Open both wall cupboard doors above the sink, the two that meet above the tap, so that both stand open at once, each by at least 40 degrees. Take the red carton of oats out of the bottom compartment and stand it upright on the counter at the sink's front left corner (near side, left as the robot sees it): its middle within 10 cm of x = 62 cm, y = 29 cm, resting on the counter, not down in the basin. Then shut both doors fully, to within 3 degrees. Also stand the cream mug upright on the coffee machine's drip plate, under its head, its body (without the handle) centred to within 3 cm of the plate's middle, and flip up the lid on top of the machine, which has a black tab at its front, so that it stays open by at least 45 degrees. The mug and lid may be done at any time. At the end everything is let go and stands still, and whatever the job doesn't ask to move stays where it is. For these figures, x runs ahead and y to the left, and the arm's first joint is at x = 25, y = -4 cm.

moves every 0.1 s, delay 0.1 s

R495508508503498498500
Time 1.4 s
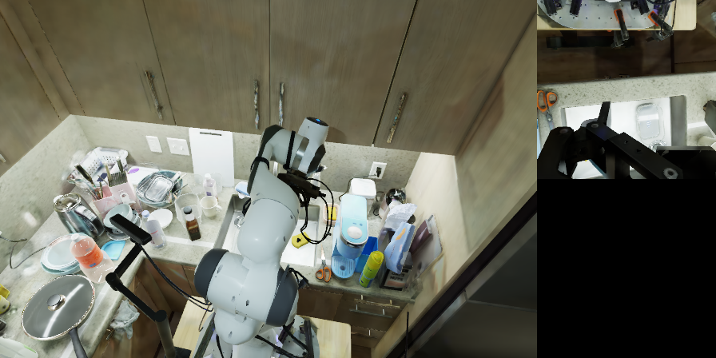C545 R512707423473595482405478523087e489647324

R490516515505496496500
R480530527509493493492
R476538534512491491492
R473543538513489489489
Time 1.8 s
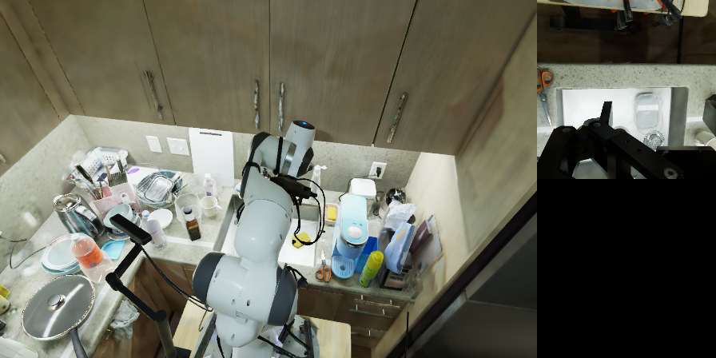C545 R504718434483598492402484510079e488647324

R473543538513489489495
R473541540514490490491
R474542540514490490495
R474542539513490490489
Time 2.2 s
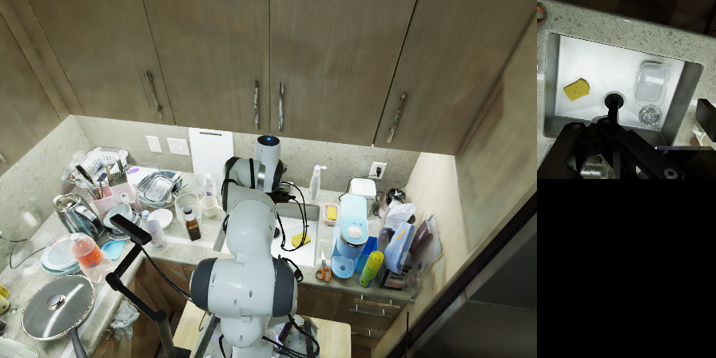C545 R493735450498599510400499492068e487646327

R473541539513490490495
R474540540512489492490
R475540539512489493495
R475538538511489494489
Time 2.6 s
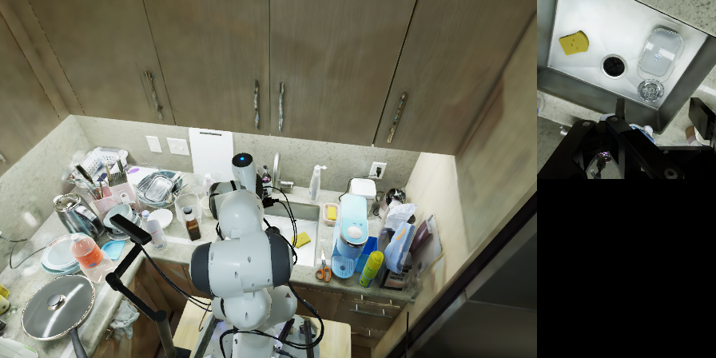C545 R481753466507596528404514476057e486644341

R475536537511488494495
R476535536509488496490
R476535536508488498495
R477532535506486500494
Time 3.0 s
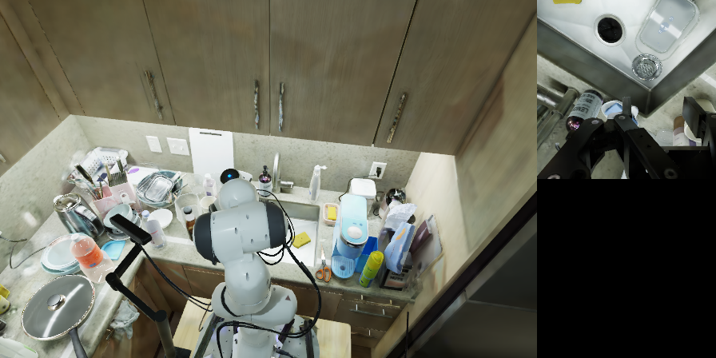C545 R470768481506591542411524461047e485645363

R476530534506485501500
R477529532504485502500
R477529530502485503500
R477527529499484506500
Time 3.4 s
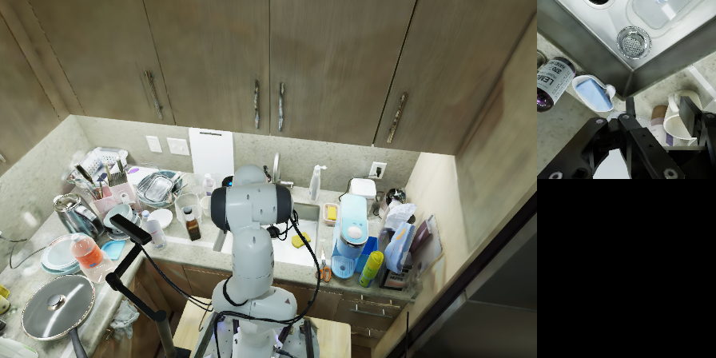C545 R460781493493588547422524443046e492652385

R477524527498482508500
R480522525497481509500
R480523524496481510500
R478521523495482509500
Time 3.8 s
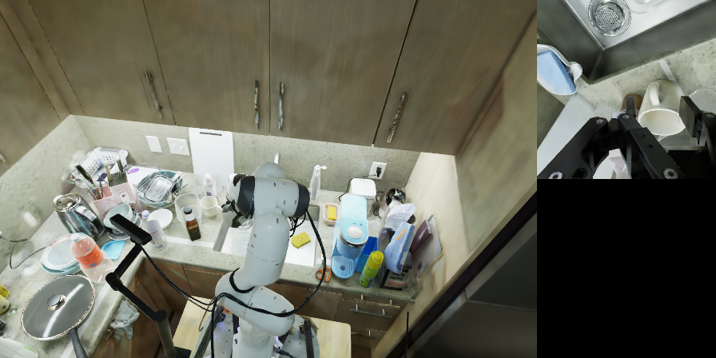C545 R450792503471588538438513422046e509667402

R478520523495482509500
R481516518495485507500
R484513516496488506500
R491507510498492504500
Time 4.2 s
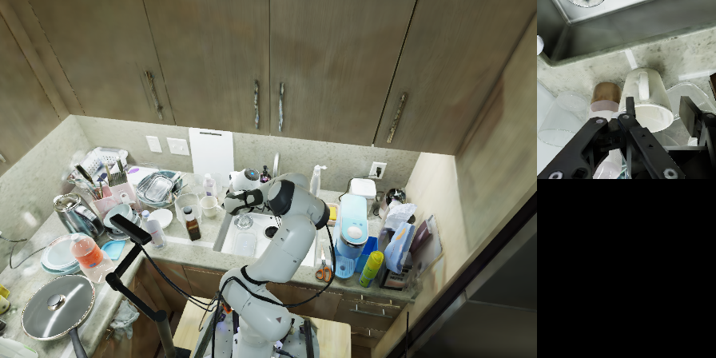C545 R443800511454586524456502410046e526687412

R493505507499494503500
R498502503499497501500
hold
hold
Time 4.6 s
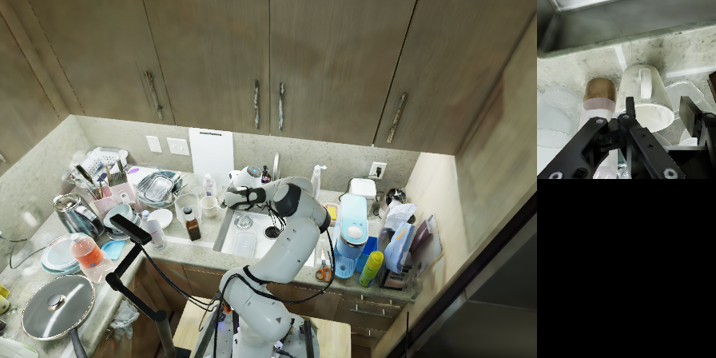C545 R441801512451585520461500408046e528693414

hold
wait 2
R495513502
R490526505
R483539510
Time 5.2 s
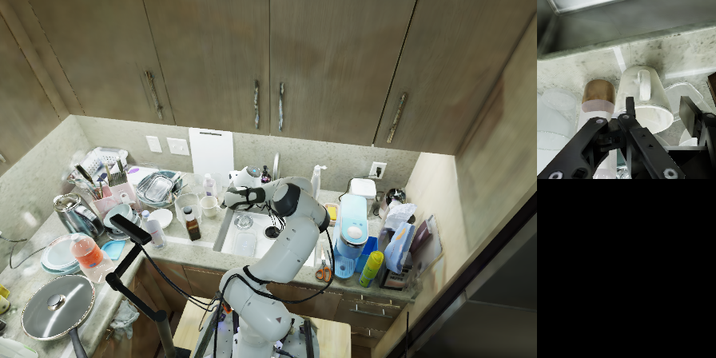C545 R440806512451585519461499408046e526696416

R482542513
R488531511
R492520508
R498508504501500500460
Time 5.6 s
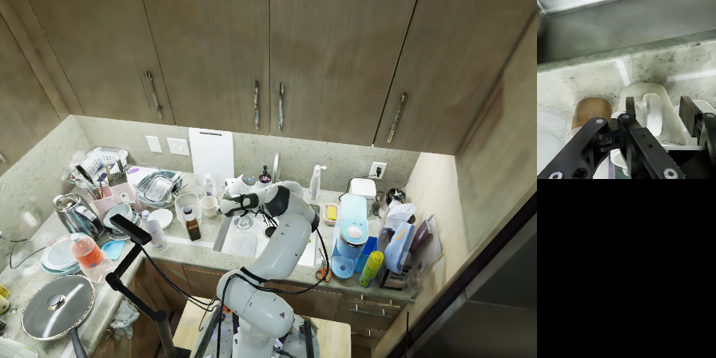C545 R434819516451585520461499408046e521705422

R499503502501500500460
R500501501501500500460
R500500501500500500468
R500501501500500500478
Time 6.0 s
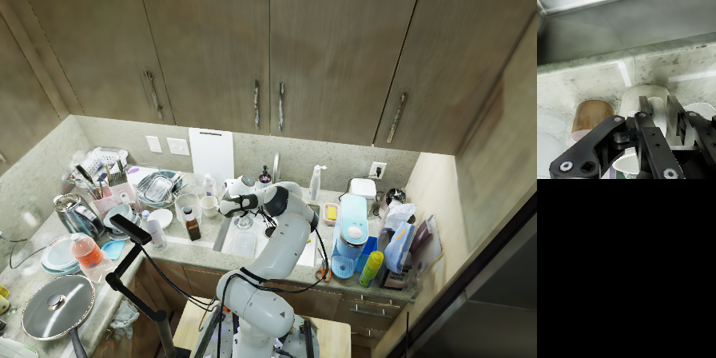C545 R434820516451585520461500408012e520706423

R500501501500500500488
R499501500500500500491
R499501500500500500491
R502488498500501500491
R506475497
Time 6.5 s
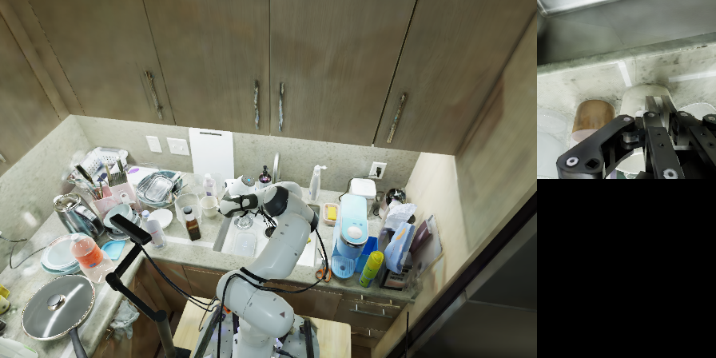C545 R434819516451585520461499408009e520702421

R517455487500510500491
R526445478500518500491
R528449470500521499491
R526457472499521500491
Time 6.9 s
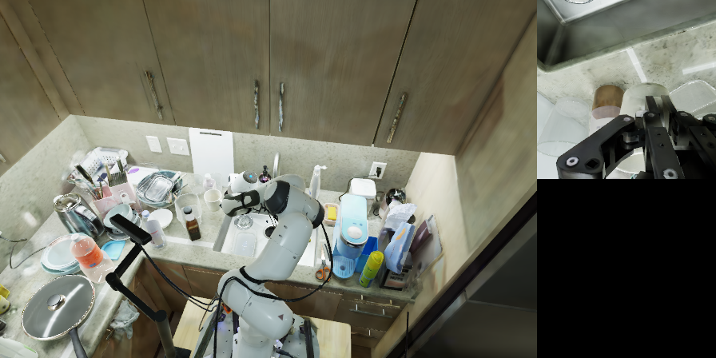C545 R443800509457585530442499419009e520684412

R525469478499522500491
R525475479498522499491
R524482479497522498491
R522484482496523498491
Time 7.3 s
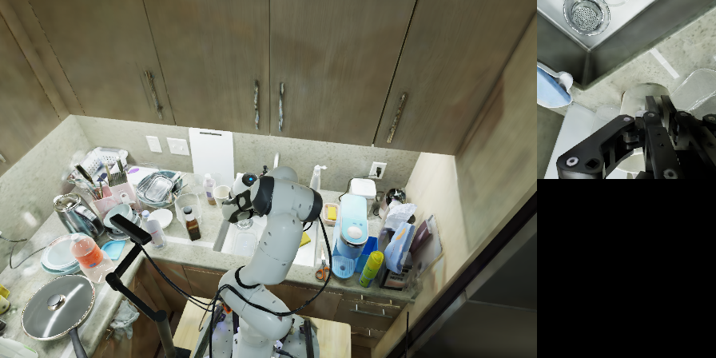C545 R454789501469587538419497442009e510664399

R523489483497523499491
R523491483497522499491
R523492483496522499491
R524491483496522498491
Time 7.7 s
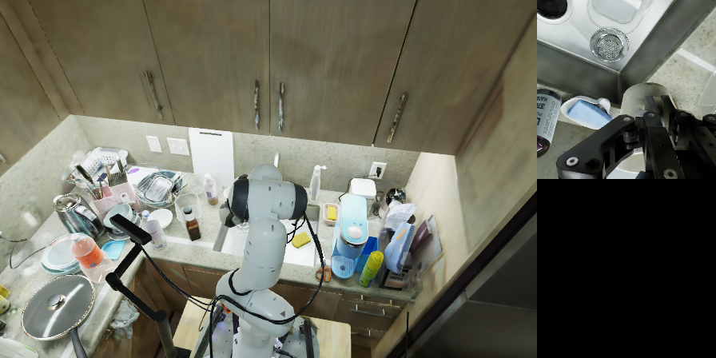C545 R463786493484590540404495473009e498654389

R524492482496522498491
R526494480497522498491
R528496479498522498491
R530496479498522498491
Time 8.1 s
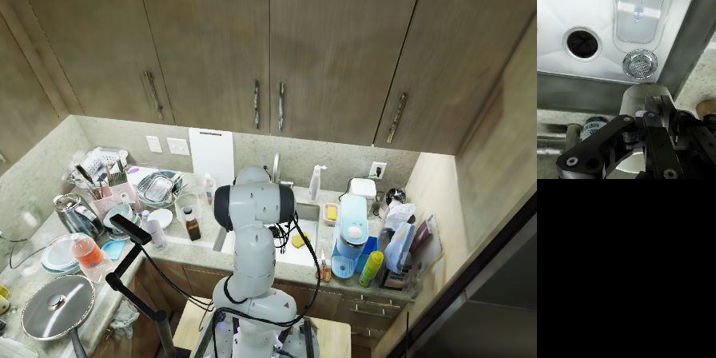C545 R474784485500593538400497506009e491649381

R532499477499522498491
R533500476499522498491
R535502473500522497491
R536503472500522497491
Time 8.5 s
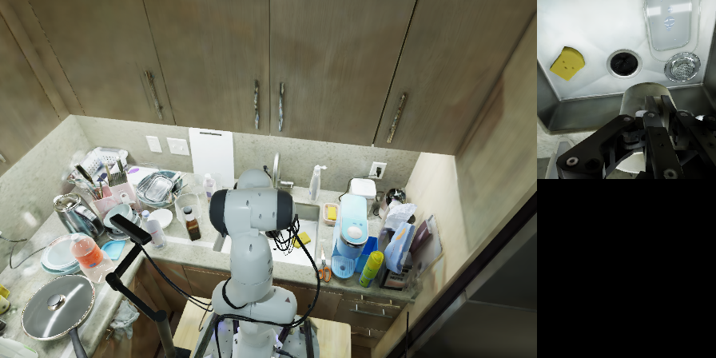C545 R488785475514594532408500539009e490647374

R538505471502522497491
R541508469502522497491
R544510467502522497491
R544511466503522496491
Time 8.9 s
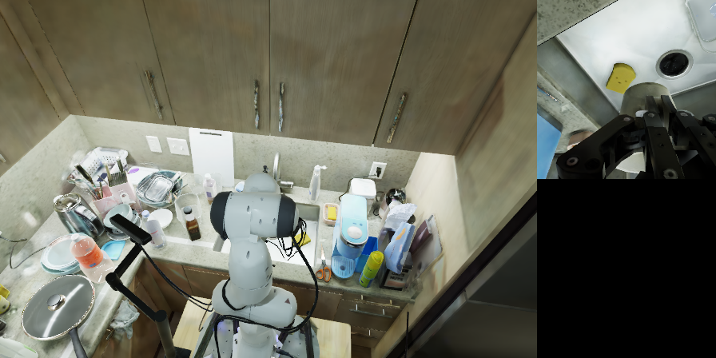C545 R506789462528592526426503568009e492646370

R545513465504521496491
R547515464504521496491
R549516464504522496491
R548516464504522495491
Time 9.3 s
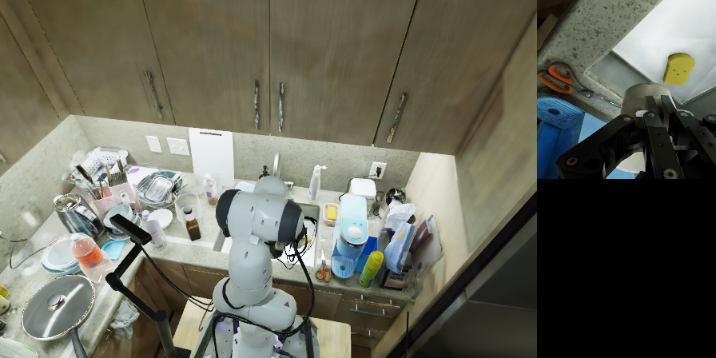C545 R526796446542589519453503588009e496646371

R547516465504521495491
R548516466503520496491
R552516475503517497491
R555516484502515498491
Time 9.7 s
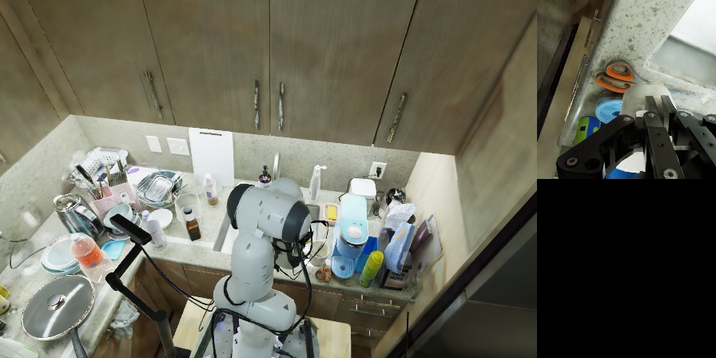C545 R547803432551585508482501598009e502649376

R554514497502511499491
R549513504501508500491
R538510507501505500491
R528509503500503500491
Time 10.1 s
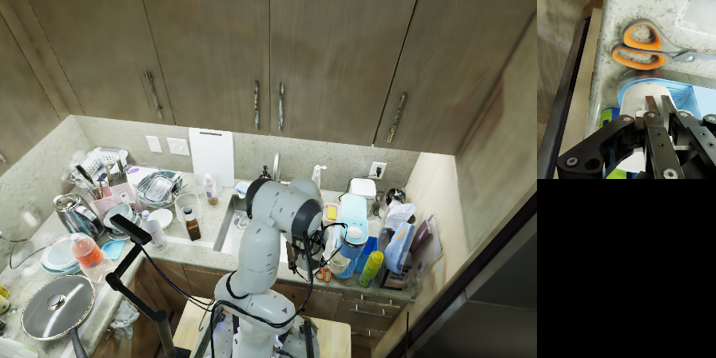C545 R568809432553585502495500600009e511654384

R515509501
R510509500
R503505500
hold
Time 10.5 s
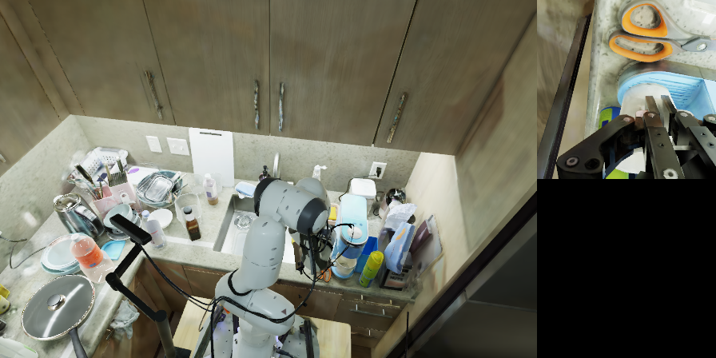C545 R572813432553585502496501600009e515658388

R500500500
hold
hold
hold
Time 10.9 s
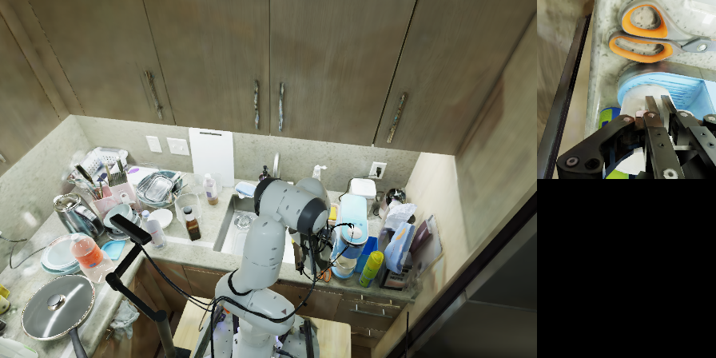C545 R572813432553585502496500600009e515658389

hold
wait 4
R500500500500499500525
R500500500500499500525
R500500500500500500524
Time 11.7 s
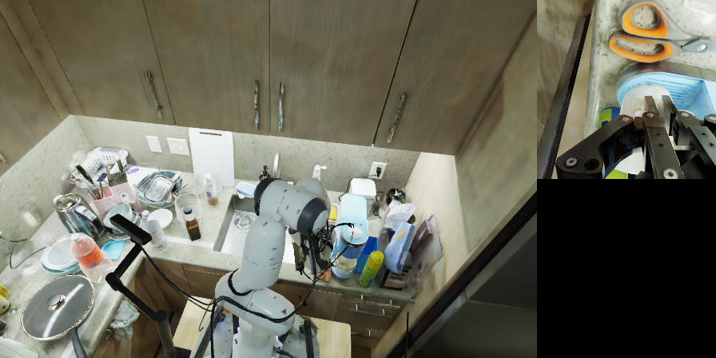C545 R573812432553585503495500600020e515658388

R499500499499500500514
R491490499
R483480499
R482469495500500499495
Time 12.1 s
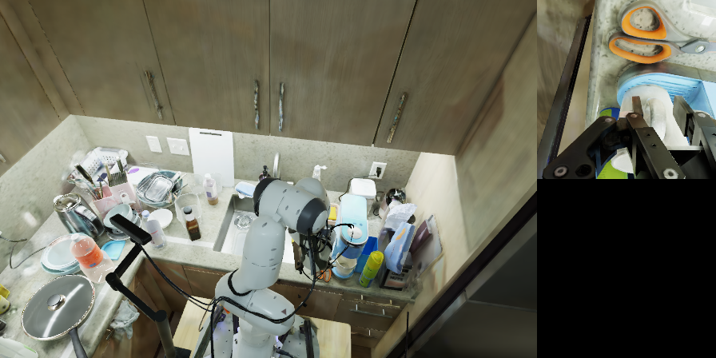C545 R569809432553585502495500600035e512655385

R487467491500500498495
R502463483500499496482
R512458478500499495485
R520451473500499495474
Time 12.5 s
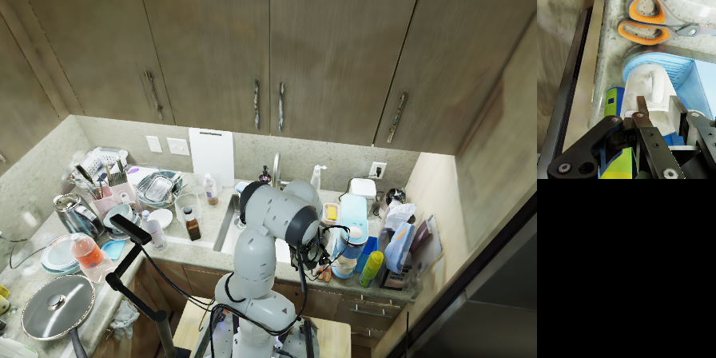C545 R569794427558582503494500600016e504647369

R523448473500498495484
R521455481499499497486
R519465488499500499495
R514478495
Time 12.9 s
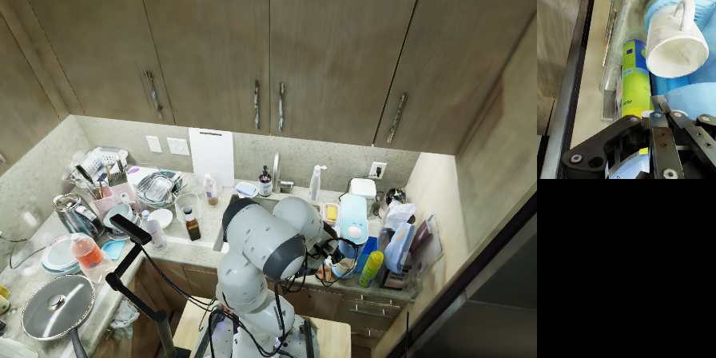C545 R579774419562579504493500600000e496643351

R510484496
R503494496
R500498498
R498501499
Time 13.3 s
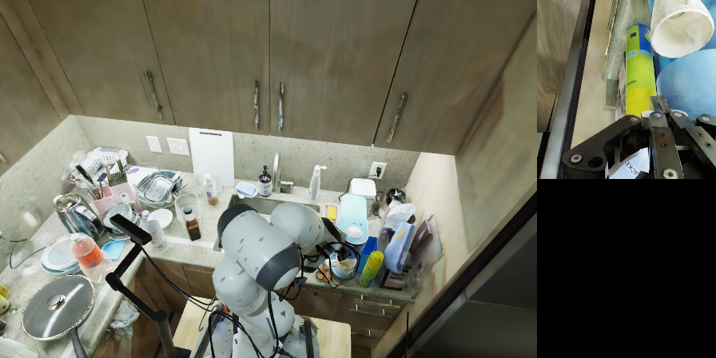C545 R582770418562579504493501600000e494643347

hold
hold
R502496502
R505492505
R505485505
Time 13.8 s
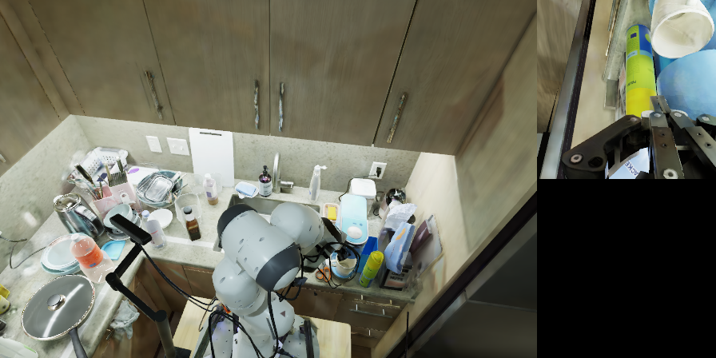C545 R583769419562579504493500600000e493643345

R503482503
R503470506
R503465508
R503460513
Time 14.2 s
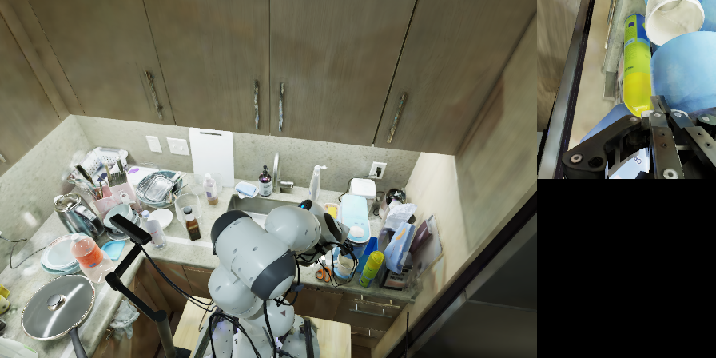C545 R583759420561579504493501600000e490643340

R504459517
R505462519
R506463523
R506468526
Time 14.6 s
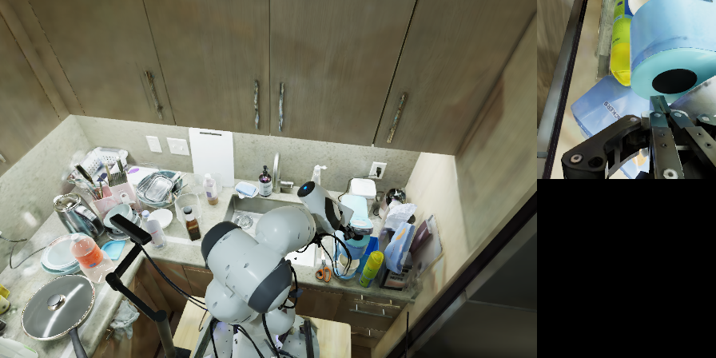C545 R585743428562579504493500600000e488644336

R505473527
R505484521
R504489515
R492489500500498500500
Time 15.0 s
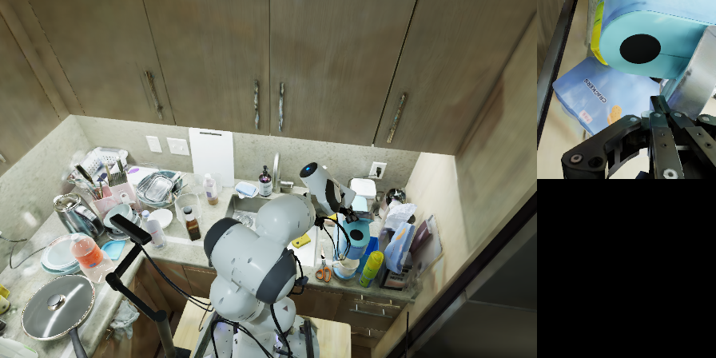C545 R587735437562579504493501600000e489644336

R480486491500496500500
R468483483500494500526
R466484482500494501526
R474488487500495501538
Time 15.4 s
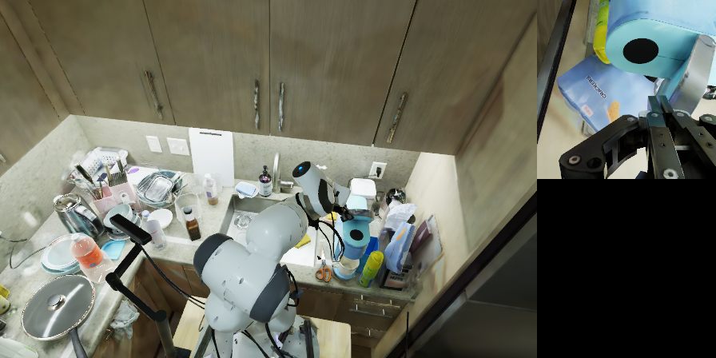C545 R576728433561579509486500599013e485646327

R483492491500497500528
R493498496500499500519
R497500499499500500510
hold
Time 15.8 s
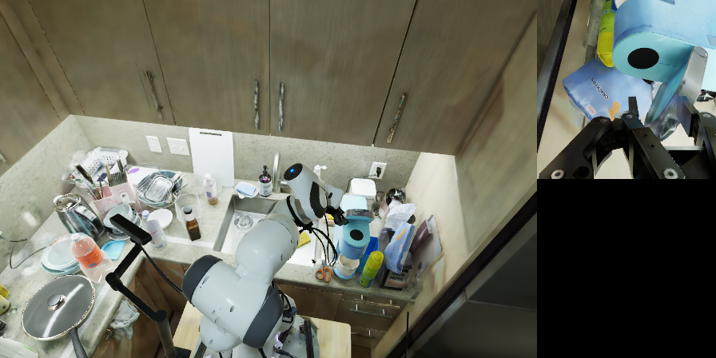C545 R572726430561579510483500599042e482649319

hold
hold
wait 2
R499498503500499500500e500500499
R495492510501496501500e499500500
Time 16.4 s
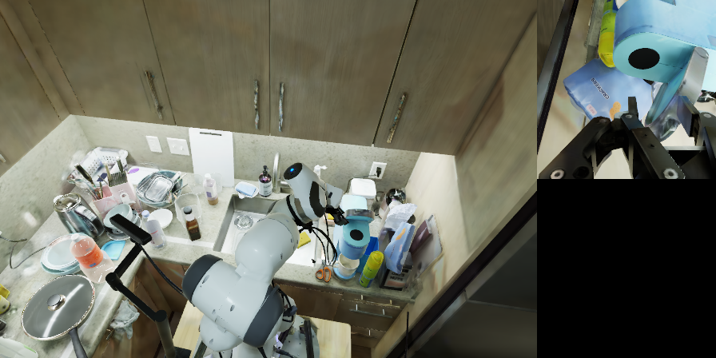C545 R572726431561579510482501598042e482649319

R489483519501492501500e497500500
R482474528502489501500e495500501
R475468535502486500500e493500501
R468462540503482500500e492500501
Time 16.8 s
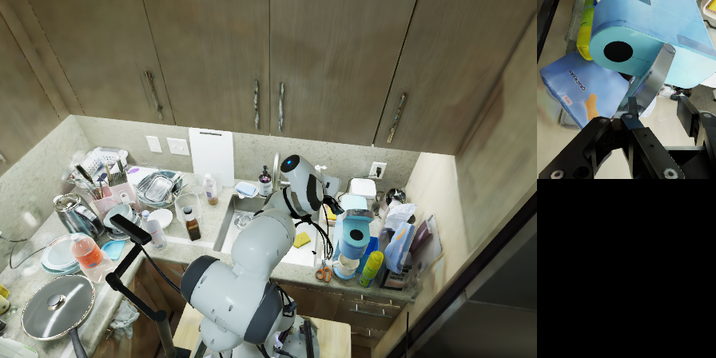C545 R564716442558579522467498594042e481649319

R461456544503480500500e492501501
R454451545504478499500e491501501
R447448546504476498500e490501502
R442447544505475497500e489501501
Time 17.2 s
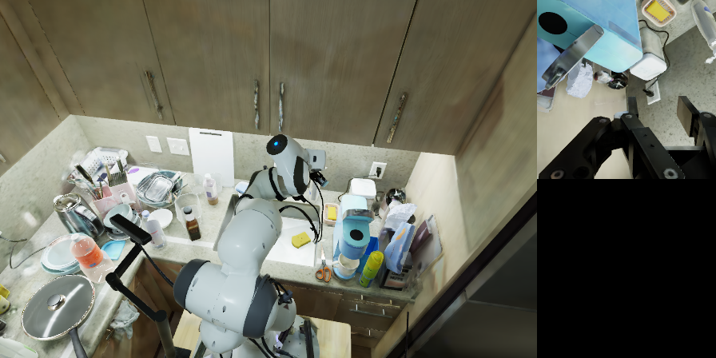C545 R544695462548576544437494577042e478649320

R438446540506475496500e489502501
R435447536506475495500e489502501
R433450530506476494500e489502500
R435453525507477494500e490502500
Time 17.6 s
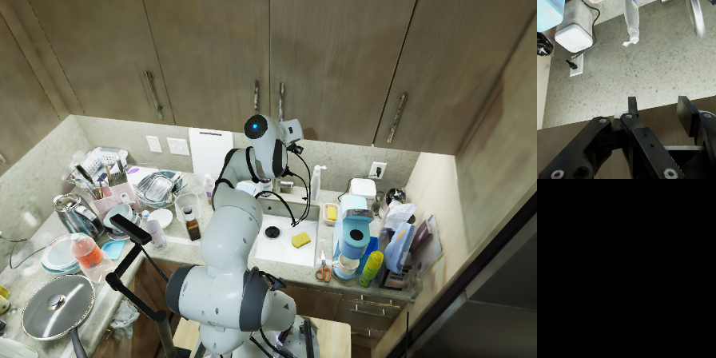C545 R515672478532568566412495548042e474650320

R440459519507480494500e491502500
R448465513506483495500e492502500
R456471509505486496500e493502500
R468479506504490497500e494501500
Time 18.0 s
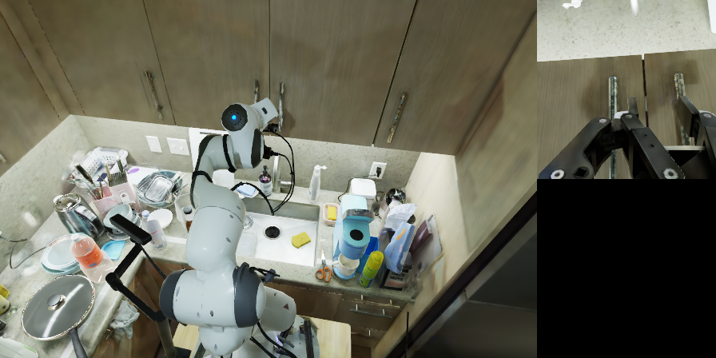C545 R491657485516559579402498521042e472650320

R484489503502495497500e496501500
R497496501e497501500
R502499500
R503500500
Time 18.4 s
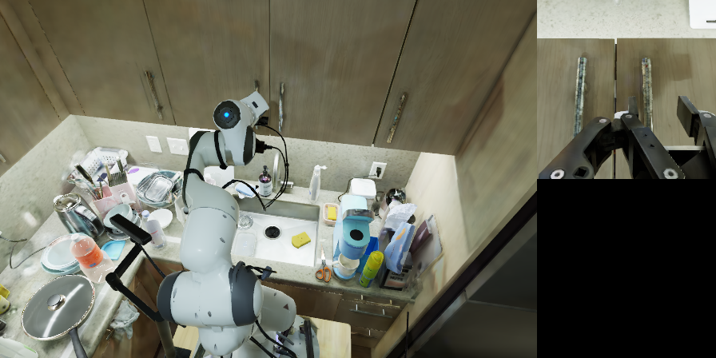C545 R486654485514558580401500517042e471651320

hold
hold
hold
hold
hold
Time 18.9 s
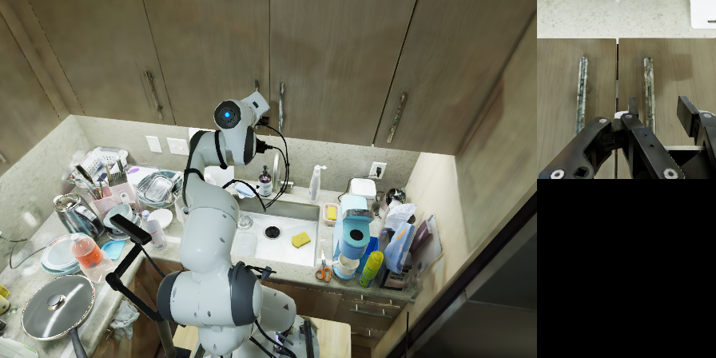C545 R487654485514558580401500517042e471650322

hold
R502502512
R504504524
R506506537
R507505540
R504502529
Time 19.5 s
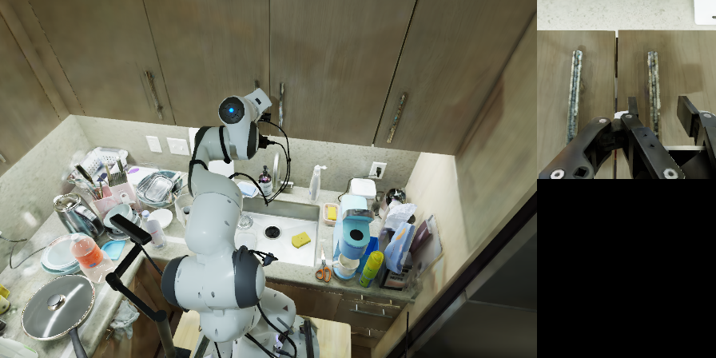C545 R489656498514558580401500517042e472647330

R503501519
R501499507501500500460
R500500503501500500460
R500501501500500500462
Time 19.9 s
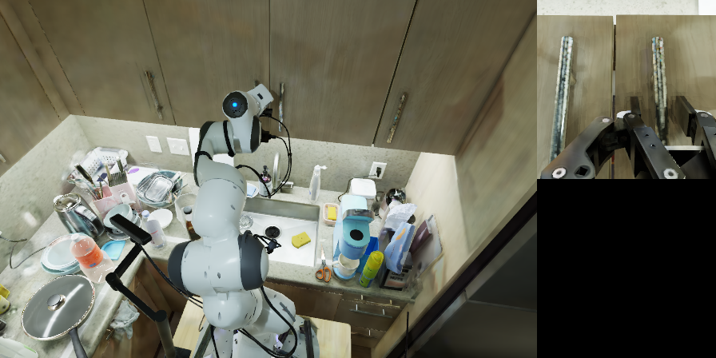C545 R489657503514557581401500517028e474646336

R499501500500500500472
R500500500500500500482
R502500500500501500487
R498500487500503500487
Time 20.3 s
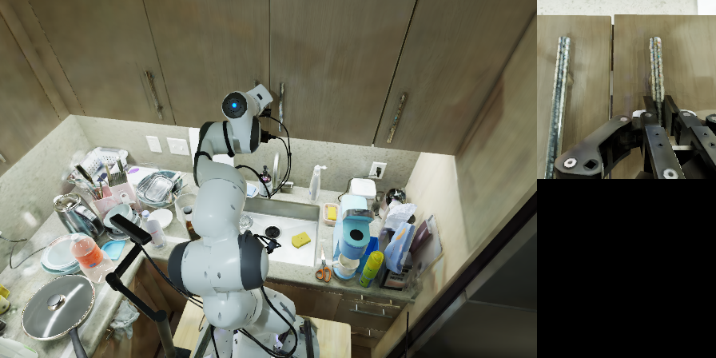C545 R489657503514557581401500517013e472646334

R494500474500504500487
R485500453499507500490
R479500442499509500490
R472500440500510499490
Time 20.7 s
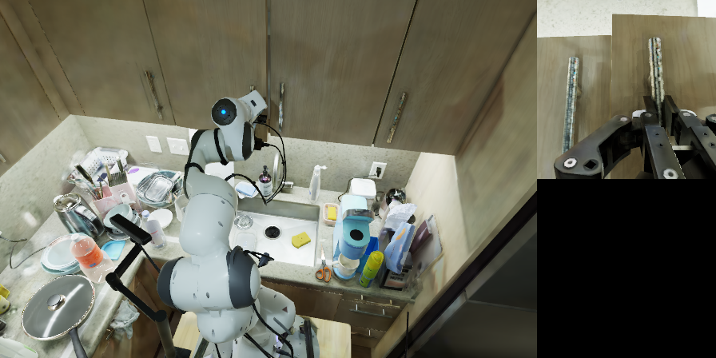C545 R484657487521558579403499526013e466652323

R469500444501510499490
R466500449500510499490
R462500451499509500490
R457500454500509500490
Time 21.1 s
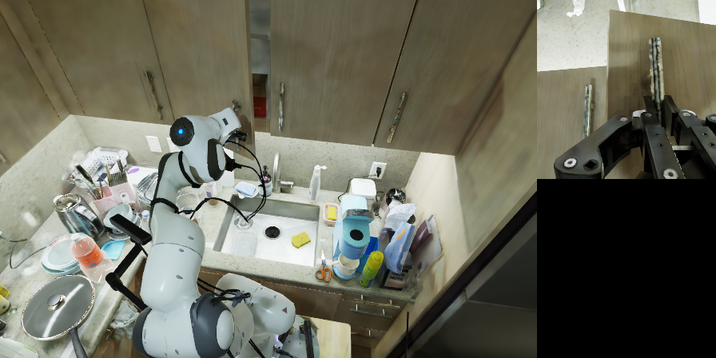C545 R470657464532557575408500540013e455665306

R454499456500509500490
R450499460500509500490
R448499464499509500490
R446499469499509500490
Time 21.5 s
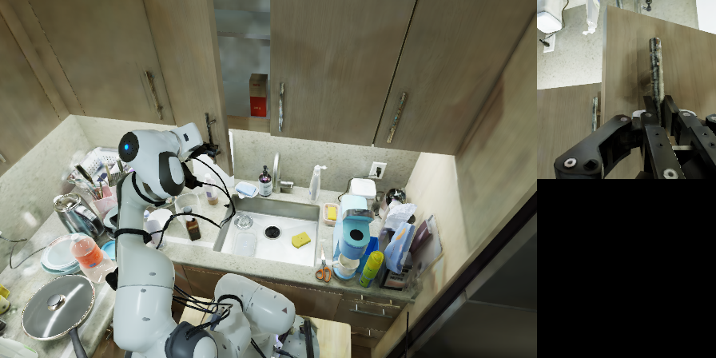C545 R450657447543557570415500552013e447676299

R444499472499510500490
R441499476500509500490
R439499480500509500490
R446499486500507500490
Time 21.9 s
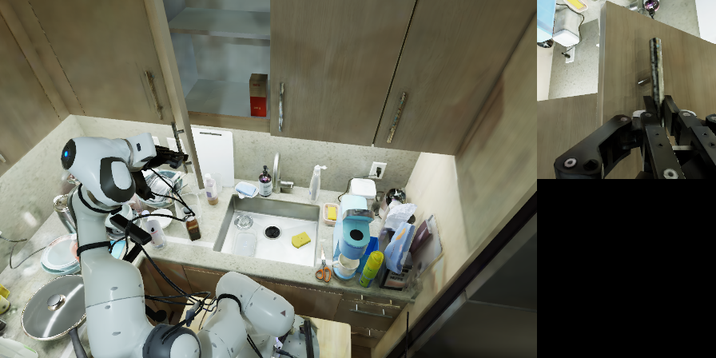C545 R426658437552556564423499563013e439681303

R454499491499507500490
R469499495499504501490
R477499497499502501490
R488499498
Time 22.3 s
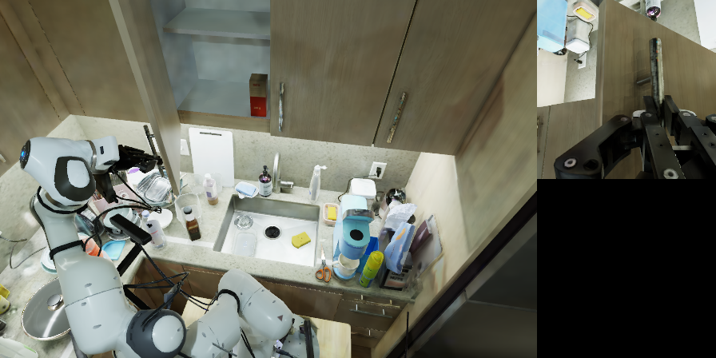C545 R413658434557557559428500569013e433681310

R494498499
R498498500
R498498500
R498498500
R498498500
R498498500
R498498500
hold
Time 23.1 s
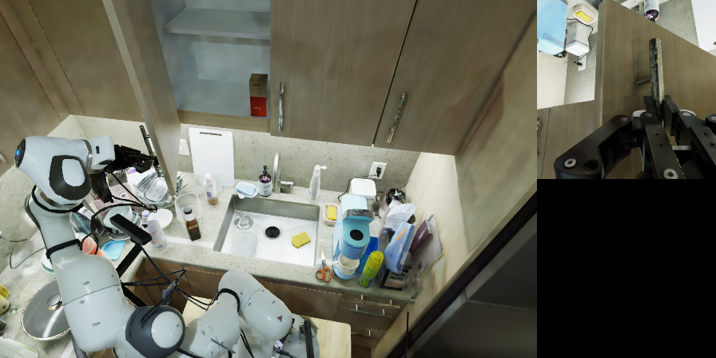C545 R411658434557558559428500569013e432681311

hold
hold
hold
R500498500500500499519
R500498500500500499519
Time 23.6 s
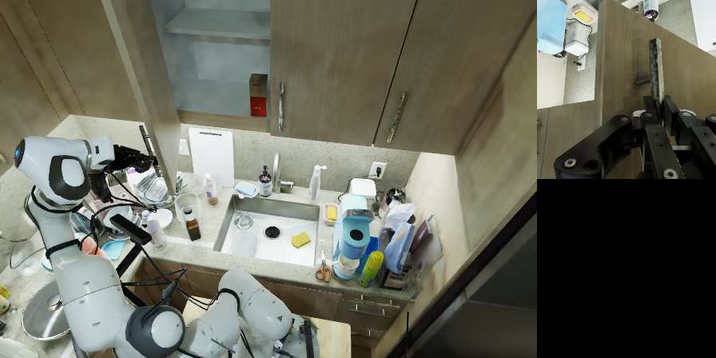C545 R411658434556557559428500569013e432681311

R492498491500500500518
R485509481498501501509
R481505469499498501500
R486504461498495502500
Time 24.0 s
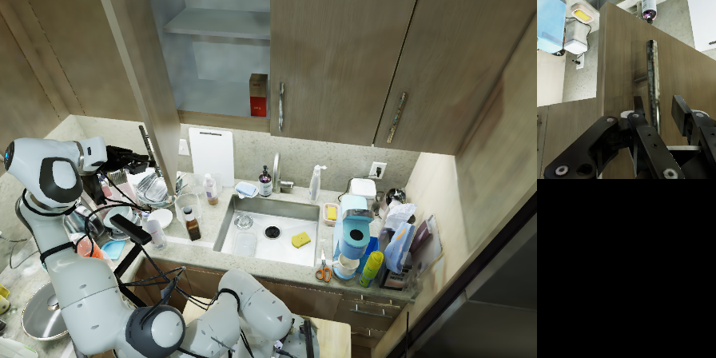C545 R406656427556557561426500568032e434681309

R497502463496493503500
R505502467496492503500
R518504479496492502500
R527505485497492502500
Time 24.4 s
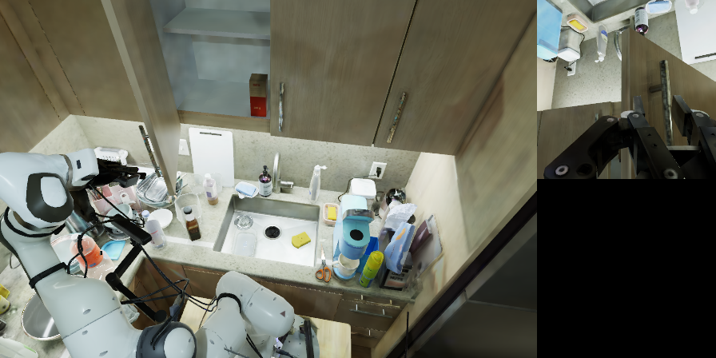C545 R407654414546561564419500558032e443681299

R545505491497490502500
R555503493497488502500
R561504501497488502500
R558505509498489501500
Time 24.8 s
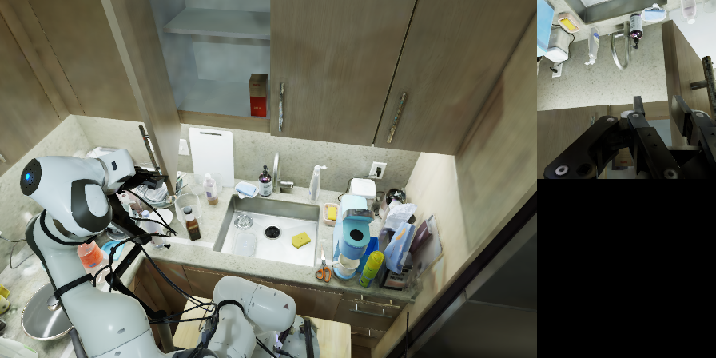C545 R428654412533565568410500544032e456682288

R553505524500492500500
R550506533501494500500
R547506540501496500504
R546505544501496500500
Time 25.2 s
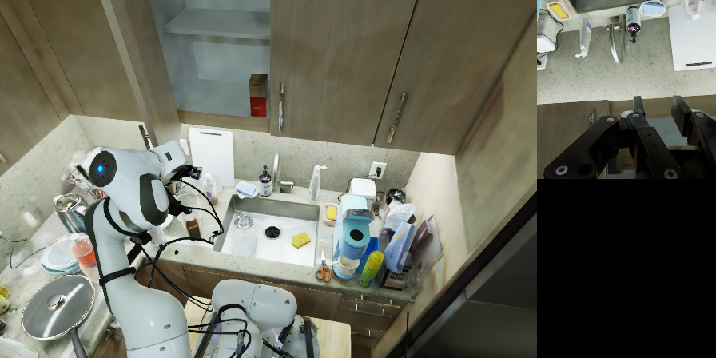C545 R450654425527565572406500535033e466680285

R545504545502496499500
R545505544502496499500
R545505543502496499500
R545504544501496500500
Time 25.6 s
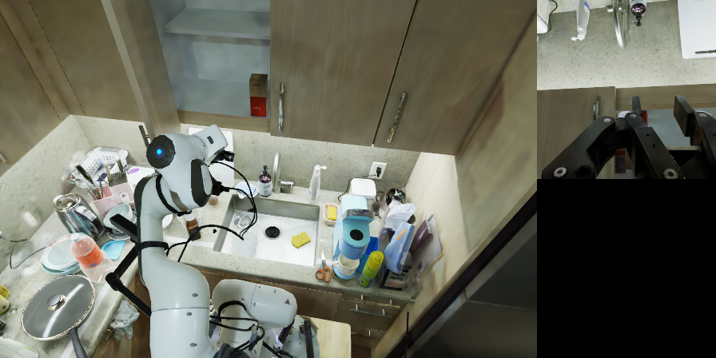C545 R470655444523562575404500529036e469672291

R545504545501496500500
R544504544502495500500
R544504543502495499504
R544505543502496500505
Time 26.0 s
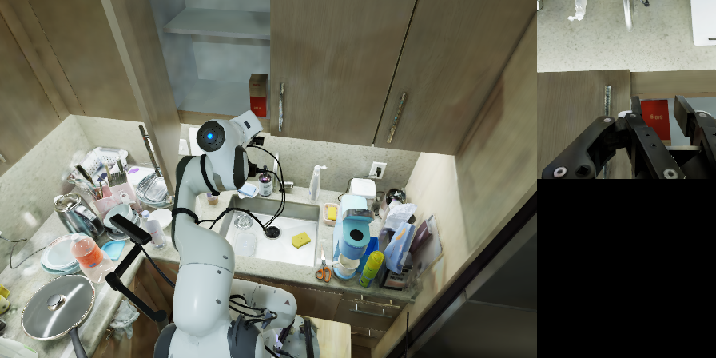C545 R490655463519559578403500523037e474660302

R542504544501496500500
R540503544501495500500
R530502542501496500500
R521503541
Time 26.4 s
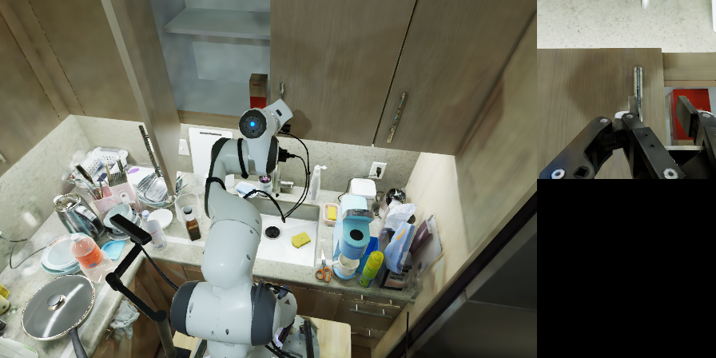C545 R508655482515557581402501518041e480650317

R509504538
R506503537
R502503527
R500503518
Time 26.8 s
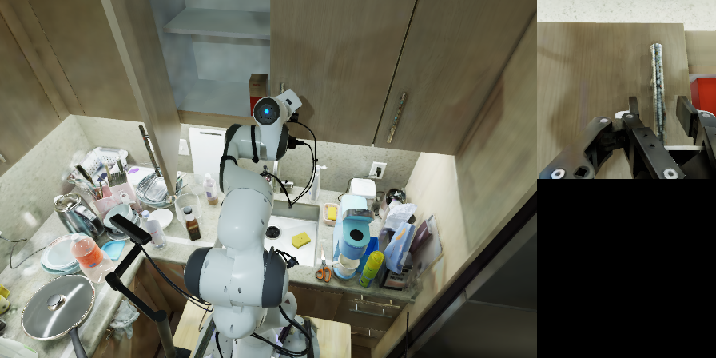C545 R512656497515557581402501518041e484645330

R498502506500499501460
R497502501500499501460
R497503499500499501463
R496504499499500501473
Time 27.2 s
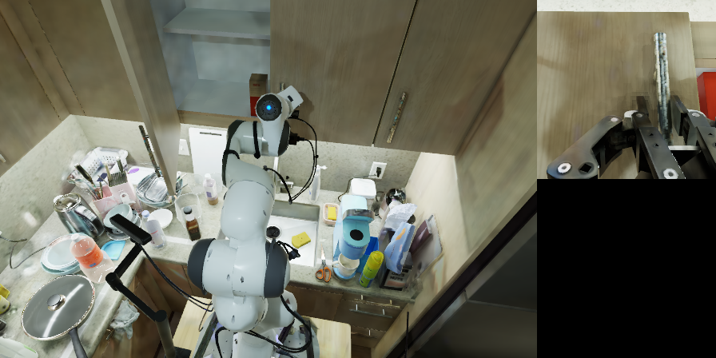C545 R512656499514557581401500517017e485645334

R499504498499500501483
R501504498499501501487
R501504498499501501487
R501504498499501500487
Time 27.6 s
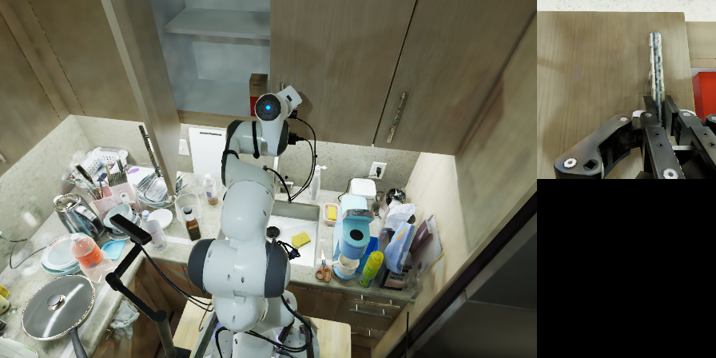C545 R512656499514557581401500517013e485645334

R501504498
R501504498
R501504498
R501504498
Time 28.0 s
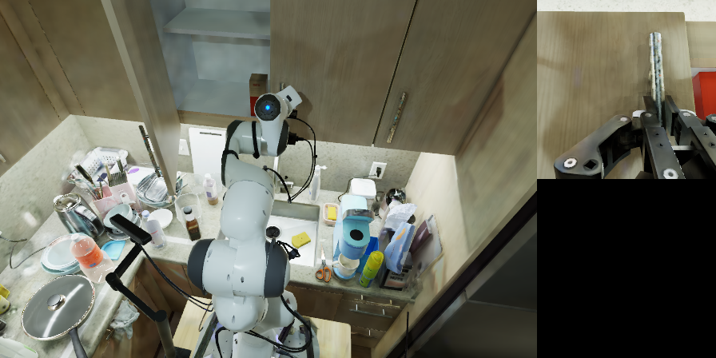C545 R512656499514557581401500517013e485645331

R500504485499499500490
R499504472499497500490
R500504450499494501490
R502504439499493501490
R507504435500492501490
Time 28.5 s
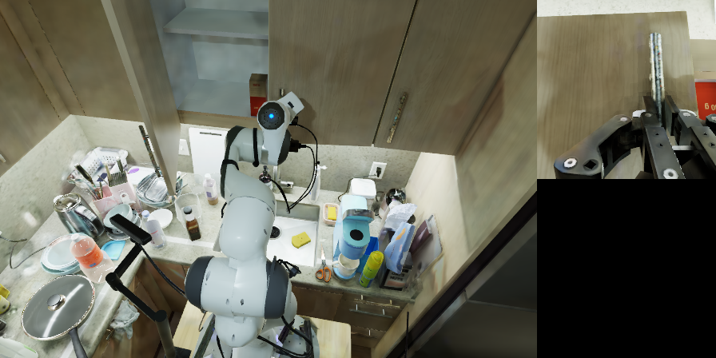C545 R511656483508557582400500510013e486650318

R511503437500492500490
R516503441500492500490
R520503442499493500490
R525502443500493500490
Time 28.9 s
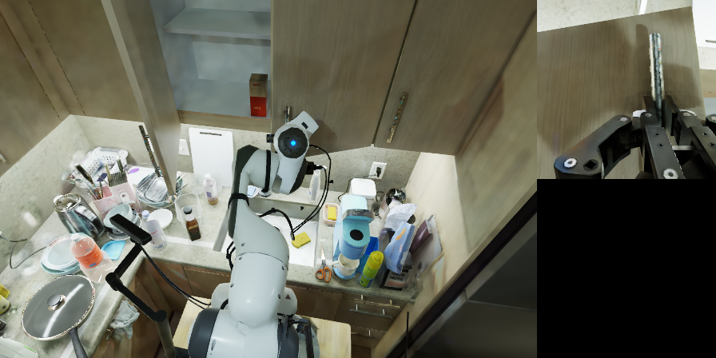C545 R517656457499557582400500498013e490662297

R528502445500492500490
R532502449500492500490
R533502452499493501490
R531502461499494500490
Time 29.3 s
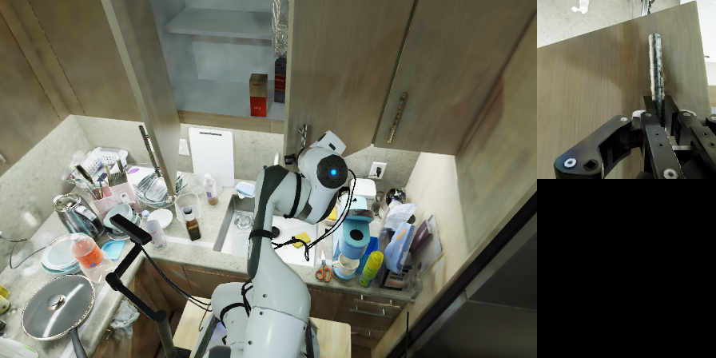C545 R530657434489557582401500487013e493675285

R527501469500494500490
R518501481500496500490
R512501488500497500490
R504501496
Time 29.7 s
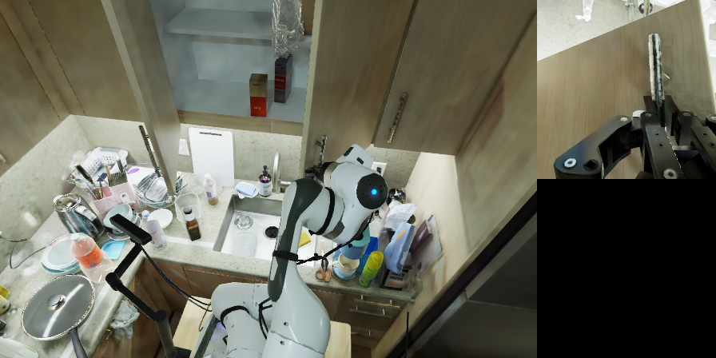C545 R539657424485557581402500482013e496680281

hold
R498501501
R498501501
R498501501
R498501501
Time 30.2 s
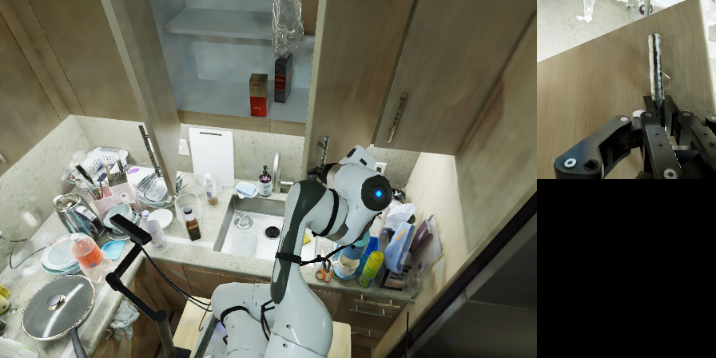C545 R539657424485557581402500482013e497680281

R498501501
R498501500
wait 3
R499501499499500500519
R499501499499500500519
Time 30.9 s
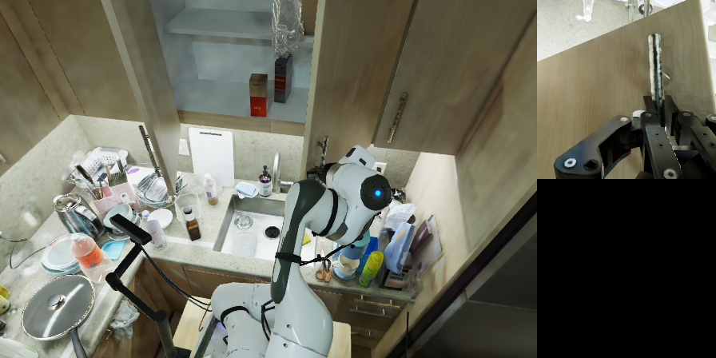C545 R539657424485557581402500481013e497681281

R501501487499500500518
R506496475501500500509
R499497463499502500500
R490498462498503500500
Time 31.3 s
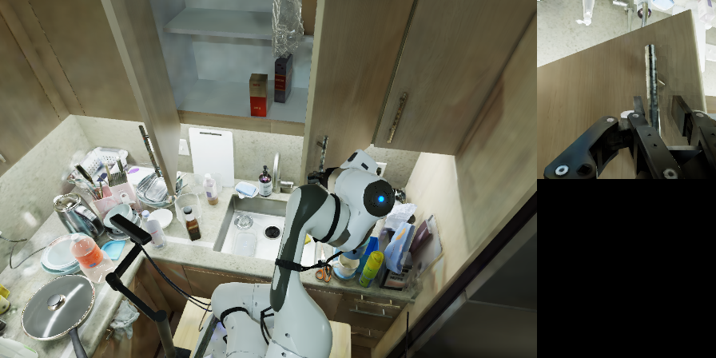C545 R539657415484557580402500481032e493684278

R480497470496505499500
R476497476496506499500
R470497493497506500500
R466497505497506500500
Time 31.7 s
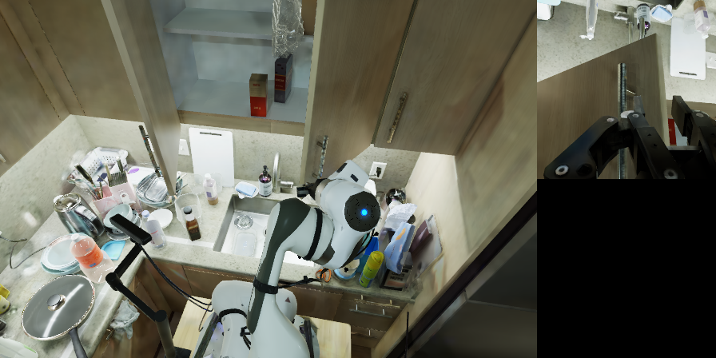C545 R529656405492562578401500489032e484689276

R457497523496507500500
R451494532496509500500
R451492542496510500500
R457489544496510500500
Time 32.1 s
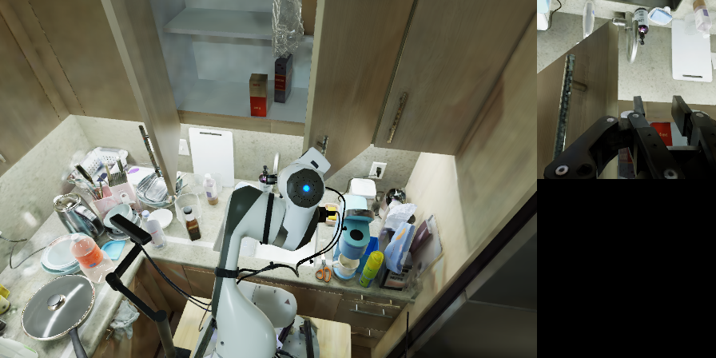C545 R510655418501567575400500501032e476683281

R465482551496510500508
R471478555495509501508
R480478561495506501514
R485479562496504501508
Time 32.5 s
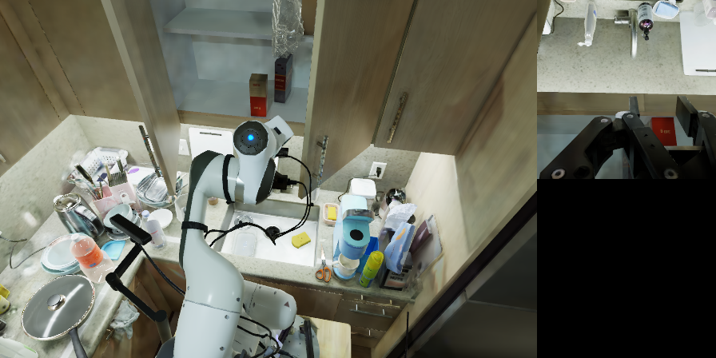C545 R497649440510572569401500514043e471667296

R489480563497502501516
R490481564497500500510
R493481566497499500517
R494481566497499501510
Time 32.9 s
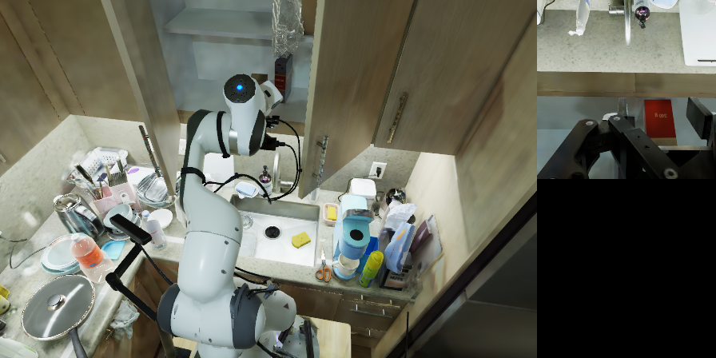C545 R492642468509575566401500514062e474651320

R494481564497499501517
R494482561496499500510
R495485552497499500514
R496487544498499501506
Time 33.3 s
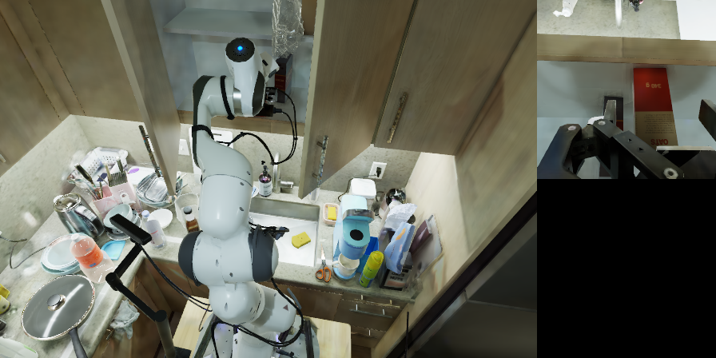C545 R489636493508578562401500512081e480644345

R498490528498500500507
R498492519
R499495508
R501498502
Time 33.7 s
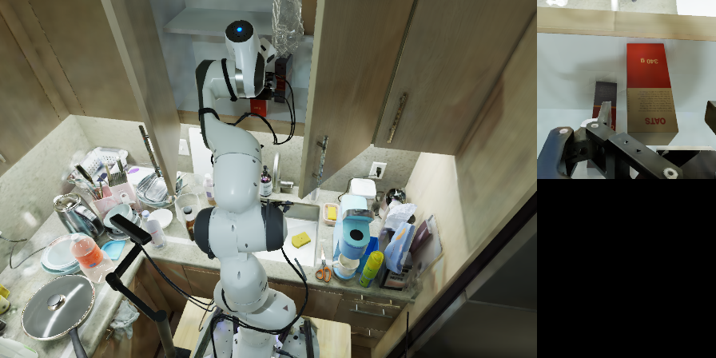C545 R488633502508579561401500512088e484644358

hold
hold
hold
hold
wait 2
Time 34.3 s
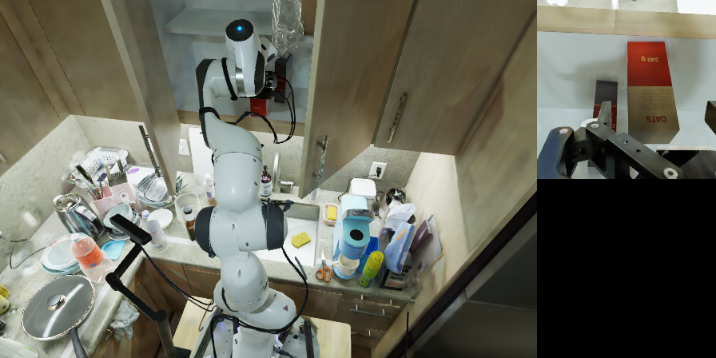C545 R489633502508579561401500512088e485644360

hold
R500503509500499501500
R500507519
R502512531500498500500
R503514536
R503513533
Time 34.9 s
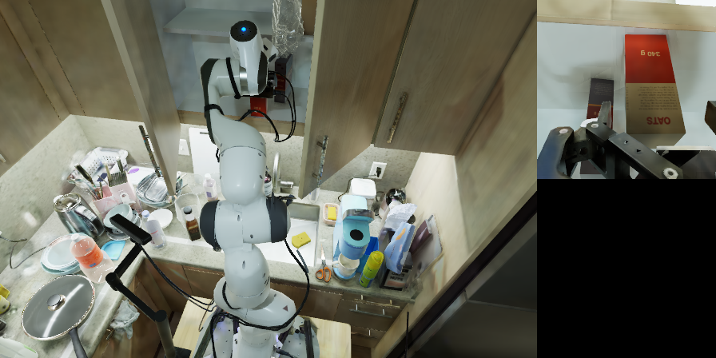C545 R489638512506579561400500510088e487645367

R502512529
R501508521
R500505515
R500501507501500500460
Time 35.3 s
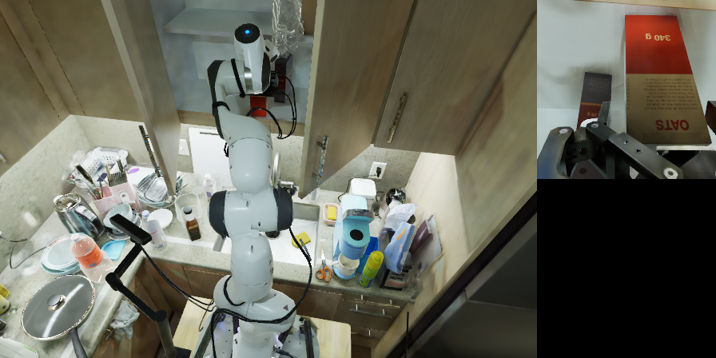C545 R490643522506579561400500510088e490647375

R500500503500500500460
R499500501500500500460
R499501501500500500460
R499501501500500500460
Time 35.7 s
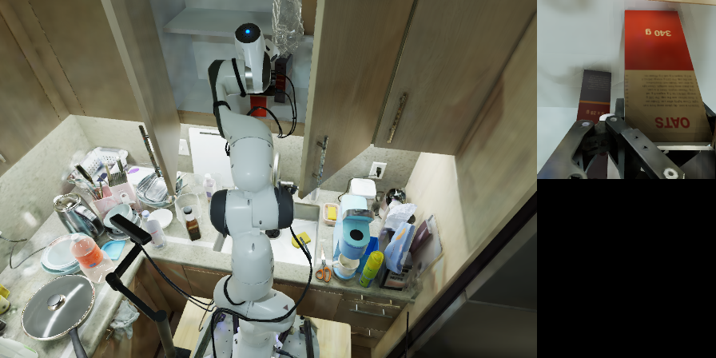C545 R490642522506579561400500510059e490648376

R500502501500500500460
R500502501500500500460
R500502501500500500460
R500502501500500500460
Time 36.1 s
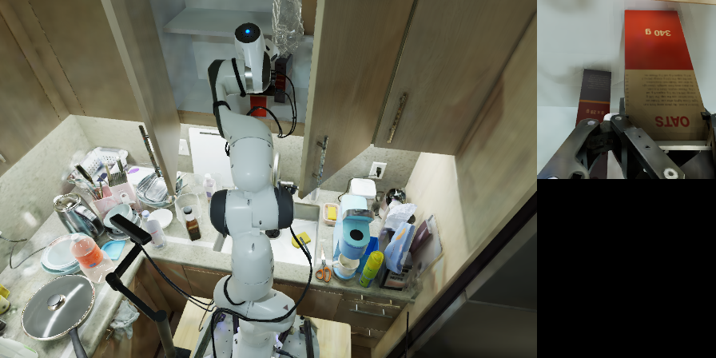C545 R490642522506579561400500510057e490647376

R500502501
R499496497
R498489493
R495488479500502500490
R492490467
R489498454501503500490
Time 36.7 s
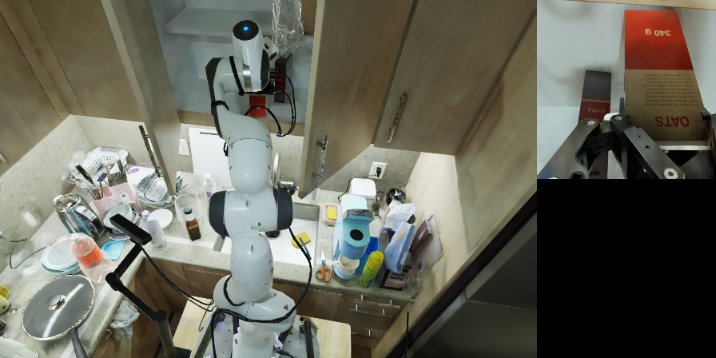C545 R488639515507579560401500511057e487646369

R489501451501503500490
R488511456501500500490
R486519464501497500490
R487536475502493500490
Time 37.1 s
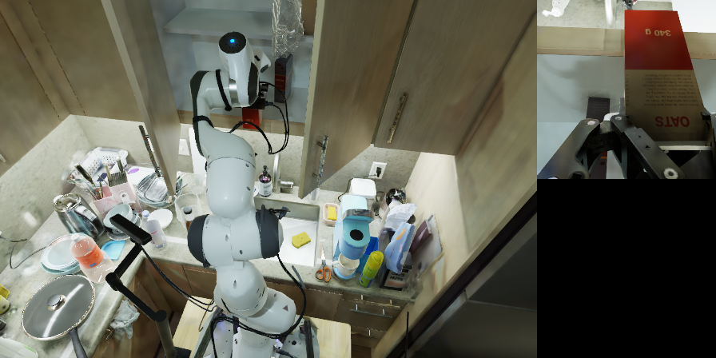C545 R483644496507580560401500511057e480644349

R486545481502489500490
R485555487502486501490
R485558490502484501490
R484559491502484501490
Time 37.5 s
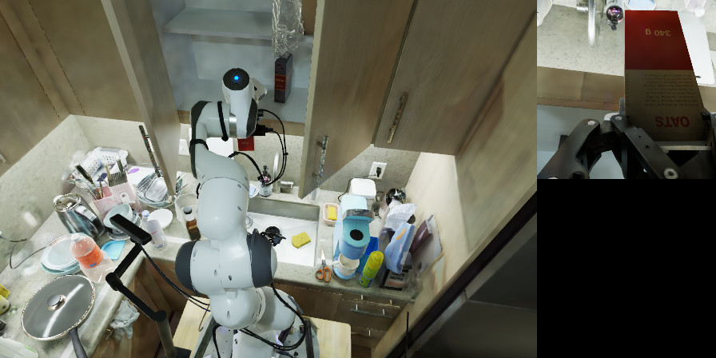C545 R476668490495580560400500492057e479645335

R485558490502484500490
R484556490502484500490
R484556491501484501490
R484557491501484501490
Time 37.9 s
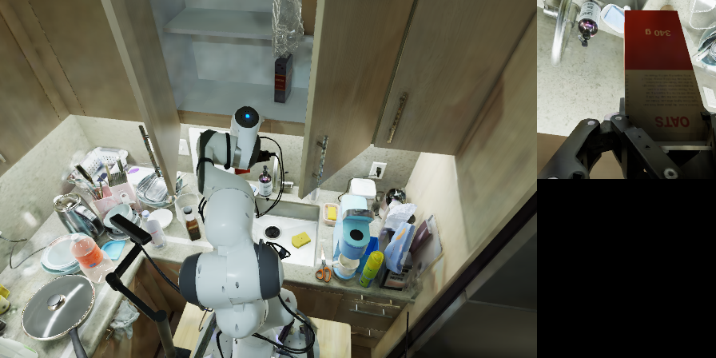C545 R469695485481580557405500468057e483646330

R484557492502484501490
R483556492502484501490
R482556492502484501490
R480553491501483501490
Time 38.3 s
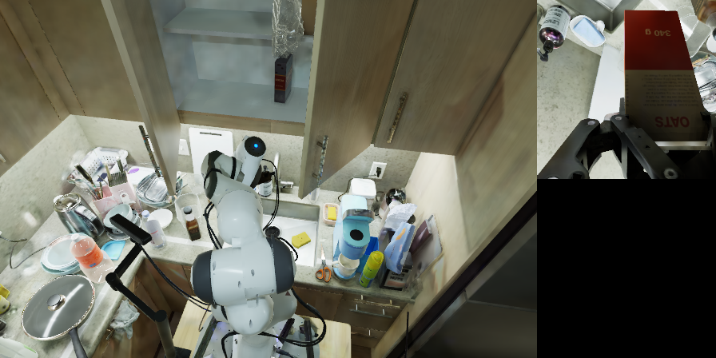C545 R462721480468580551416500446057e489645334

R479553490501484502490
R477552488501484502490
R476551487502483501490
R472550485502483501490
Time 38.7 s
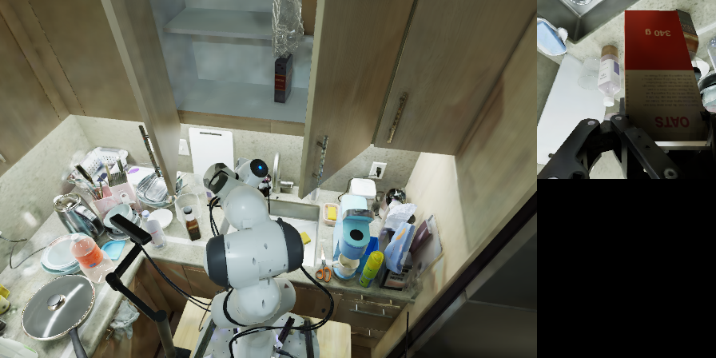C545 R452746473455580540433499426057e492643345

R471548486502484501490
R468548484501484501490
R467547483501483501490
R464545482501482501490
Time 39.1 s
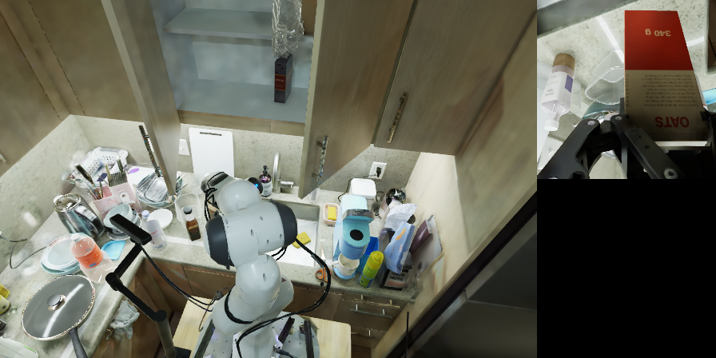C545 R439768464446580527454499411057e488644359

R465544482501483501490
R465545482501484501490
R466545483501485501490
R476541490501490501490
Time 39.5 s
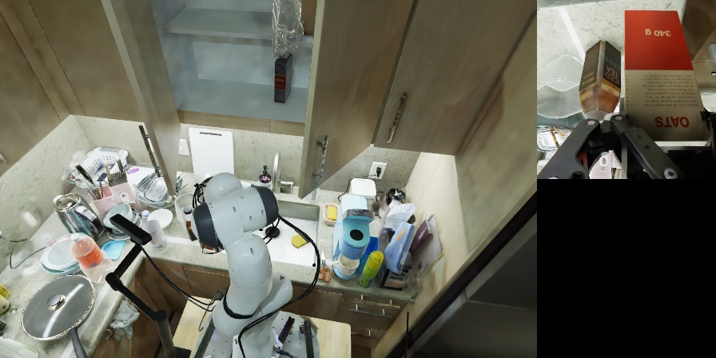C545 R425789454441580513478499402057e478648374

R486537497501494501490
R494527502501498502490
R497521503
R498513504
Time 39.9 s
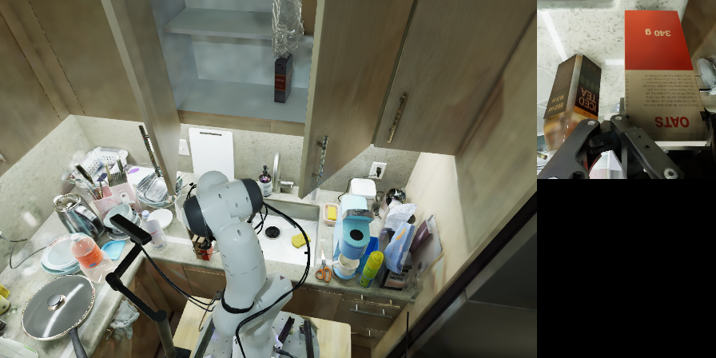C545 R422803453440579510483499402057e470654385

R497510503
R497504503
R498499503
R499497503
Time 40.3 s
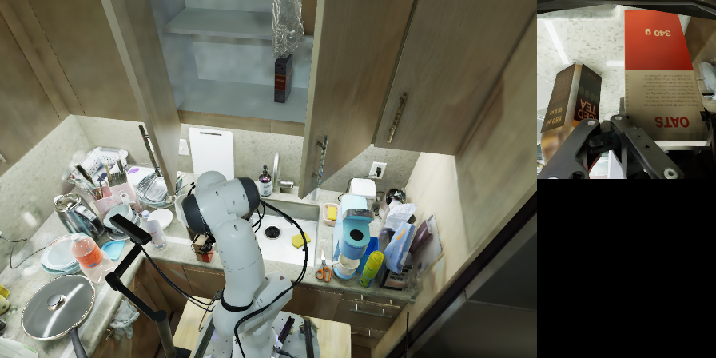C545 R422806453440579510482499402057e468656388

R499497502
R499497502
R499497502
R499498501
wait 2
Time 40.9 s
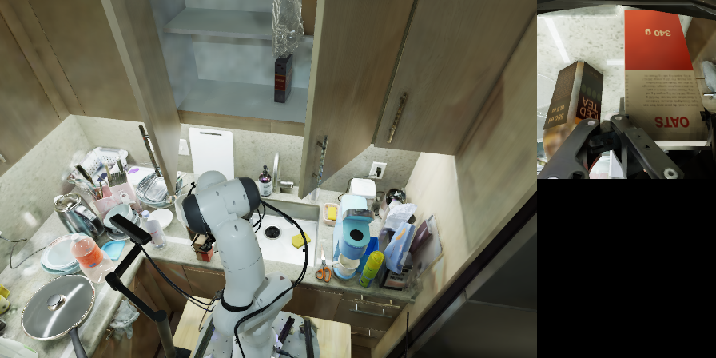C545 R422805454439579510482499402057e468656388

hold
R500499500500499500531
R500499500500500500531
R500499500500500500531
R500501500500500499522
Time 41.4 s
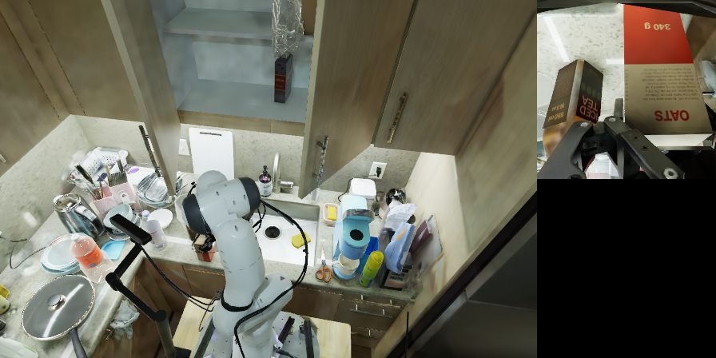C545 R422804454439578510483499402075e469655387

R505491498500500499513
R510478498
R518455497500501500500
R524444496500502500500
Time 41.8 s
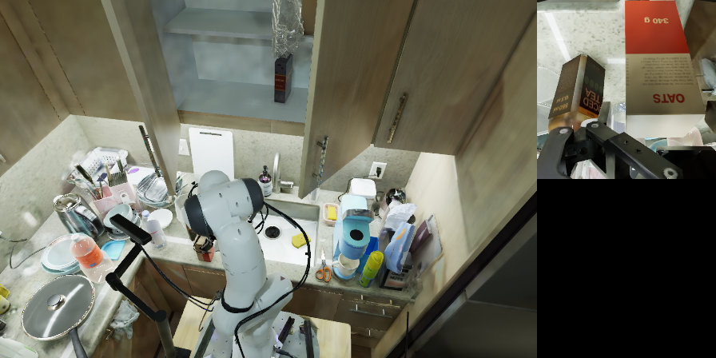C545 R425796454439579511482500402088e475651379

R526439498499508498488
R525441500498513497488
R524442502498515496479
R525442503497517496488
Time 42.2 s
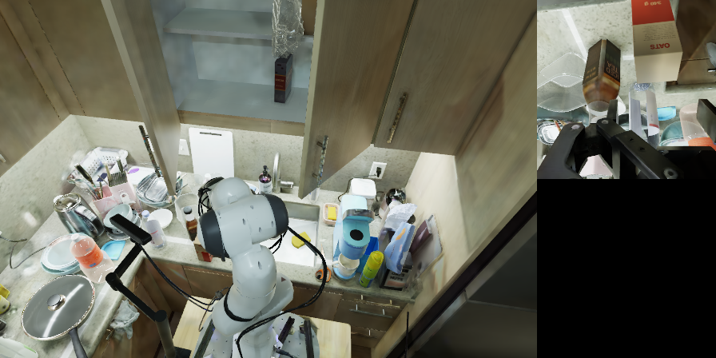C545 R436770455444580520465499406074e488644356

R526442503497517495477
R524443502497517495487
R520444498498518496475
R517445495498518497485
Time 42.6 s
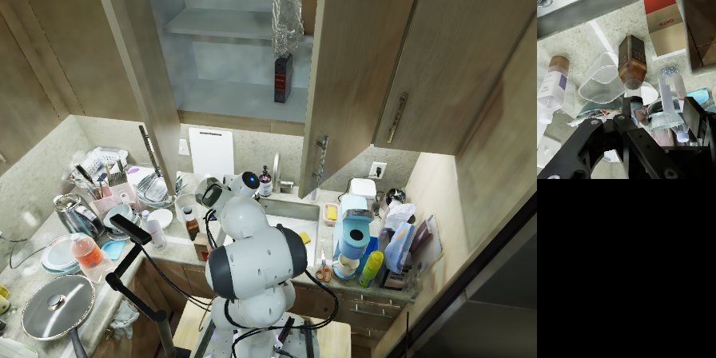C545 R446744457455584531442499419050e494646330

R510447487499519498478
R507448484499519498486
R501450477500520498488
R497451473501520499494
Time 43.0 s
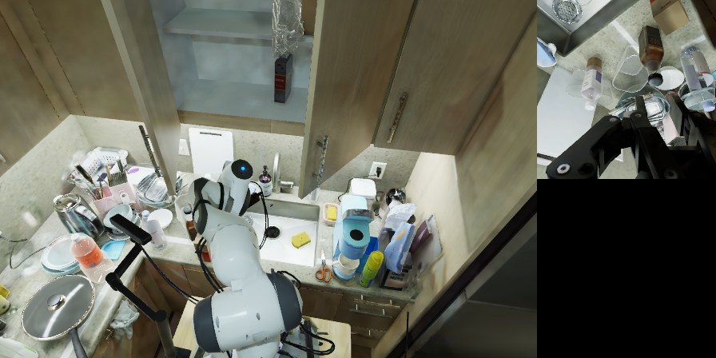C545 R449722451468585542421500439026e488656307

R491453467502520500490
R488454462502521500494
R485455459502521500491
R484454458503521501494
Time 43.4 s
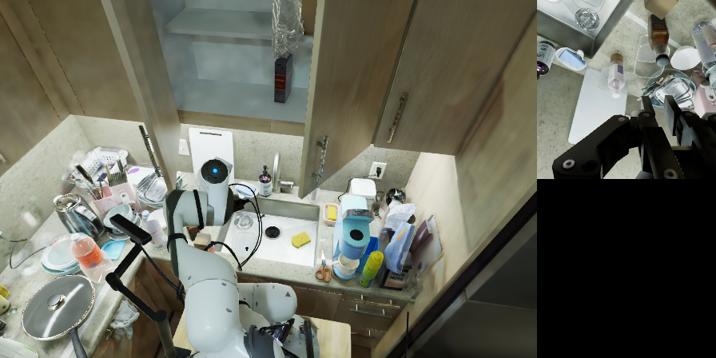C545 R444701436482583554406502466015e480673287

R483455458503521501491
R483455458503521501495
R478461464503519500491
R475466470504518500495
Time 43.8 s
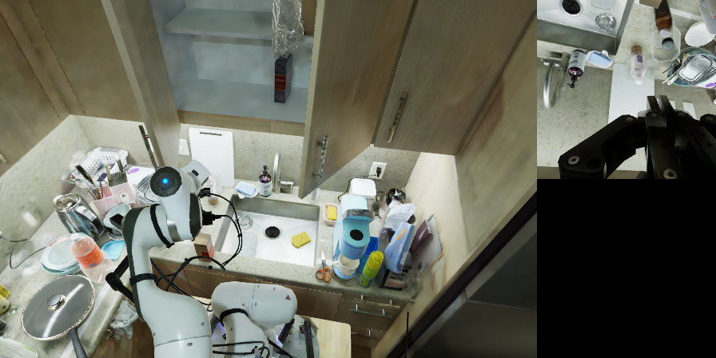C545 R436683418498579561400501496004e470688279

R467478482507517500500
R461484488509516499500
R456494497510514498500
R454496502510513499500
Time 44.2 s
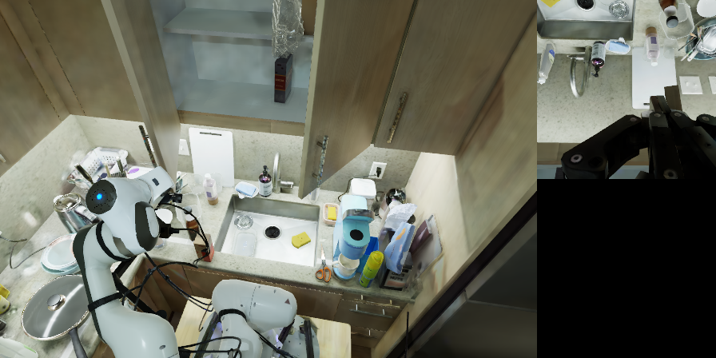C545 R420676413515570569402501520000e459695280

R465498511508510499500e475502512
R476499515506507499500e482497512
R491499523504504500500
R499499528503503500500
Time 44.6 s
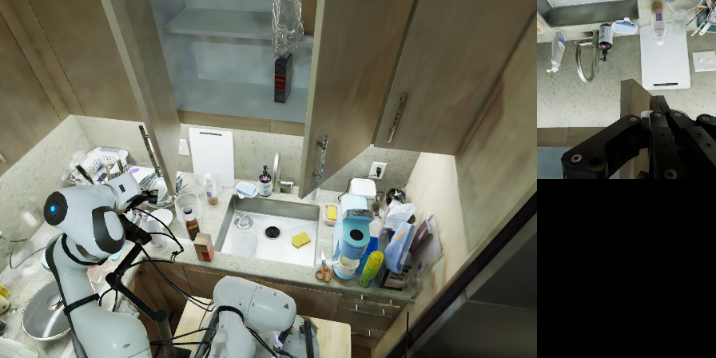C545 R410677419525563573405501532000e448697284

R503499525
R501499519
R498499506
R498499500
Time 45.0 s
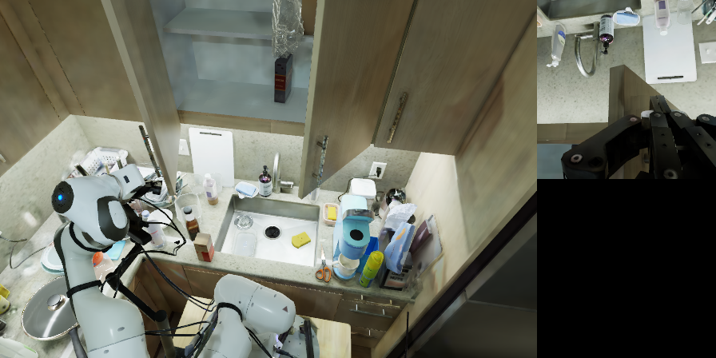C545 R411677428527562574406501534000e444696288

R498499498
R498499498
R499498499
hold
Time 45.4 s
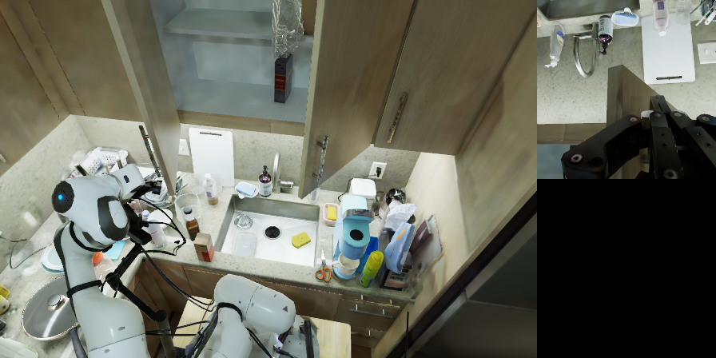C545 R410677428527562574406500534000e445695288

hold
hold
hold
R507500501
R514500502
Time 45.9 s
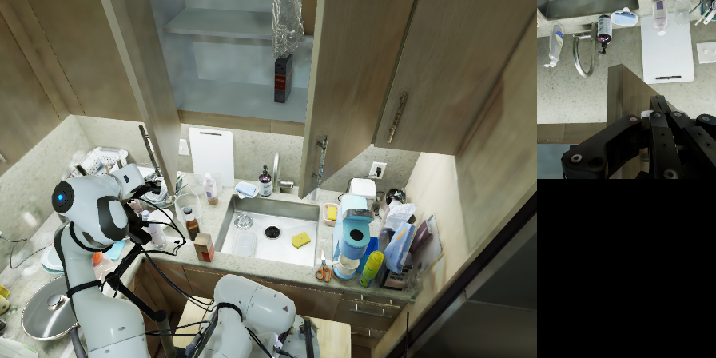C545 R411677428526562574406500534000e445695287

R519500503
R519500502
R530500504501498499500
R540500507501496499500
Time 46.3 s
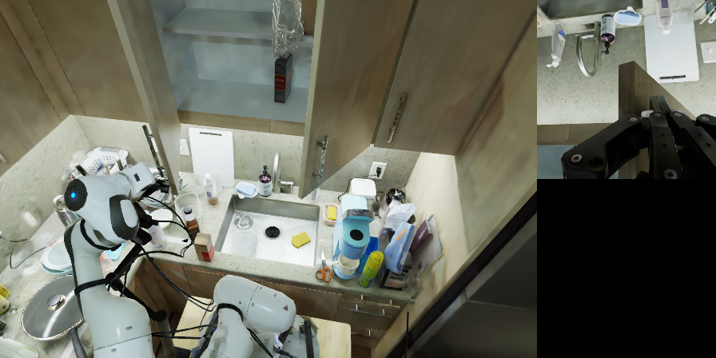C545 R419677429526562574405500532000e449694285

R552500513501494500500e525492488
R558500517500494500500e526486491
R559500523500494500500
R557500526500494500500
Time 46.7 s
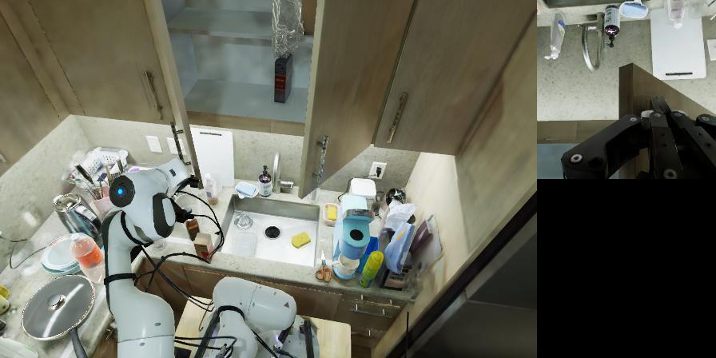C545 R442677436519562576403500524000e456690283

R553499531501494499500
R551499533501494499500
R549498538500495500500
R548499540500495500500
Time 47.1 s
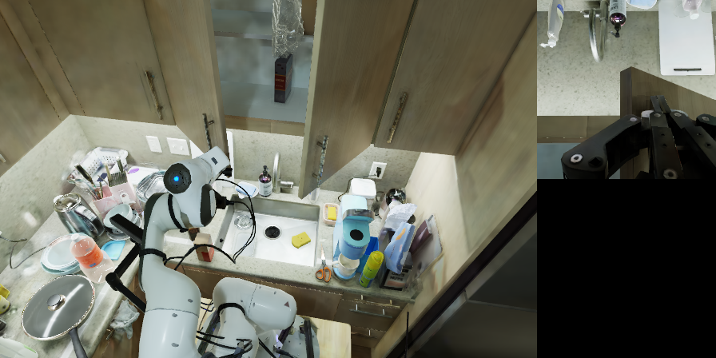C545 R464677450512562578401500516000e461678289

R544498544500494499500
R542498545501494499500
R537497549500494500500
R535497551500494500500
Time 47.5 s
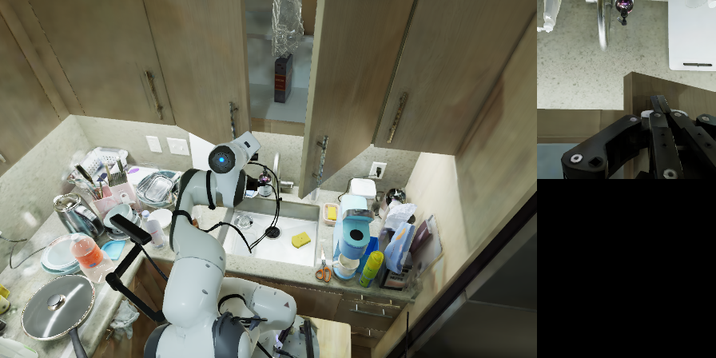C545 R481678469506562579400500507000e468661304

R528496551500494500500
R525496549501495500500
R518496544501495501500
R515497540500495501500
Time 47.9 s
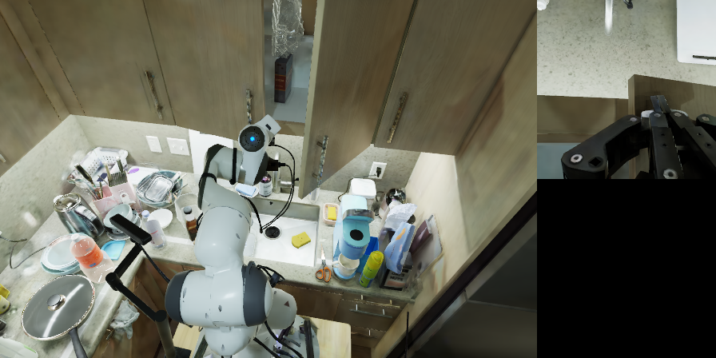C545 R492678490500562579400500500000e477648323

R510497532500496500500
R508496526501497500500
R505497518
R505498513500498500500
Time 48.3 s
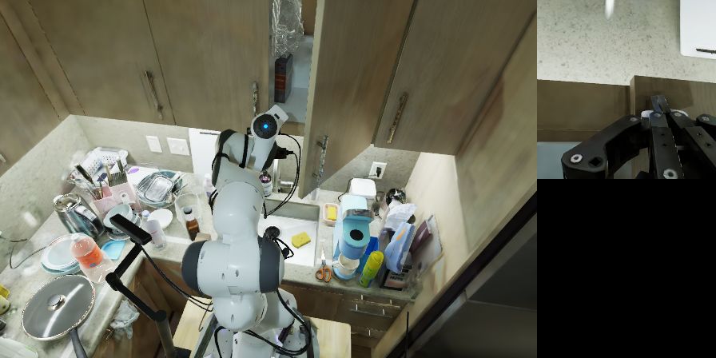C545 R495678502496562579400500495000e482644335

R502497506
R501497501
R500500500
hold
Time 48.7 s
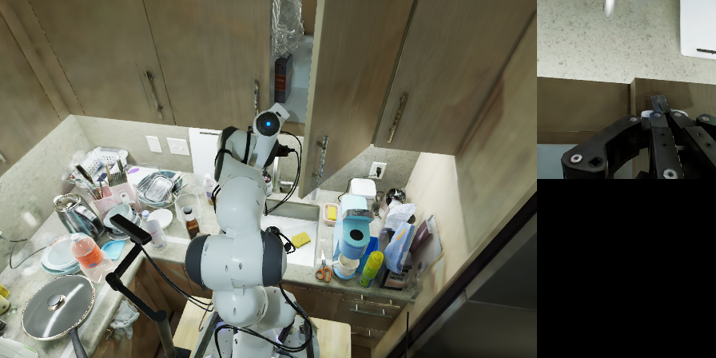C545 R495678503495562578400500494000e483644338

hold
hold
hold
hold
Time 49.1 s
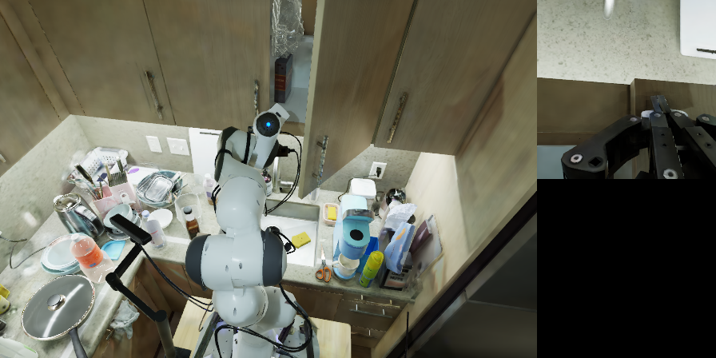C545 R495678503495562578400500494000e483644337

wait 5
R499500486499502500500
R499500472498503500500
R500499449498506499500
R500498437498508500500
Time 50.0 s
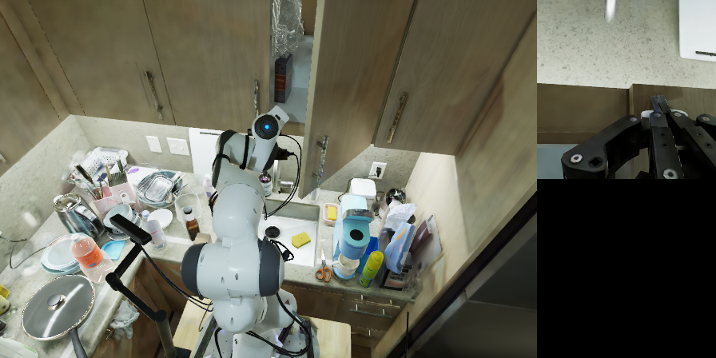C545 R495677493498563578400499498000e479648327

R500500430497509499500
R500500430497509499500
R503500433497509500500
R505500433497508500500
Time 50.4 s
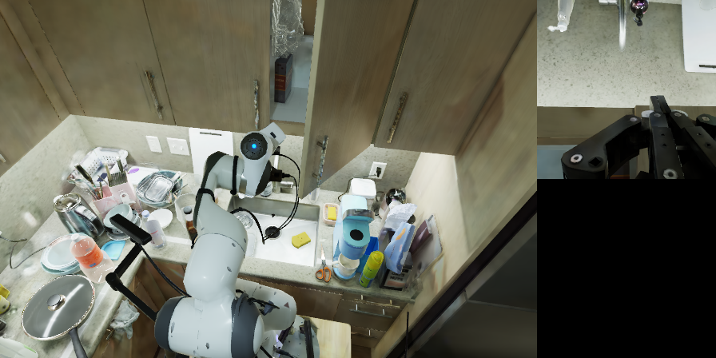C545 R495676464507566575401499510000e469662303

R510499434497506499500
R514499434497505499500
R521500436497503500500
R526500438497501500500
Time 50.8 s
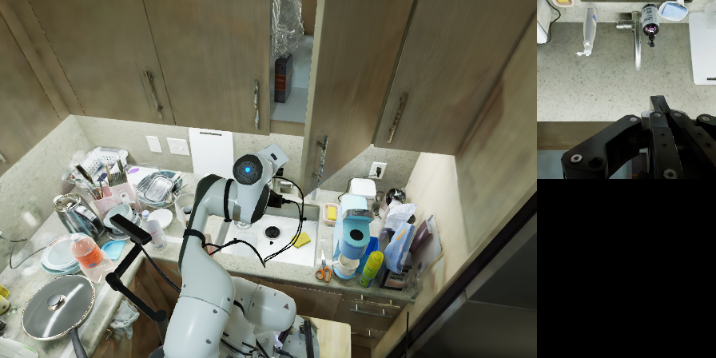C545 R500675436512568572401500517000e463681285

R535500443498498500500
R539500447500496500500
R544501458503494500500
R546501465504493499500
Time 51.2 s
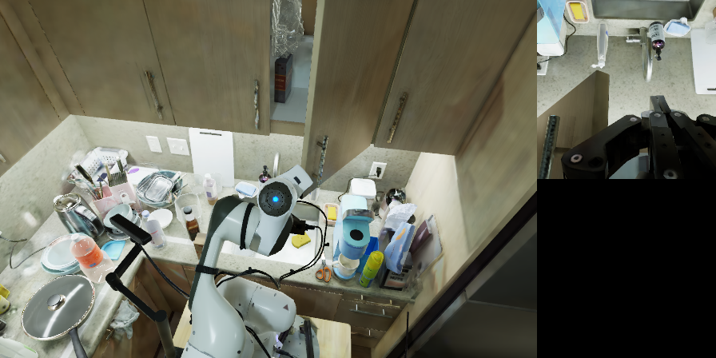C545 R516675414507568573401499510000e465695277

R541502483504494499500
R534501495503495499500
R525501514502497499500
R523501523502498499500e512473508
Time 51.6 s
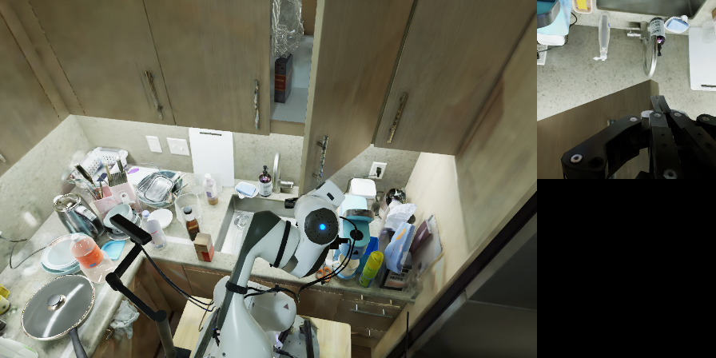C545 R530676411501563577400499501000e470696275

R516501524e509475509
R513500517501500500500
R501498512
R493498512
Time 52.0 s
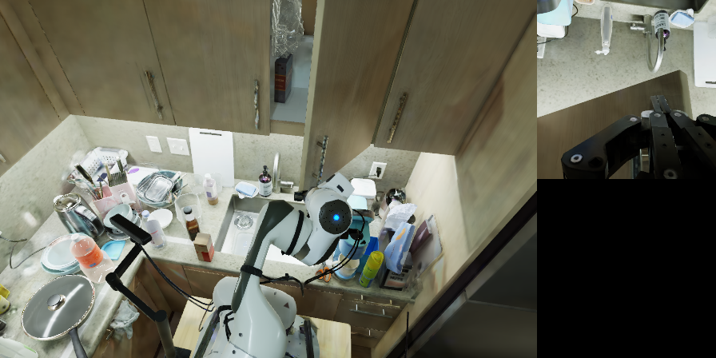C545 R534676419499562578400500499000e474688277

R488499513
R489500513
R483500522500504500500
R478500529500506500500
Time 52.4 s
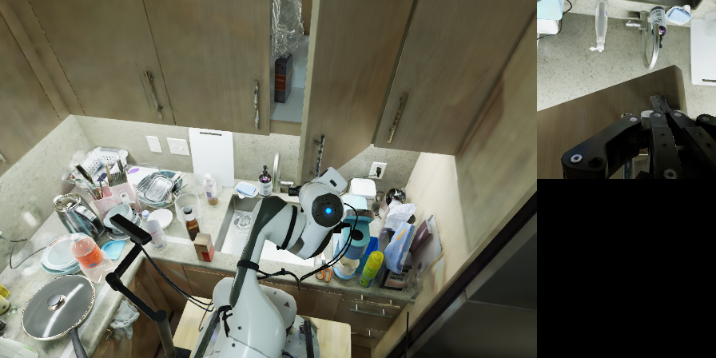C545 R529676425500562578400499501000e475685279

R471500541500508499500
R470500547500509499500
R472500552500509499500
R474500553500508500500
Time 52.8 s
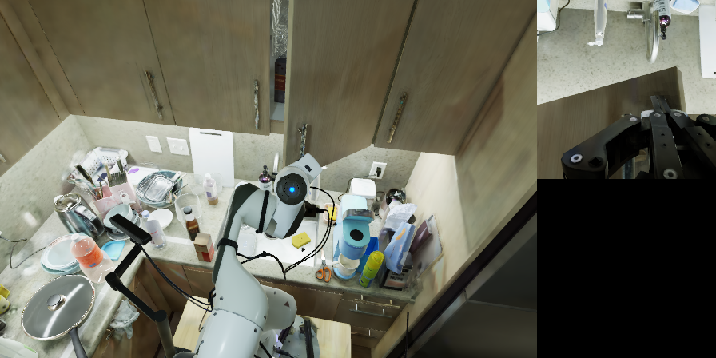C545 R516677443509562578401500512000e472675287

R480498553500508500500
R482498554500508499500
R486499557500508499500
R488499558501508500500
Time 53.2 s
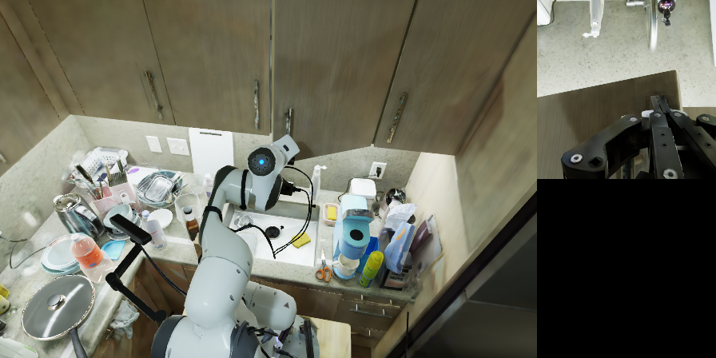C545 R507677465517562576402500522000e469661304

R493499556500508500500
R496499554500508499500
R499498547500507499500
R500498543500506499500
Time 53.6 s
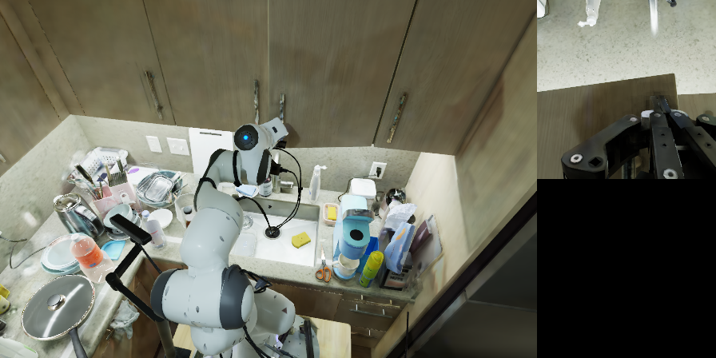C545 R505677487525562574405500532000e466651324

R502499533500505499500
R502499528500505499500
R502500520501504500500
R502500515500503500500
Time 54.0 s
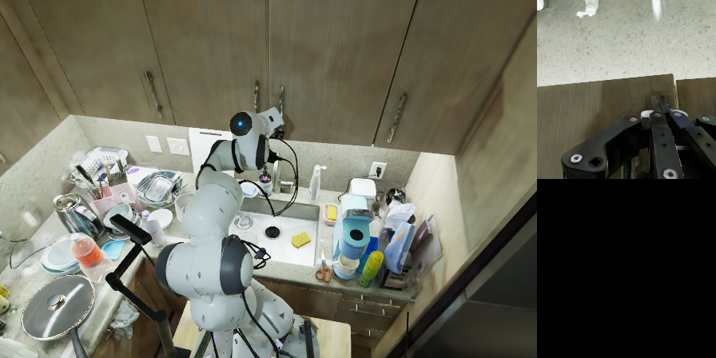C545 R505677499530562573407500538000e466648336

R502500508
R501500503
hold
hold
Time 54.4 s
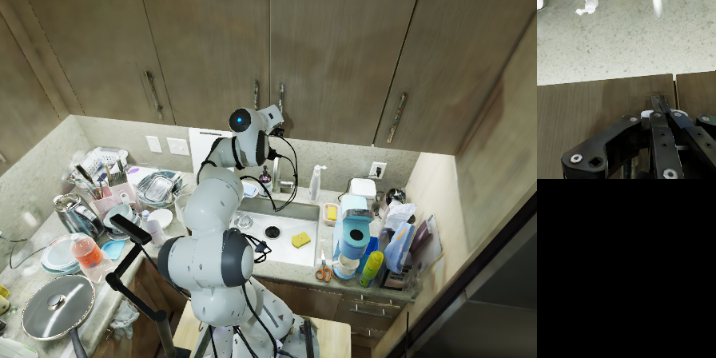C545 R505677501530562572408500538000e465648337

hold
R498499487
R496498473
R492496459500500500540
R490496455500499500540
R494498467500499500540
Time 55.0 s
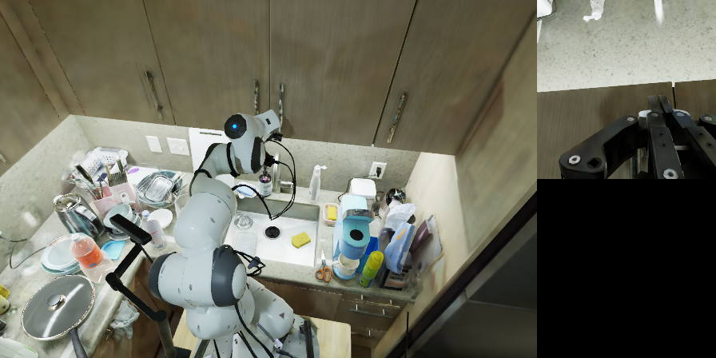C545 R503675486531562572408501539013e462651328

R496499478500500501540
R499501493500500501540
R500500498500500500540
R500501501500499500540
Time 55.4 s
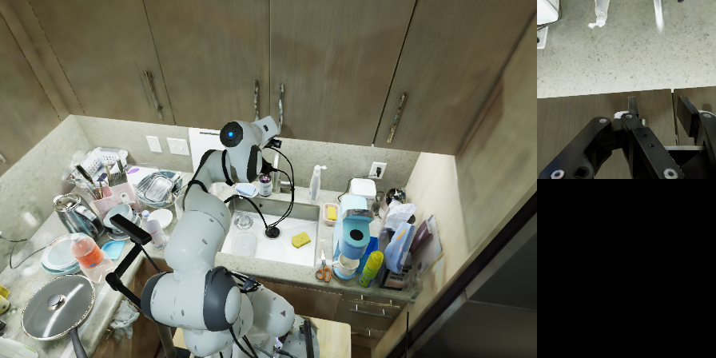C545 R502675481531562572408500539051e460654320

R500500501500500500536
R500500501500500500527
R500500501500500500517
R500500501500500500508
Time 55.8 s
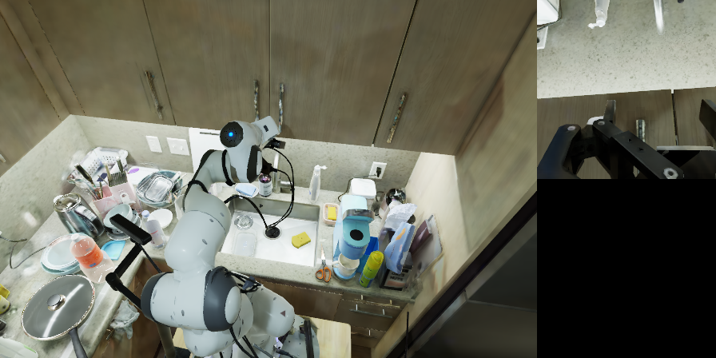C545 R502675481531562572408500539088e460654320

hold
hold
hold
hold
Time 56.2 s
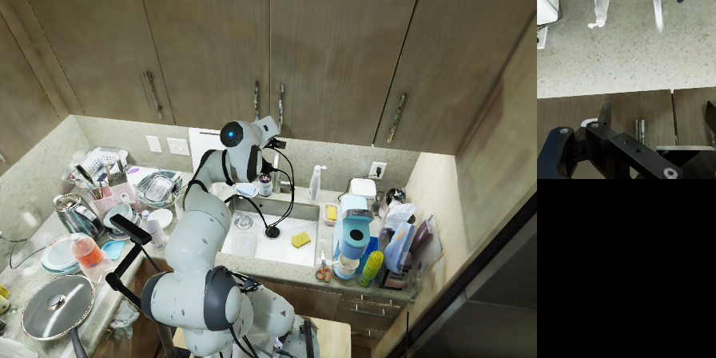C545 R502675481531562572408500539088e460654320

hold
hold
hold
hold
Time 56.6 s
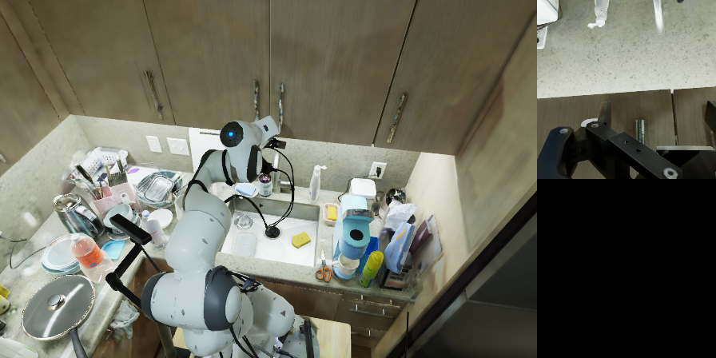C545 R502675481531562572408500539088e460654320

hold
hold
hold
hold
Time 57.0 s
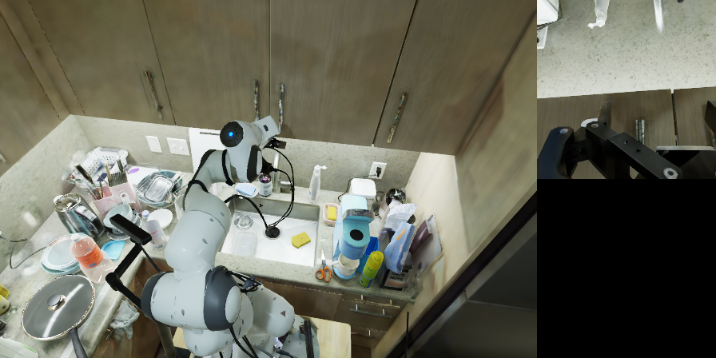C545 R502675481531562572408500539088e460654320

done
